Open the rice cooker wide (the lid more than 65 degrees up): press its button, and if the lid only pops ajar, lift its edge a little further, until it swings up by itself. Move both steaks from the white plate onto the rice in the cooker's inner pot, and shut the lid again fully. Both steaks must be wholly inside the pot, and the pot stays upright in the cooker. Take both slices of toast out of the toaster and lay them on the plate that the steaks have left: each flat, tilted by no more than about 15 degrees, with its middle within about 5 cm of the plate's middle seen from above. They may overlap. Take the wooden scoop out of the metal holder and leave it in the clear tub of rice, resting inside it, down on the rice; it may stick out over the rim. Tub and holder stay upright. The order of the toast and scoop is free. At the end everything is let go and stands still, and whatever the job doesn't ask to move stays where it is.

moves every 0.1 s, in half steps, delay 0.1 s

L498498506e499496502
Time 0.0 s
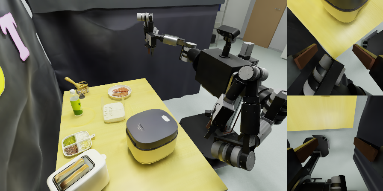C535 R516629593501600500469500595074e514609654 L572640377470595493539519590074e598642347 E500534

L493492523500504500500e494486505
L484486545501508503500e491472508
L479480567501512503500e488458513
L479476586502514501500e484442518
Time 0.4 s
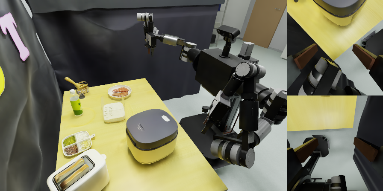C535 R516629593501600500469500595074e514609654 L569638385469595495543519588074e597638348 E500534

L480474603502514501500e483428522
L482476618500514500500e483418528
L487480628501514498500e485408535
L496486633502514494500e490400539
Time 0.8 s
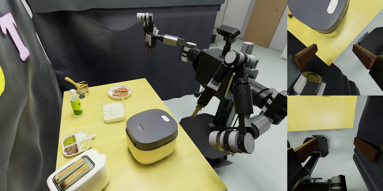C535 R516629593501600500469500595074e514609654 L565633409469595500553517583074e594623353 E500534

L502494635502510492500e494394544
L504502633502506492500e501390551
L508510628502500492500e508386555
L508516620503494490500e514386561
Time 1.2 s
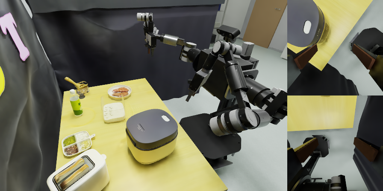C535 R516629593501600500469500595074e514609654 L566634442476597505559510580074e593598365 E500534

L503522610503490490500e521388565
L494526599504484493500e529392568
L484526585506478495500e537400568
L473522573509474499500e542406568
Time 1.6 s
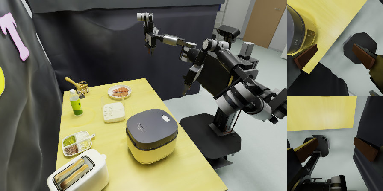C535 R516629593501600500469500595074e514609654 L565640465481598508550503587074e599576379 E500534

L461518559510472503500e546414567
L450512547511470506500e548422567
L441504536512468508500e549432564
L434494523511470512500e548442559
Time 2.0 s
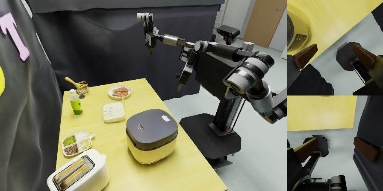C535 R516629593501600500469500595074e514609654 L554643476476596512529495596074e608559392 E500534

L433488514510472514500e546450554
L435482507512474514500e544458547
L441478500510478514500e538466539
L451478497508484513500e530476532
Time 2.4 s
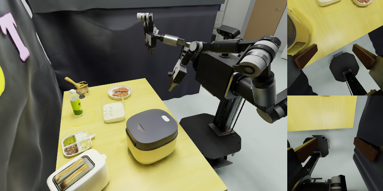C535 R516629593501600500469500595074e514609654 L540640478464592515511489599074e616550403 E500534

L463482497505488510500e522482524
L478488495503492505500e512490514
L492494500e505496504
hold
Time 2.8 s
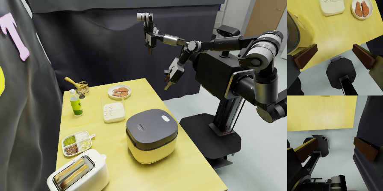C535 R516629593501600500469500595074e514609654 L535637478459590515506486599074e620547406 E500534

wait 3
B503504502
B505508503
B508513504
B510516505
B511518506
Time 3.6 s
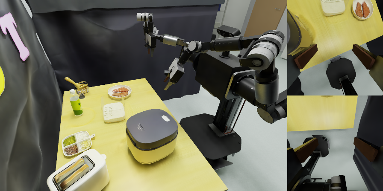C535 R515629590501600500469500595074e513609651 L535637475459590515506486599074e620547404 E500534

B511518506
B511518506
B512518506
B512518505
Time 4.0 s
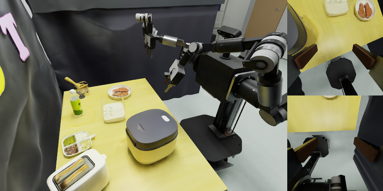C535 R513629584501600500468500595074e511609645 L534637469459590514505486599074e620547399 E500534

B512518505
B512518505
B512518506
B511518506
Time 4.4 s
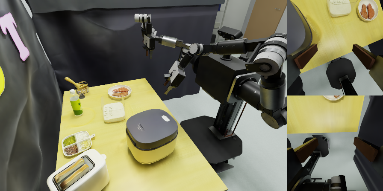C535 R512629579501600500467500594074e509609640 L534637464459590514504486599074e620547395 E500534

B511518506
B511518506
B512518506
B512518506
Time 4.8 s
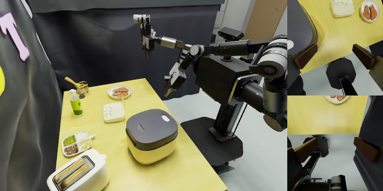C535 R510629572501600500466500594074e506609633 L533637458458590514503486599074e620547390 E500534

B512518506
B512518505
B512518505
B511518505
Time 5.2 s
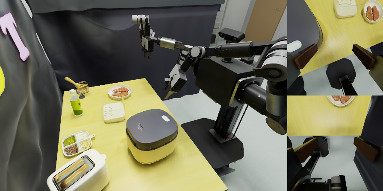C535 R508629566501600500465500594074e504609627 L533637452458590513502486599074e621547384 E500534

B511518506
B511518506
B512518506
B512518506
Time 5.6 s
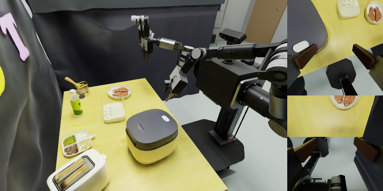C535 R507629560501600500464500593074e502609621 L532637446458590513501486599074e621547379 E500534

B512518506
B512518506
B512518505
B512518505
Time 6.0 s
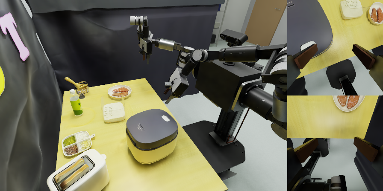C535 R505629553501600500463500593074e500609614 L532637440458590512500486599074e621547374 E500534

B511518505
B511518506
B511518506
B512518506
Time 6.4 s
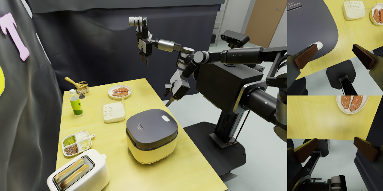C535 R503629546501600500462500592074e497609607 L531637433458590512499486599074e621547368 E500534

B512518506
B512518506
B512518506
B512518505
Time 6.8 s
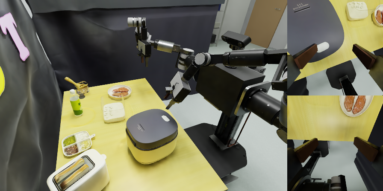C535 R502629541501600500461500592074e495609601 L531637428458590512498486599074e622547364 E500534

B512518505
B512518506
B509514504
B506509503
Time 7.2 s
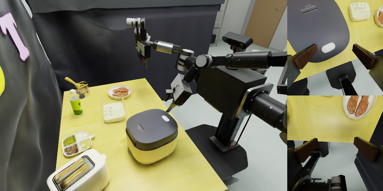C535 R501629534501600500460500592074e494609595 L531637422458590511497486599074e622547359 E500534

B504505502
hold
hold
hold
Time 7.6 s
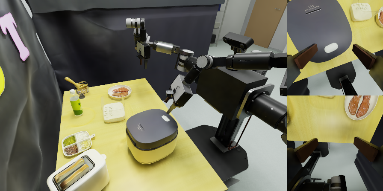C535 R500629532501600500460500592074e493609593 L531637420458590511496486599074e622547357 E500534

L499516497499498502460
L497530497501496503460
L497536497501496503460
L499536497500496504461
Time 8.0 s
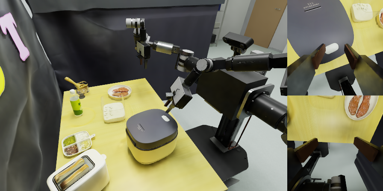C535 R500629532501600500460500592074e493609593 L530641419456589511495485599032e622547359 E500534

L500534496498496504476
L498534495499496502500
L497534497
L500532496499498502500
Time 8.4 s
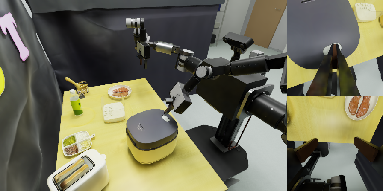C535 R500629532501600500460500592074e493609593 L530649419454588510492485599000e622547363 E500534

L501528498
L501524498
L500516500
L500510500
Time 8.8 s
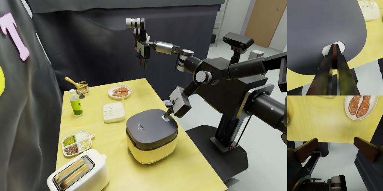C535 R500629532501600500460500592074e493609593 L530654419453588509492485599000e622547365 E500534

L500508500
L501508498
L501504498
hold
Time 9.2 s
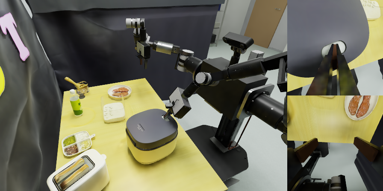C535 R500629532501600500460500592074e493609593 L530655419453588509492485599000e622547365 E500534

L494474498
L490448493
L482438492
L479434489
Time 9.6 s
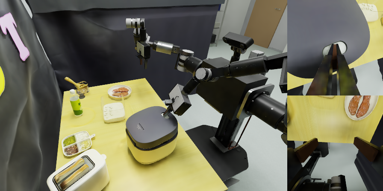C535 R500629532501600500460500592074e493609593 L528646417453588508491486599000e622547362 E500534

L477438488
L474444489
L485470494
L496492498
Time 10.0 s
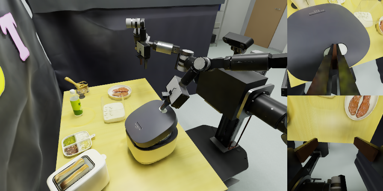C535 R500629532501600500460500592074e493609593 L523635415453588509491485599000e622548358 E500534

hold
hold
R471520507499506506493 L484474491
R441540516498514510493 L467446481
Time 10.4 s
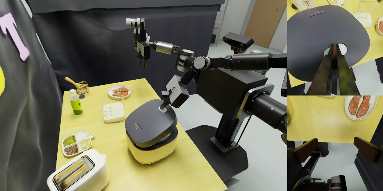C535 R499629532500600500460500592073e493610594 L523634414453588509491486599000e621548357 E500534

R420554524496520514500 L452438475
R406562527497522516500 L443436471
R402566530497522516500 L437442469
R405566529497524516500 L432448466
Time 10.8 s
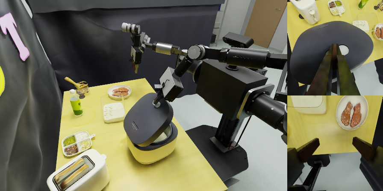C535 R478642537487599498476499597069e494618604 L510619407453588508491486599000e615553355 E500534

R404566531497524516500 L429458463
R404564531497522516500 L427464462
R406566531499522517500 L423470460
R407566529499524517500 L422476460
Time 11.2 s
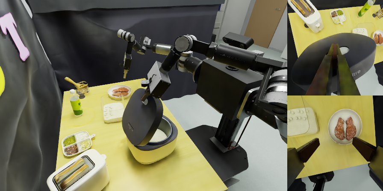C535 R457656543473596499494499600069e497626613 L495610399453588509491486599000e605561358 E500534

R424582524499518513500 L437488453
R441598520499514508500 L453496447
R470598513498508504500 L484500436
R494590504 L508500430
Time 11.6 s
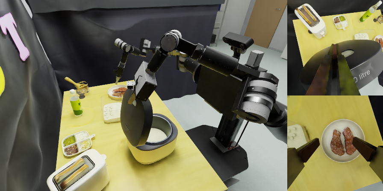C535 R444675547466594501504501600069e499633617 L485608388453588509492485599000e597569361 E500534

R501552503 L511496455
R501514503 L503498488
hold
hold
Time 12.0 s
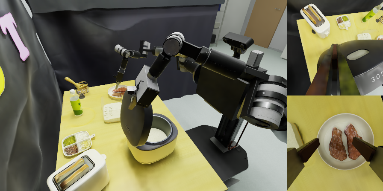C535 R444681546466594501504500600069e500637619 L486608381453588509491485599000e599568356 E500534

hold
R498526499500498500500
R494554498500496500500
R496564500503494499500
R496564500503492499500
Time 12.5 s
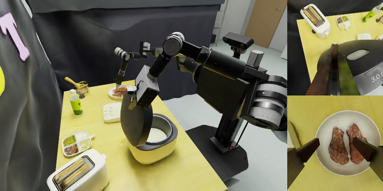C535 R443688546466594500502500600069e501640620 L486608381453588509491485599000e599568356 E500534

R498552499
R501542503
R499536502
R502534501
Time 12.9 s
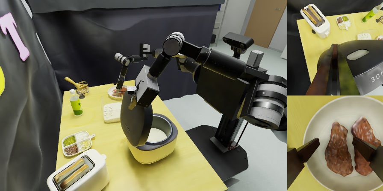C535 R442699546466594500499500600069e502644621 L486608381453588509491485599000e599568356 E500534

R502524501500500500492
R500514500500500500492
R500506500500500500485
R502502501500500500485
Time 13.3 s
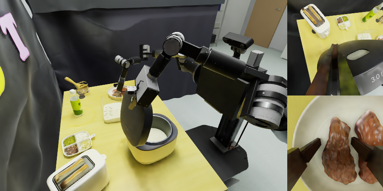C535 R442703546466594500499500600056e502645621 L486608381453588509491485599000e599568356 E500534

R500502500500500500485
R500502500500500500485
R500500500500500500485
R500500500500500500492
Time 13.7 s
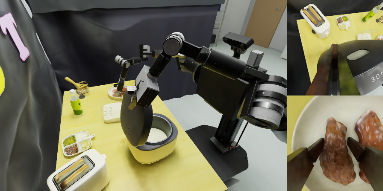C535 R442703546466594500499500600047e502645621 L486608381453588509491485599000e599568356 E500534

R500462500500500500492
R500424500500500500492
R500394496
R501380492
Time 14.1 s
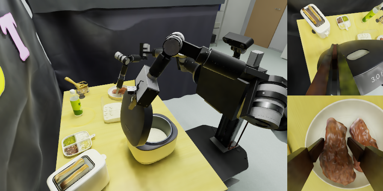C535 R443689546467594501499499600047e500640619 L486608381453588509491485599000e598568356 E500534

R517398455497494501490
R534422421495488502490
R546446402496486500490
R552464394496486500490
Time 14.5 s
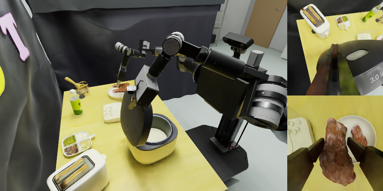C535 R449672533467594496493502600046e496634610 L486608382453588509492485599000e598568356 E500534

R552470388496484500490
R554470390496484500490
R554470390496486500490
R554470390496486500490
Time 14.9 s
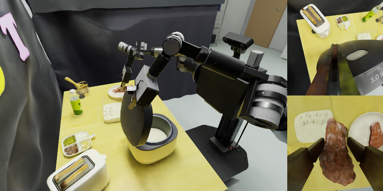C535 R461666510467594490482505598046e490631592 L486608382453588509492485599000e598568356 E500534

R554470388495484502490
R554470390496484500490
R555470391496484500490
R556470389496484500490
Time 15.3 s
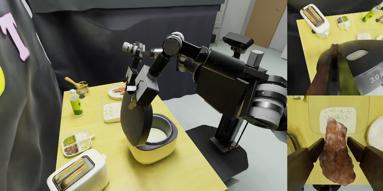C535 R471660489469594484472508596046e488628575 L486608382453588509491485599000e598568356 E500534

R556470389496484500490
R555470391496486500490
R554476390496486500490
R556480389496484500490
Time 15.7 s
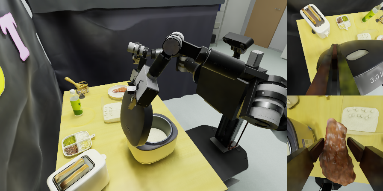C535 R484654463471593476461511591046e490624552 L486608382453588509491485599000e598568356 E500534

R556484389496484500490
R557486387496484500490
R557490387496484500490
R556494389496486500490
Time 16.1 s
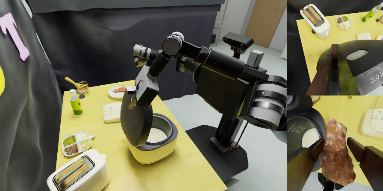C535 R494651442474592470452514586046e495621535 L486608382453588509491485599000e598568356 E500534

R556498389496486500490
R556498389496484500490
R557498387496484500490
R558498390496486500490
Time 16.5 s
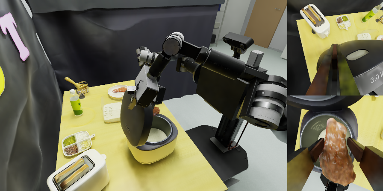C535 R507650414478590464441517579046e505620516 L486608382453588509491485599000e598568356 E500534

R543526414498488499490
R529554436500492500490
R512576468
R500586489
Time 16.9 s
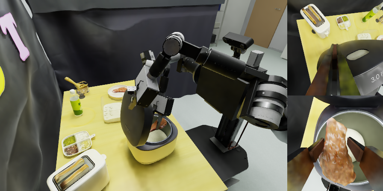C535 R514658401480590461437518575046e512622506 L487608381453588509491485599000e599568356 E500534

R494582498
R494576498e488536512
R497558501e491524511
R498542504
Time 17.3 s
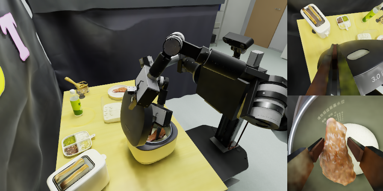C535 R513674399480590461437518575046e511631507 L487608381453588509491485599000e599568356 E500534

R500536500
R500536500
R500522500
R500506500
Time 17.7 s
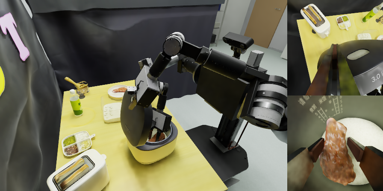C535 R513681399480590461437518575046e510635508 L487608381453588509491485599000e599568356 E500534

hold
hold
R500498500500500500514
R500496500500500500513
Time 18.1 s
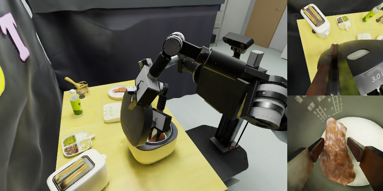C535 R513682399480590461437518575050e510635508 L487608381453588509491485599000e599568356 E500534

R500492500498500499505
R500488500
R502462501
R504434502
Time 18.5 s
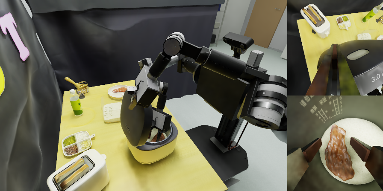C535 R513679399480590461437519575059e510633508 L487608381453588509491485599000e599568356 E500534

R506402502
R507382503
R493394532502502501509
R477412562502504501509e478438541
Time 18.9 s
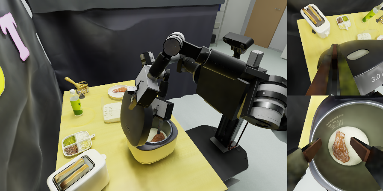C535 R514656403480590462437518576064e510621509 L487608381453588509491485599000e599568355 E500534

R459452589502506501500e454468572
R447488608504508502500
R444502613504510502500
R444502613504510502500
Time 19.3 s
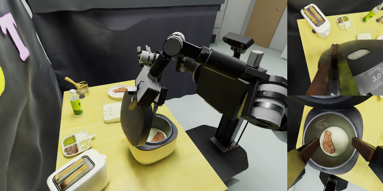C535 R506650421478591464440516579067e502616521 L487608381453588509491485599000e599568355 E500534

R444502613504508500500
R446504614504508500500
R446506614504510502500
R446506614502510501500
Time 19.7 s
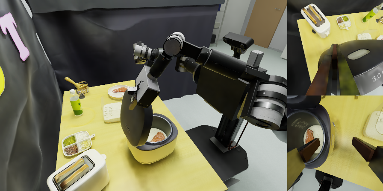C535 R493651448475592470446513583067e492618544 L487608381453588509491485599000e599568355 E500534

R446508614503510499500
R444510613504510500500
R444512613504508502500
R446514614504510502500
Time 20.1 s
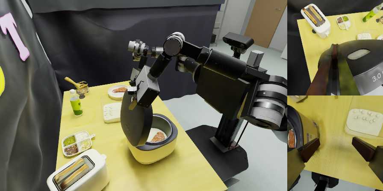C535 R481653472473592473452511587067e488621566 L487608381453588509491485599000e599568355 E500534

R446516614504510500500
R447516612504508500500
R446516614504510500500
R446514614504510500500
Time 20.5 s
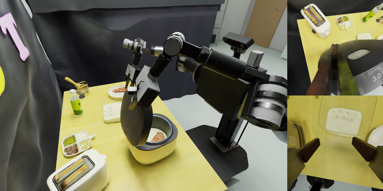C535 R471656494471593478457508590067e489623585 L487608381453588509491485599000e599568355 E500534

R446514614504510502500
R448516615504510502500
R449516613504508500500
R449516613503508499500
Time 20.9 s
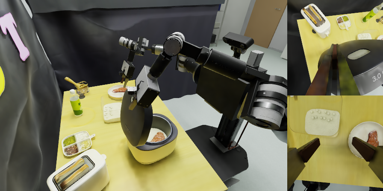C535 R459660521469594484464504593067e495625607 L487608381453588509491485599000e599568355 E500534

R448516615503510499500
R448516615504510500500
R446514614504510502500
R448516615504510502500
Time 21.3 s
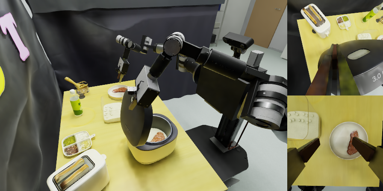C535 R449663542468594487469503595067e501627622 L487608381453588509491485599000e599568355 E500534

R454540600504510500500
R460564587503508499500
R480582550
R497590518
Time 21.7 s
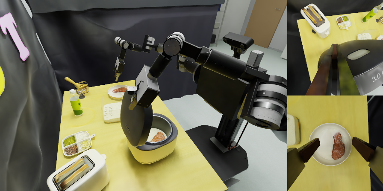C535 R439675562467594491475501597067e509630633 L487608381453588509491485599000e599568356 E500534

R502552505
R503514503
hold
hold
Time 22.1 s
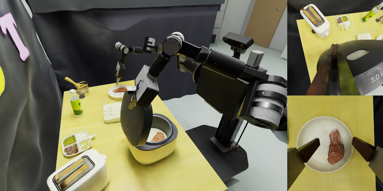C535 R440682563468594491476500597067e512633636 L486608382453588509491485599000e598568356 E500534

R501526498500494500500
R503552497502488501500
R506562501503488499500
R506562501501488498500
R504550500500492500500
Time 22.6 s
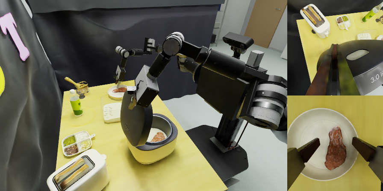C535 R440693563468594489467500594067e513635637 L486608382453588509491485599000e598568356 E500534

R504540500
R502536501
R502534501
R502524501500500500492
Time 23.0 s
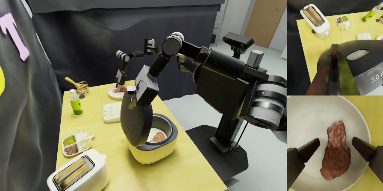C535 R441701563468594488466500594067e514637639 L486608382453588509491485599000e598568356 E500534

R500514500500500500492
R500506500500500500485
R502502501500500500485
R500502500501500498485
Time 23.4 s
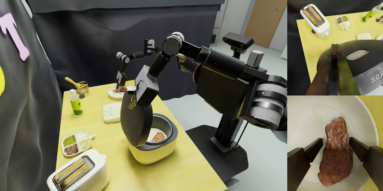C535 R441703563468594488466500594050e514638639 L486608382453588509491485599000e598568356 E500534

R500502500501500498485
R500500500500500500485
R500500500500500500492
R500500500500500500492
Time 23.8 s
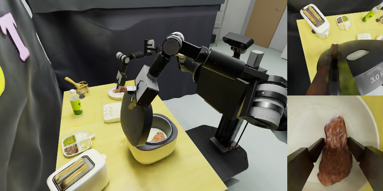C535 R441703563468594489466500594046e514638638 L486608382453588509491485599000e598568356 E500534

R500500500500500500492
R500462500
R500424500
R498392495
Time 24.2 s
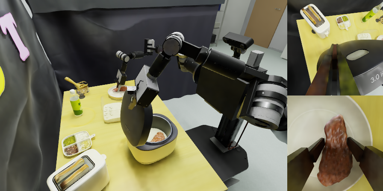C535 R441695563469594489466500594046e513636637 L486608382453588509491485599000e598568356 E500534

R499378491
R516398452498498504490
R534426416500496504490
R543450399503494503490
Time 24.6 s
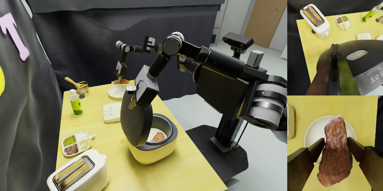C535 R445675554468594489466499594046e508631631 L486608382453588509492485599000e598568356 E500534

R547466390501494503490
R549472386501494503490
R549474386503494503490
R551474387503494503490
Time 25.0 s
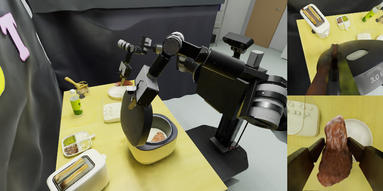C535 R455668531467594490462497593045e498628614 L486608382453588509492485599000e598568356 E500534

R551472387500494504490
R551472387500494504490
R551474387503494503490
R551474385503494503490
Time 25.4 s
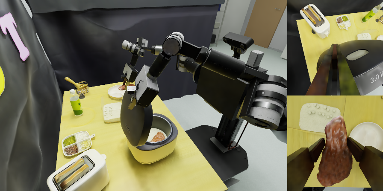C535 R466663507465593490459494591045e491624592 L486608382453588509492485599000e598568356 E500534

R551474385503494503490
R551474387503494503490
R553474388501494503490
R553474386501494503490
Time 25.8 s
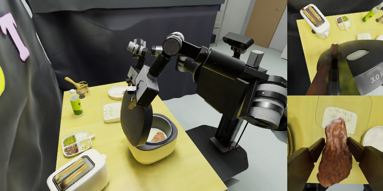C535 R477657483463592490456492589045e489618566 L486608382453588509491485599000e598568356 E500534

R553474388503494503490
R551478387503494503490
R551480385
R551484385501496503490
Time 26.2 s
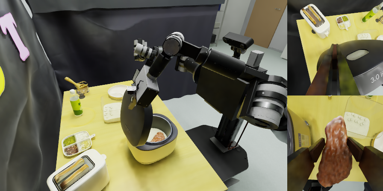C535 R488652459462592490453490588045e495613541 L486608382453588509491485599000e598568356 E500534

R551488385503494503490
R550492384503494503490
R550494384503494503490
R550496384503494503490
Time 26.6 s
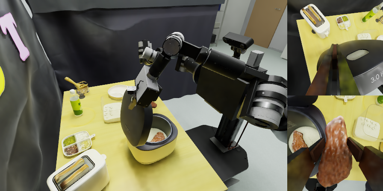C535 R498650434460591491450487586045e507609518 L486608382453588509491485599000e598568356 E500534

R550496384
R538524407502496501490
R525550430
R509572465
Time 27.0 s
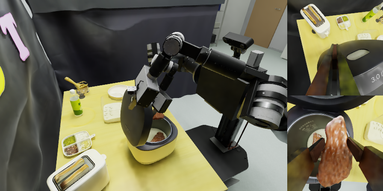C535 R505653415459591490448486584045e519608502 L486608381453588509491485599000e599568356 E500534

R500586489
R494584498
R496578498
R498560499
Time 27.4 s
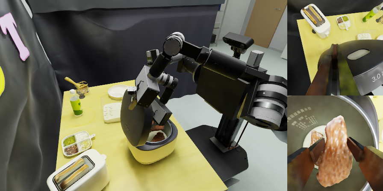C535 R505670411459591490448486584045e519617499 L487608381453588509491485599000e599568355 E500534

R500542500
R500536500
R500536500
R500522500
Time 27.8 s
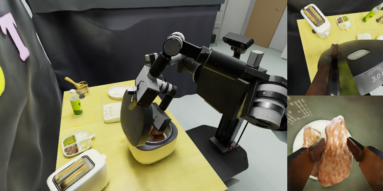C535 R505680411459591490448485584045e518623500 L487608381453588509491485599000e599568355 E500534

R499506502
hold
hold
hold
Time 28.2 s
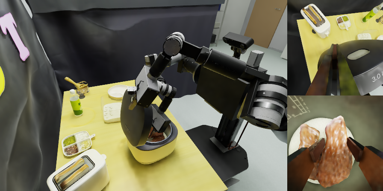C535 R505681411459591490448485584045e518624500 L487608381453588509491485599000e599568355 E500534

hold
R500498500502500501514
R500496500502500501513
R501492498500500500505
R500488500
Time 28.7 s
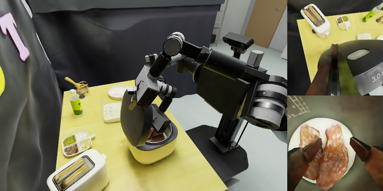C535 R505681411459591491448485584058e518623499 L487608381453588509491485599000e599568355 E500534

R502458501
R504430502
R506400502
R507380503
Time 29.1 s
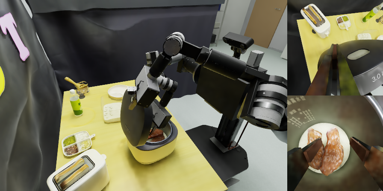C535 R505667412459591491448485584058e518616500 L487608381453588509491485599000e599568355 E500534

R489396535498502499500
R472418569496506498500
R454458596496512498500
R446490610494512498500
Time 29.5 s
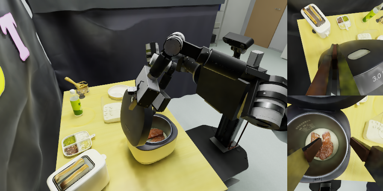C535 R501650425460591491452487587058e513608510 L487608381453588509491485599000e599568355 E500534

R437500610495512496500
R431494609495514496500
R425484603495514496500
R419476596498514495500
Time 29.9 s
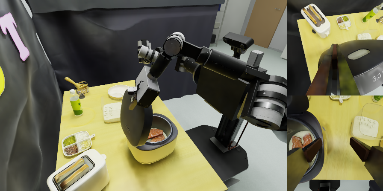C535 R489649445461592491459491591058e500609527 L487608381453588509491485599000e599568355 E500534

R411466584497514497500
R406458575495514496500
R405452568495512496500
R403450563495512496500
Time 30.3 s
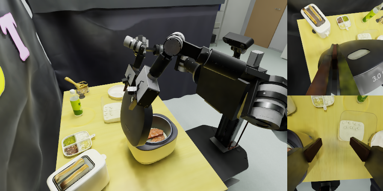C535 R467641464464593493468495595058e494606545 L487608381453588509491485599000e599568355 E500534

R401448562495514496500
R401448562495514496500
R415454555497512497500
R427460547497510497500
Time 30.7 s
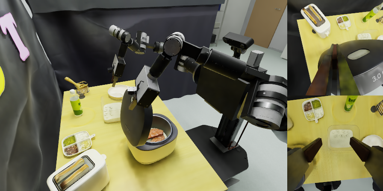C535 R449631475466594493476499597058e494601551 L487608381453588509491485599000e599568355 E500534

R461478525
R493494506
hold
hold
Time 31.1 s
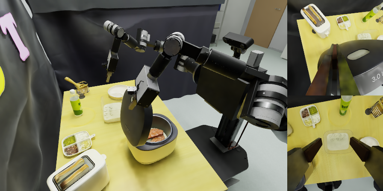C535 R442628480467594493480500598058e495598553 L487608381453588509491485599000e599568355 E500534

hold
L512504507
L526506516
L535508520
L541512522
L557520529
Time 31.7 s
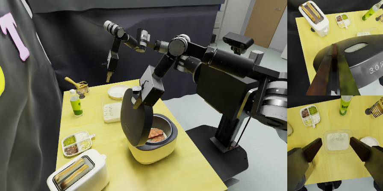C535 R442628480467594493480500598058e495598553 L493610385453588509491485599000e606562351 E500534

L569528536
L570536535
L566540533
L563550531
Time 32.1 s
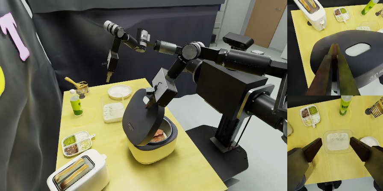C535 R442628480467594493480500598058e495598553 L506616392453588509491485598000e614556346 E500534

L558556532
L549562534
L539566536
L532570536
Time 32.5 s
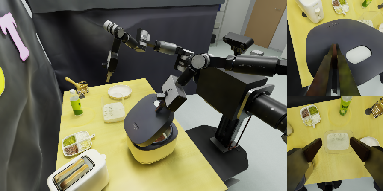C535 R442627480467594493479500598058e495598552 L518630401453588509491485598000e620551347 E500534

L526572535
L525574528
L524572521
L519554512
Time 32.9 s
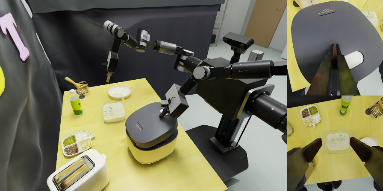C535 R442627480467594493479500598058e495598552 L523644407453588509491485598000e621550352 E500534

L514538508
L509526504
L507522503
L504516502
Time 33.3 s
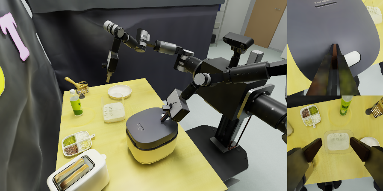C535 R442627480467594493479500598058e495598552 L525651408452587509491485599000e620549355 E500534

L502510501
L502508501
L502508501
L502504501
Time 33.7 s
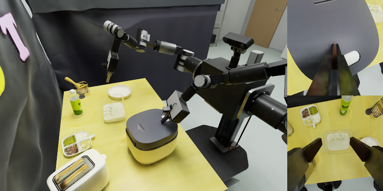C535 R442627480467594493479500598058e495598552 L525653408452588509491485599000e620549356 E500534

L500502500
L495482496
L490460493
L484446491
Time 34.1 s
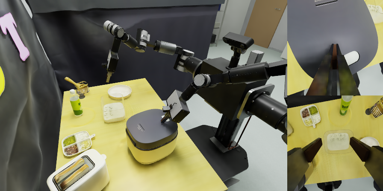C535 R442627480467594493479500598058e495598552 L524649408453588508491486599000e620549354 E500534

L483442488
L484446487
L487452485
L493474491
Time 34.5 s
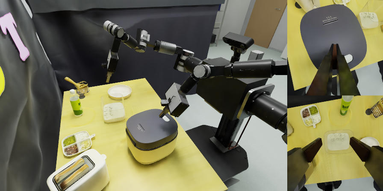C535 R442627480467594493479500598058e495598552 L521638404453588508491486599000e621550350 E500534

L497494497
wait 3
B502496498
B503491497
B504487496
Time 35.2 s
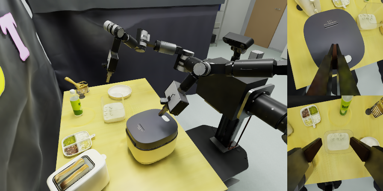C535 R442627480467594493479500598058e495598553 L521637404453588509491485599000e620550350 E500534

B505483496
B506481495
B506480495
B506479495
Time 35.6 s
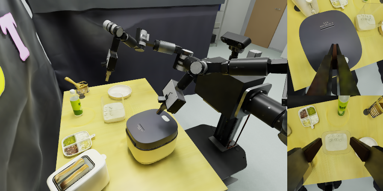C535 R440627485467594493480500598058e493598557 L518637409453588509492485599000e617550353 E500534

B506479495
B506479495
B506480495
B506480496
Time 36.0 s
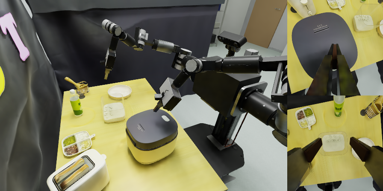C535 R437627491467594494481500598058e491598562 L514637414453588509493485599000e613550357 E500534

B506480495
B506480495
B506480495
B506480495
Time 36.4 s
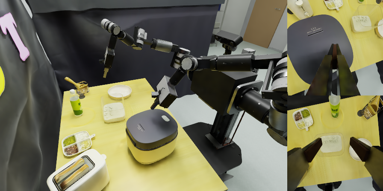C535 R434627497467594494482500598058e489598568 L510637419453588510494485599000e609550361 E500534

B506480495
B506479495
B506479495
B506479496
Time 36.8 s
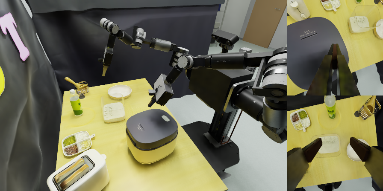C535 R431627502466594494483500599058e486598573 L507637424453588510495485599000e605550365 E500534

B506480496
B506480495
B506480495
B506480495
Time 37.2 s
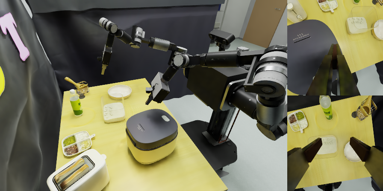C535 R428627508466594495484500599058e484598578 L504637429453588511495485599000e602550370 E500534

B506480495
B506480495
B506480496
B506480496
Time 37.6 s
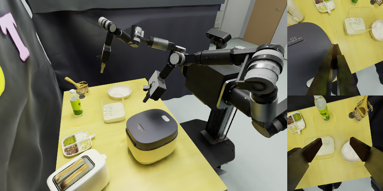C535 R426627514466594495485500599058e482598583 L500637434453588511496485599000e598550374 E500534

B506480495
B506479495
B506479495
B506479495
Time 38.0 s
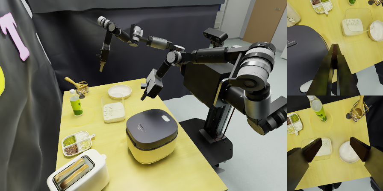C535 R423627520466594495485500599058e480598589 L497637439453588511497485599000e594550378 E500534

B506480495
B506480495
B506480495
B506480495
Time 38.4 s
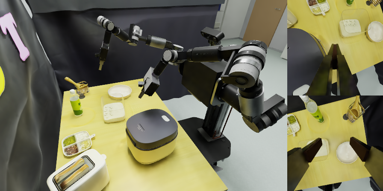C535 R421627526466594495486500599058e478598594 L494637445453588512498485599000e590550383 E500534

B507480496
B507480496
B507480495
B506480495
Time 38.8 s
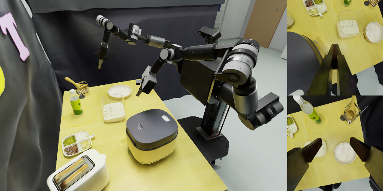C535 R418627531466594496487500599058e477598599 L491637449454588512499485599000e587550386 E500534

B506479495
B506479495
B506479495
B506480495
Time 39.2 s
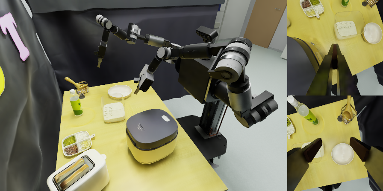C535 R416627537466594496488500599058e475598604 L488637454454588513499485599000e583550391 E500534

B506480495
B506480495
B506480495
B506480496
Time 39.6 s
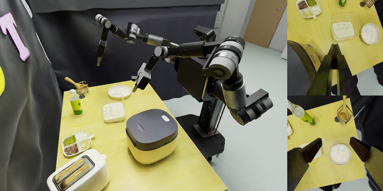C535 R413627543466594496489500599058e473598610 L484637460454588513500485599000e579550395 E500534

B506480496
B506480495
B506480495
B506480495
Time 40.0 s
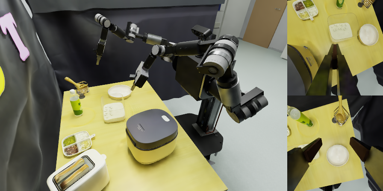C535 R411627549466594497490500599058e471598615 L481637465454588513501485599000e575550400 E500534

B506480495
B506480495
B506480495
B506480495
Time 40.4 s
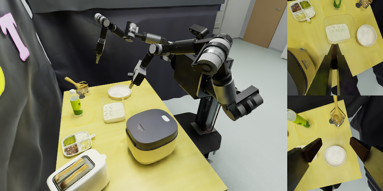C535 R409627554466594497490500600058e469598620 L478637470454588514502485599000e572550404 E500534

B506480495
B506479495
B506479495
B507479495
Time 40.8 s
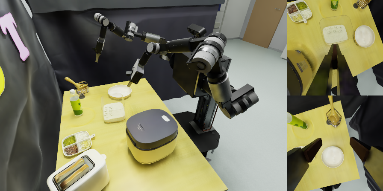C535 R407627560466594497491500600058e468598626 L475637476454588514503485599000e568550409 E500534

B507480496
B507480495
B506480496
B506480495
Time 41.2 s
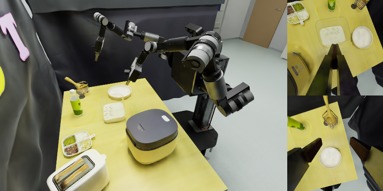C535 R404627566466594497492500600058e466598631 L472637481454588515504485599000e565550414 E500534

B506480495
B506480495
B506480495
B506480495
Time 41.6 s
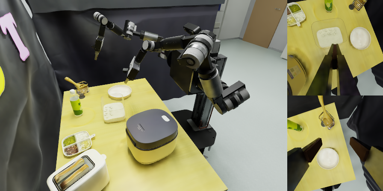C535 R402627573466594498493500600058e464598637 L469637487454588515505485599000e561550419 E500534

B506480495
B506480495
B506480496
B506480495
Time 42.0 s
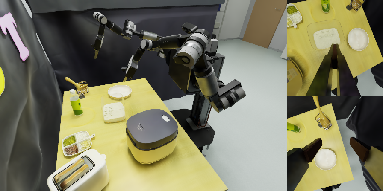C535 R400627579466594498494500600058e463598643 L466637493455588515506485599000e558550423 E500534

B505485497
B504489498
B503494499
hold
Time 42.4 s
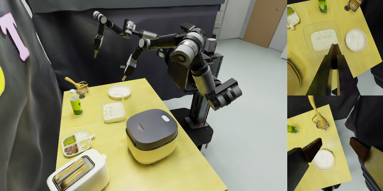C535 R398627583466594498495500600058e462598646 L465637496455588516506485599000e556550426 E500534

hold
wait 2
L491500464498492499532
L482498427498486499532
L475496398498482499516
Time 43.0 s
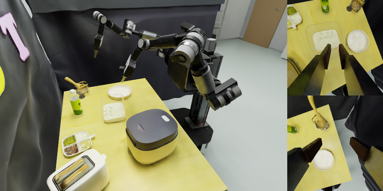C535 R398627583466594498495500600058e462598647 L462637489454588513501486599032e556550424 E500534

L471498383496478501500
L471498381496478501500
L471496381498478499500
L469496380498478499500
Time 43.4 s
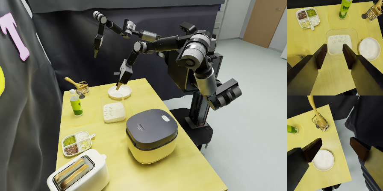C535 R398627583466594498495500600058e462598647 L457637467453588504487489599032e558550417 E500534

L470496378496478501500
L472498379496478501500
L471498381496478501500
L469498380496478501500
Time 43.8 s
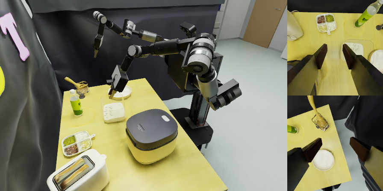C535 R398627583466594498495500600058e462598647 L450636437453588492469492595032e559552409 E500534

L470498378496478499500
L470498378498478499500
L471498381498478501500
L471500381496478501500
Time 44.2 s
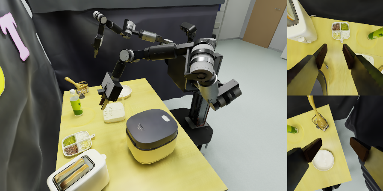C535 R398627583466594498495500600058e462598647 L443635411455587482454494588032e556556403 E500534

L472504379496480499500
L472508379496480499500
L471512381496478501500
L471518383496478501500
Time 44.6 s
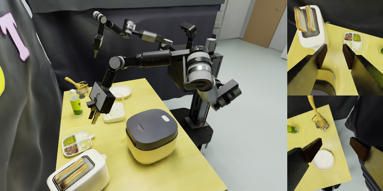C535 R398627583466594498495500600058e462598647 L438636388458587473442497581032e552561399 E500534

L471522381496478499500
L471526383496478499500
L472530385496478499500
L475530398498480499500
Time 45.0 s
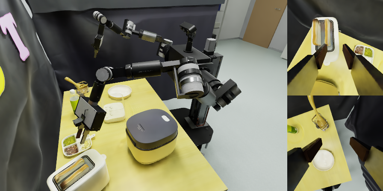C535 R398627583466594498495500600058e461598647 L432640363463586464429499571032e543571397 E500534

L478528411498484501500
L490518452498492499500
L499508489
hold
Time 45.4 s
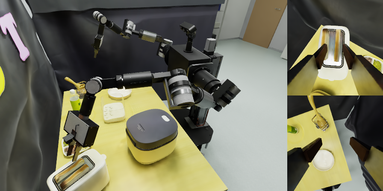C535 R398627583466594498495500600058e461598647 L428644348467585459423500564032e535582396 E500534

hold
hold
L492522500500506500500
L485544500500510500500
L492552500500508500500
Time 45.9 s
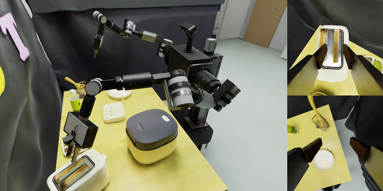C535 R398627583466594498495500600058e461598647 L427647348465585460425500566032e535583395 E500534

L494552498
L499548498
L500544500
L502530499500502500495
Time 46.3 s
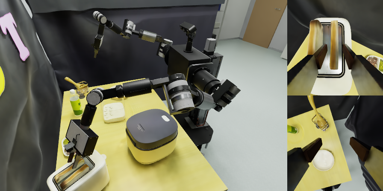C535 R398627583466594498495500600058e461598647 L426658348464585461427500568032e534586393 E500534

L502522499500502500495
L501510498500500500489
L500502500500498500489
L500500500500500500489
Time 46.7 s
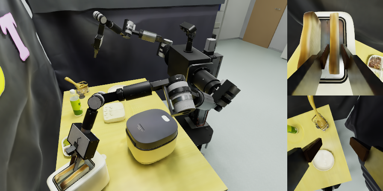C535 R398627583466594498495500600058e461598647 L426661348464585462427500569022e534586392 E500534

L500500500500500500490
L500500500500500500491
L500500500500500500492
L500500500500500500492
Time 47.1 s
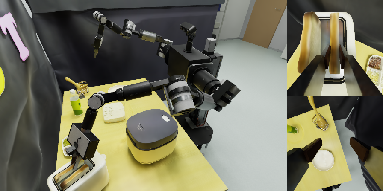C535 R398627583466594498495500600058e461598647 L426661348464585462427500569015e534586392 E500534

L500500500500500500495
L500500500500500500495
L500500500500500500505
hold
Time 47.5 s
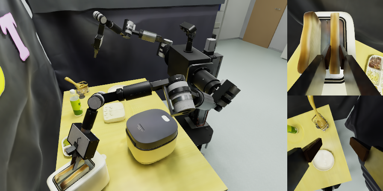C535 R398627583466594498495500600058e461598647 L426661348464585462427500569014e534586392 E500534

L500476500
L500452500
L498422499
L498400499
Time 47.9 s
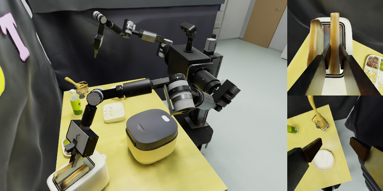C535 R398627583466594498495500600058e461598647 L426654348465585462427501569014e534585394 E500534

L498388514501500502500
L499384527503500503500
L504432573510504503500
L509484616515506504500
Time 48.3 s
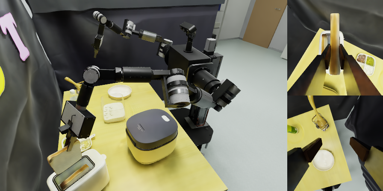C535 R398627583466594498495500600058e461598647 L426633353464586464427498569014e534581399 E500534

L515500626515506504500
L515502626515506504500
L517506626518506503500
L515506626518506503500
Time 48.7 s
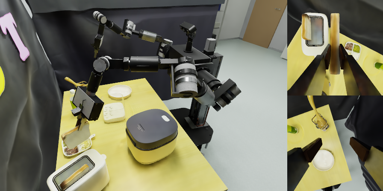C535 R398627583466594498495500600058e462598647 L429633384460589478431486571014e543569400 E500534

L515506626515506504500
L515506626515506504500
L515506626515506504500
L514508628515504504500
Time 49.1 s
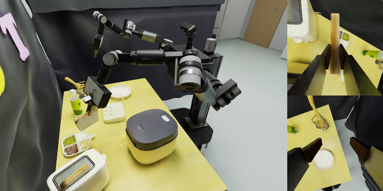C535 R398627583466594498495500600058e461598647 L432635408457590490434476571014e547564403 E500534

L514508628515506504500
L515508626516506502500
L515508626518506503500
L514508628517506505500
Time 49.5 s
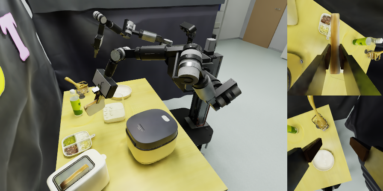C535 R398627583466594498495500600058e461598647 L435637435454589503438466570014e548560408 E500534

L517508626515506504500
L515508626515506504500
L515512626516506502500
L515518626516506502500
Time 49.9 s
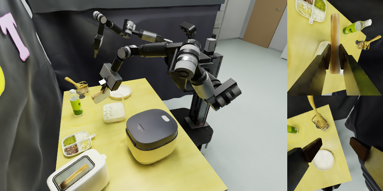C535 R398627583466594498495500600058e461598647 L438638463452586516442455568014e548558415 E500534

L515524626515504504500
L517530624515506504500
L516536622516506502500
L514540619516506502500
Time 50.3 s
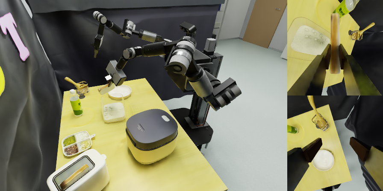C535 R398627583466594498495500600058e461598647 L441644493450581530446444563014e545558426 E500534

L515548618516506502500
L515554616516506502500
L516558614515506504500
L516560612515504504500
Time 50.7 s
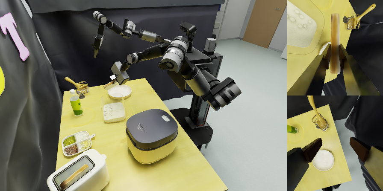C535 R398627583466594498495500600058e461598647 L443653516449576541450435558014e540561437 E500534

L516560612516504502500
L516560612516506502500e475538572
L512558590512506501500
L511556569508504502500
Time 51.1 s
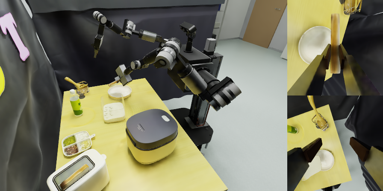C535 R398627583466594498495500600058e461598647 L446665539449569552454427551014e536567453 E500534

L506546541
L504538518502502501500
L502536509
L501538504
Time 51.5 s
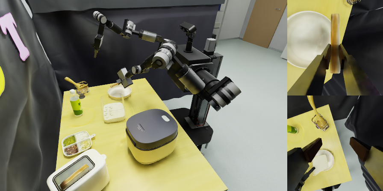C535 R398627583466594498495500600058e462598647 L447674547450566555455425549014e534572461 E500534

L502538501
L500538500
L500522500
L500508500
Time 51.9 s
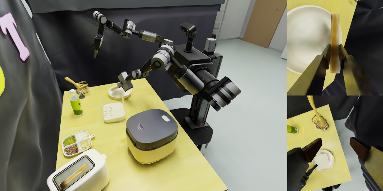C535 R398627583466594498495500600058e462598647 L447682548450566555455425549014e532576464 E500534

L500500500
hold
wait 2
L501508498500500500540
L502514499500500500540
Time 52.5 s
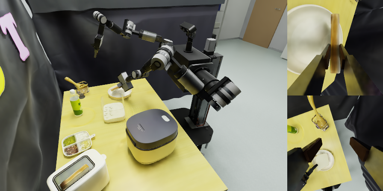C535 R398627583466594498495500600058e462598647 L447682548450566555455425549025e532576465 E500534

L502518499500500500540
L502518499500500500519
L505510489500500500506
L507504479
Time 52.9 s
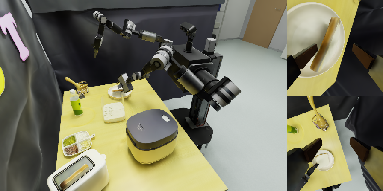C535 R398627583466594498495500600058e462598647 L448686547450566555455425549074e532577466 E500534

L511496468
L513488460
L511486457
L511486457
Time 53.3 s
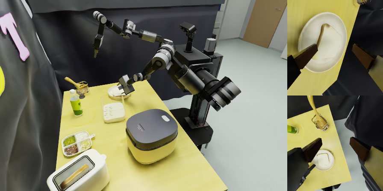C535 R398627584466594498495500600058e462598647 L450685540450566556455425549074e533574461 E500534

L508476454498498499495
L504468453496498499495
L499440440490498497489
L495416424486496496489
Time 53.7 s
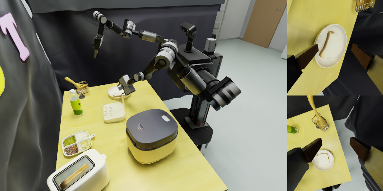C535 R398627584466594498495500600058e462598647 L452679529450569553454427551068e535568452 E500534

L490402419486494498489
L489400416484494498489
L490402413484494498489
L490406411486494498489
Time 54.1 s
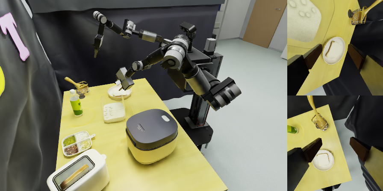C535 R398627584466594498495500600058e462598647 L450657509450577540449437558050e544558433 E500534

L489418400484496498489
L489430392484496498490
L488446385484494498494
L488458379485494496500
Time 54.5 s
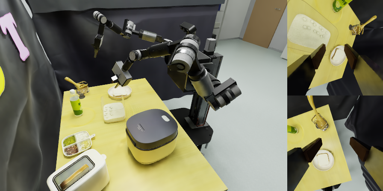C535 R398627584466594498495500600058e462598647 L448643486451583528446446564038e550555419 E500534

L487474375485494496500
L488486373484494498500
L488490373484494498500
L488492371485494496500
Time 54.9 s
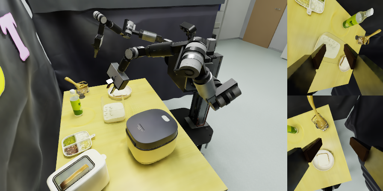C535 R398627584466594498495500600058e462598647 L446639458452587515442456568037e554555409 E500534

L488494371485494496500
L489494373484494498500
L489494373484494498500
L488494371485494496500
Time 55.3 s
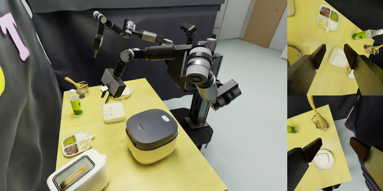C535 R398627584466594498495500600058e462598647 L444638434454589504438465571037e555557402 E500534

L488494371485494496500
L490496371484494498500
L489500373484494498500
L490502371485494496500
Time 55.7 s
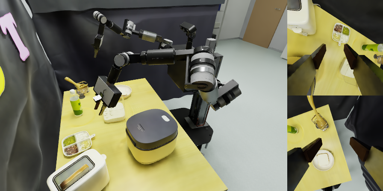C535 R398627584466594498495500600058e462598647 L442636406456589491435475572037e556560396 E500534

L490508371485494496500
L490512373485494496500
L489518373485494496500
L490522373485494496500
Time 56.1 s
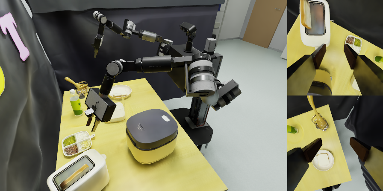C535 R398627584466594498495500600058e462598647 L439638378459589478431486571037e553565391 E500534

L492524372485494496500
L491526374483494495500
L492526388485496496500
L492524405488496497500
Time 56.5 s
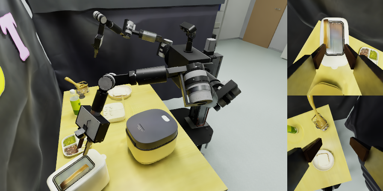C535 R398627584466594498495500600058e462598647 L437642351463586466428497570037e548572388 E500534

L497514448494496498500
L499504487
hold
hold
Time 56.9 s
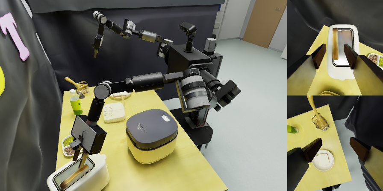C535 R398627584466594498495500600058e462598647 L436645342464585462427500568037e545577386 E500534

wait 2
L495522495
L488542489500502500500
L490550489
L496550493
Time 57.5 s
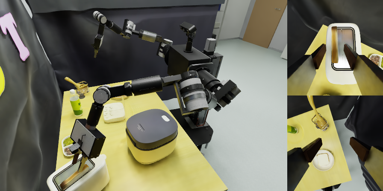C535 R398627584466594498495500600058e462598647 L435650341464585462428500569037e544579386 E500534

L499548496
L501544498
L502532499500500500495
L502520499500500500495
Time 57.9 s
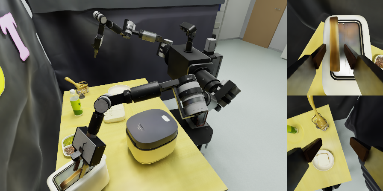C535 R398627584466594498495500600058e462598647 L434660340464585462428500569035e543582384 E500534

L500510500500500500489
L500504500500500500489
L500500500500500500489
L500500500500500500489
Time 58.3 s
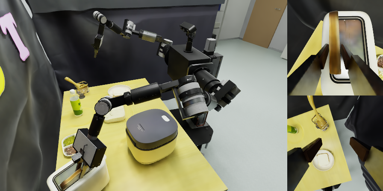C535 R398627584466594498495500600058e462598647 L434661340464585462428500569021e543582384 E500534

L500500500500500500489
L500500500500500500491
L500500500500500500492
L500500500500500500492
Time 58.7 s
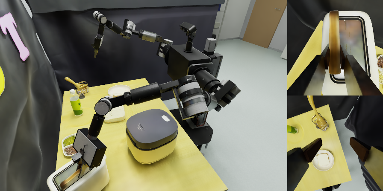C535 R398627584466594498495500600058e462598647 L434661340464585462428500569014e543582384 E500534

L500500500500500500493
L500500500500500500493
L500500500500500500495
L500476500500500500495
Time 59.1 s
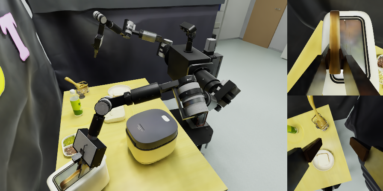C535 R398627584466594498495500600058e462598647 L434661340464585462428500569013e543582384 E500534

L500454500500500500505
L498424499
L498404500
L498388510
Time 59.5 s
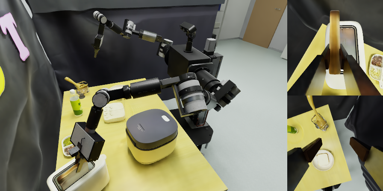C535 R398627584466594498495500600058e462598647 L434647340464585462428501569014e543579387 E500534

L499382520501502502500
L501430566509504504500
L505478609515504504500
L508496622516504502500
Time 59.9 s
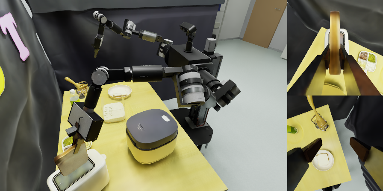C535 R398627584466594498495500600058e462598647 L435632354462587469429495571014e545572391 E500534

L507502626514506503500
L507506624514506503500
L509506624515504504500
L509506624515504504500
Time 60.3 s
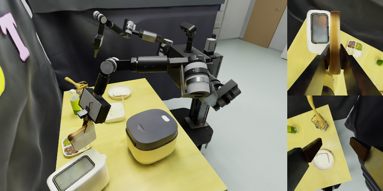C535 R398627584466594498495500600058e462598647 L436633381459589480432485572015e550565394 E500534

L509506624515506504500
L509506624516506502500
L509506624516506502500
L507508624515506504500
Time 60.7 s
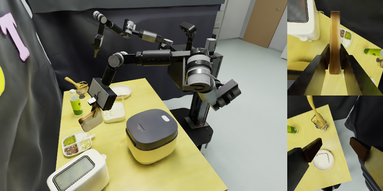C535 R398627584466594498495500600058e462598647 L438635408456590493435474572015e553560399 E500534

L507508624515504504500
L509508624515504504500
L509508624516506502500
L509508624516506502500
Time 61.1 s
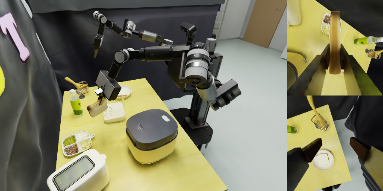C535 R398627584466594498495500600058e462598647 L440637431454589504438465570015e553558404 E500534

L509508624515506504500
L509508624514506503500
L509510624514504502500
L509514624516504502500
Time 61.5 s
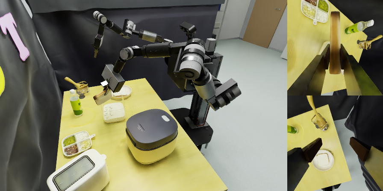C535 R398627584466594498495500600058e462598647 L442638462452586517442454568015e551556412 E500534

L510518622515506504500e482504537
L510524622515506504500
L510530622516506502500
L511536618514504502500
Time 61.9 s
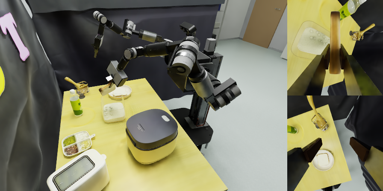C535 R398627584466594498495500600058e462598647 L443642485450582528446445564015e548556420 E500534

L509538618514504502500
L509544618514506503500
L509548616515506504500
L512552613516506502500
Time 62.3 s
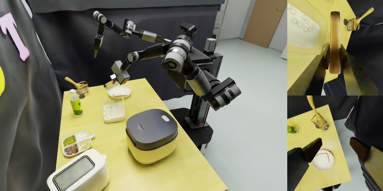C535 R398627584466594498495500600058e462598647 L445651514449576541451435558015e542560436 E500534

L510554612514504502500
L510554614514504502500
L510552614514506502500
L508550589512504501500
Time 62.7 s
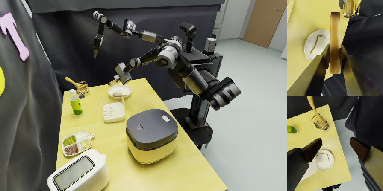C535 R398627584466594498495500600058e462598647 L446661536450570550453429553015e538564449 E500534

L506548564508502502500
L505542536
L503538519502502500500
L500536508e489520512
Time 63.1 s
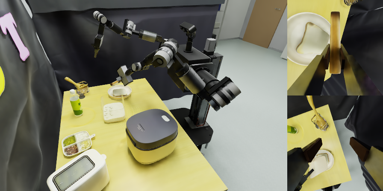C535 R398627584466594498495500600058e462598647 L447670548450567555455425549015e535571461 E500534

L501538502
L502536500
L500536500
L500522500
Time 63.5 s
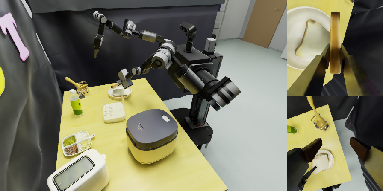C535 R398627584466594498495500600058e462598647 L447677549450566555456425549015e533573463 E500534

L502508500
hold
hold
hold
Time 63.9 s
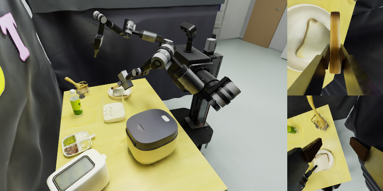C535 R398627584466594498495500600058e462598647 L447679549450567555455425550015e532575464 E500534

hold
L500506500500500500540
L500514500500500500540
L500518500500500500540
L502516499500500500519
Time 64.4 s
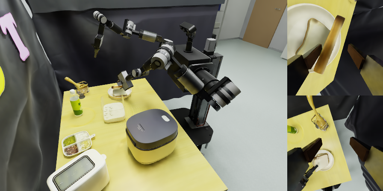C535 R398627584466594498495500600058e462598647 L447681549450566555456425549061e532575465 E500534

L504510491500500500506
L506504483
L507496471
L510490461
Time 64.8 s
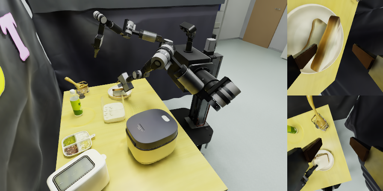C535 R398627584466594498495500600058e462598647 L449682545450567555455425549074e532574463 E500534

L513486458
L513486458
L513482458
L513476458
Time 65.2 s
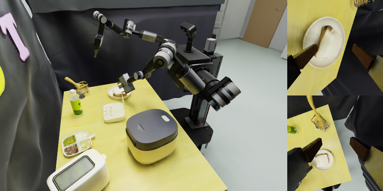C535 R398627584466594498495500600058e462599647 L452679536450567555455425549074e535569455 E500534

R478520480498496510492 L520452445
R458540462497490518492 L528430433
R445560449496486522500 L531414425
R437568440495484528500 L535410420
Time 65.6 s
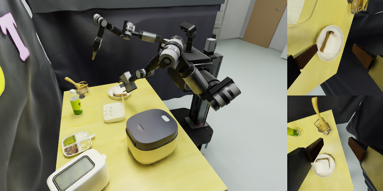C535 R390634577455589493488502599051e460605648 L458667523450567555455426550074e542560440 E500534

R435574440495484528500 L535410418
R435574438495484528500 L533410420
R435574438497484528500 L533408420
R435574438497484526500 L535408420
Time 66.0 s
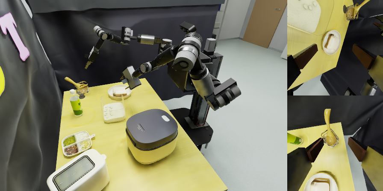C535 R377647565439578484478502597051e457616648 L464651507450567555455426550074e552553419 E500534

R445566447496486522500 L530420431
R454556455497488520500 L526430440
R475532477499494510500 L512462468
R497512497 L502488494
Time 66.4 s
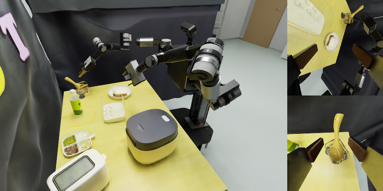C535 R366660553430567476467500595051e456626645 L471635492450567555455425549074e564553399 E500534

hold
hold
hold
R485518496500502500492
R469536494500504500492
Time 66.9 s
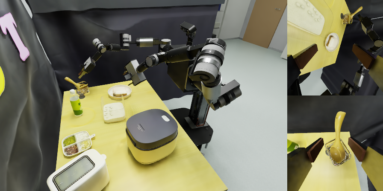C535 R365660552430567476468500595049e456627643 L471635492450567555455425549074e565553398 E500534

R466546495500504500493
R464546495500506500495
R469540494
R475532491
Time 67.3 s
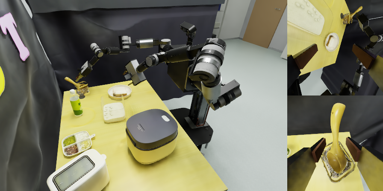C535 R357670551428567479471500596041e456631637 L471635492450567555455425549074e565553398 E500534

R479526494
R479522493
R483518494500502500492
R489514495500502500492
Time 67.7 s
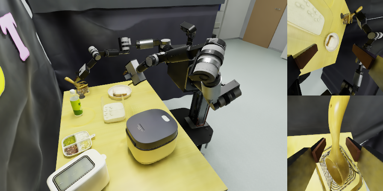C535 R352674550428567479472500596037e457633633 L471635492450567555455425549074e565553398 E500534

R494506498500500500484
R498502499500500500484
R500502500500500500484
R500502500500500500486
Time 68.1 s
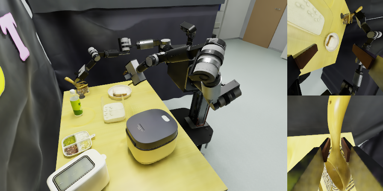C535 R351675550428567479472500596018e457633631 L471635492450567555455425549074e565553398 E500534

R500500500500500500488
R500500500500500500493
R500500500500500500493
R499482498500500500492
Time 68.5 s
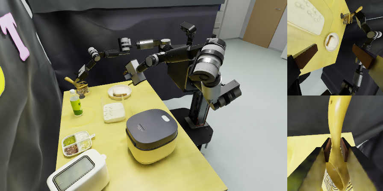C535 R351675550428567479472500596018e457632631 L471635492450567555455425549074e565553398 E500534

R497464495
R497440497
R498424499
R501398498
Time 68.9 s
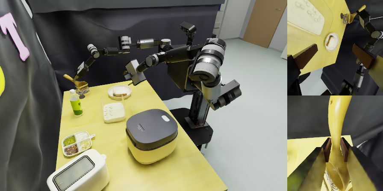C535 R351666549428567480472500596018e458627629 L471635492450567555455425549074e565553398 E500534

R501380498
R526392478497498495490
R552414458494494492490
R574454439494492490490
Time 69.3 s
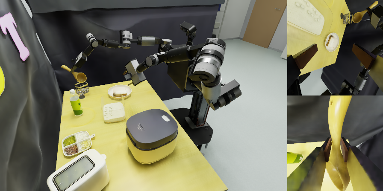C535 R356643545431569477471503596018e460615625 L471635493450567555455425549074e565553398 E500534

R591490429493492486490
R597504422491490485490
R597506422493490486490
R596506424494490484490
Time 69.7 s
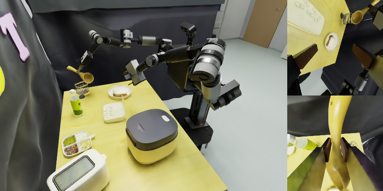C535 R377642530441574469465511593018e462614621 L471635493450567555455425549074e565553398 E500534

R597504422492490483490
R597504422491492485490
R599504422493492486490
R599506422493490486490
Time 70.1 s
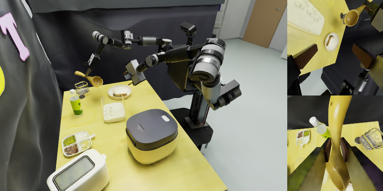C535 R398643513452579462461520590018e464615614 L471635493450567555455425549074e565553398 E500534

R599506422493490486490
R598506424494490484490
R599504422492490483490
R591518429493492486490
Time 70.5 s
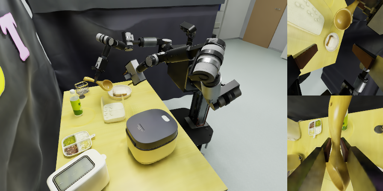C535 R419644497465581454458530586018e467617606 L471635493450567555455425549074e565553398 E500534

R583530437495494488490
R551556464496496493490
R520580487
R506590500
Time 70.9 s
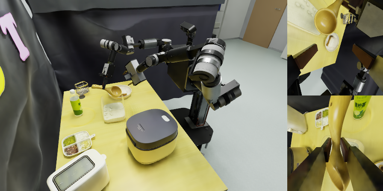C535 R430653488471582450457535583018e469622602 L471635493450567555455425549074e565553398 E500534

R506590502
R503576503
R501562502e495528513
R502542501e496514509
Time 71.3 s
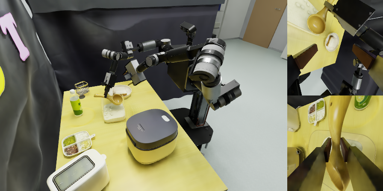C535 R431671488471582450457535583018e467633605 L471635492450567555455425549074e565553398 E500534

R501528502
R500522500
R500524500
R500514500
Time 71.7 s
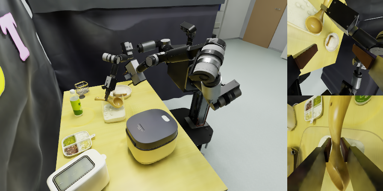C535 R431677488471582450457535583018e466636606 L471635492450567555455425549074e565553398 E500534

hold
hold
hold
R500498500500500500523
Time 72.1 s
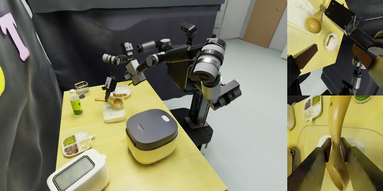C535 R431677488471582451457535583018e466636606 L471635492450567555455425549074e565553398 E500534

R500498500500500500523
R502496501500500500510
R501494502
R505480512
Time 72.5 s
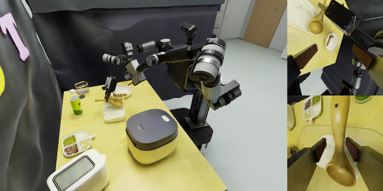C535 R431677488471582451457535583040e466636606 L471635492450567555455425549074e565553398 E500534

R511466521
R513456522
R511452520
R508428517
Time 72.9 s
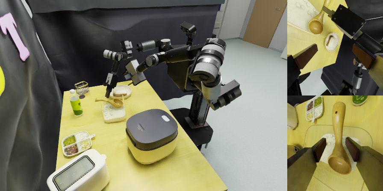C535 R434670492471582451457535583040e465632609 L471635492450567555455425549074e565553398 E500534

R507404514
R505404512
R506412510
R503450505
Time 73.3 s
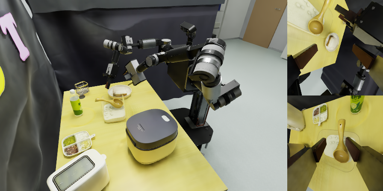C535 R435650496471582451457535583040e465623609 L471635492450567555455425549074e565553398 E500534

R500486500
hold
hold
hold
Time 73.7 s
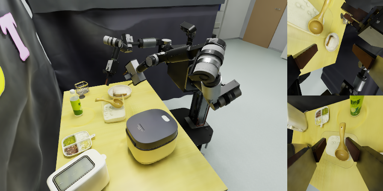C535 R435648496471582451457535583039e465620609 L471635492450567555455425549074e565553398 E500534

hold
hold
hold
hold
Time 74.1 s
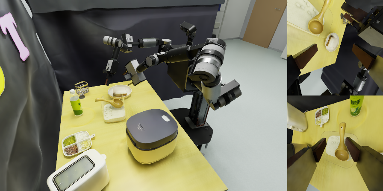C535 R435648496471582451457535583039e465620609 L471635492450567555455425549074e565553398 E500534

hold
hold
hold
hold
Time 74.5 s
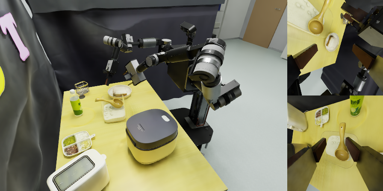C535 R435648496471582451457535583039e465620609 L471635492450567555455425549074e565553398 E500534

hold
hold
hold
hold
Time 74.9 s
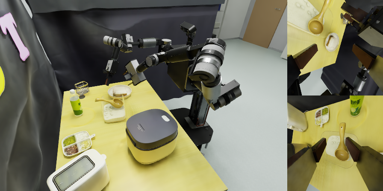C535 R435648496471582451457535583039e465620609 L471635492450567555455425549074e565553398 E500534

done
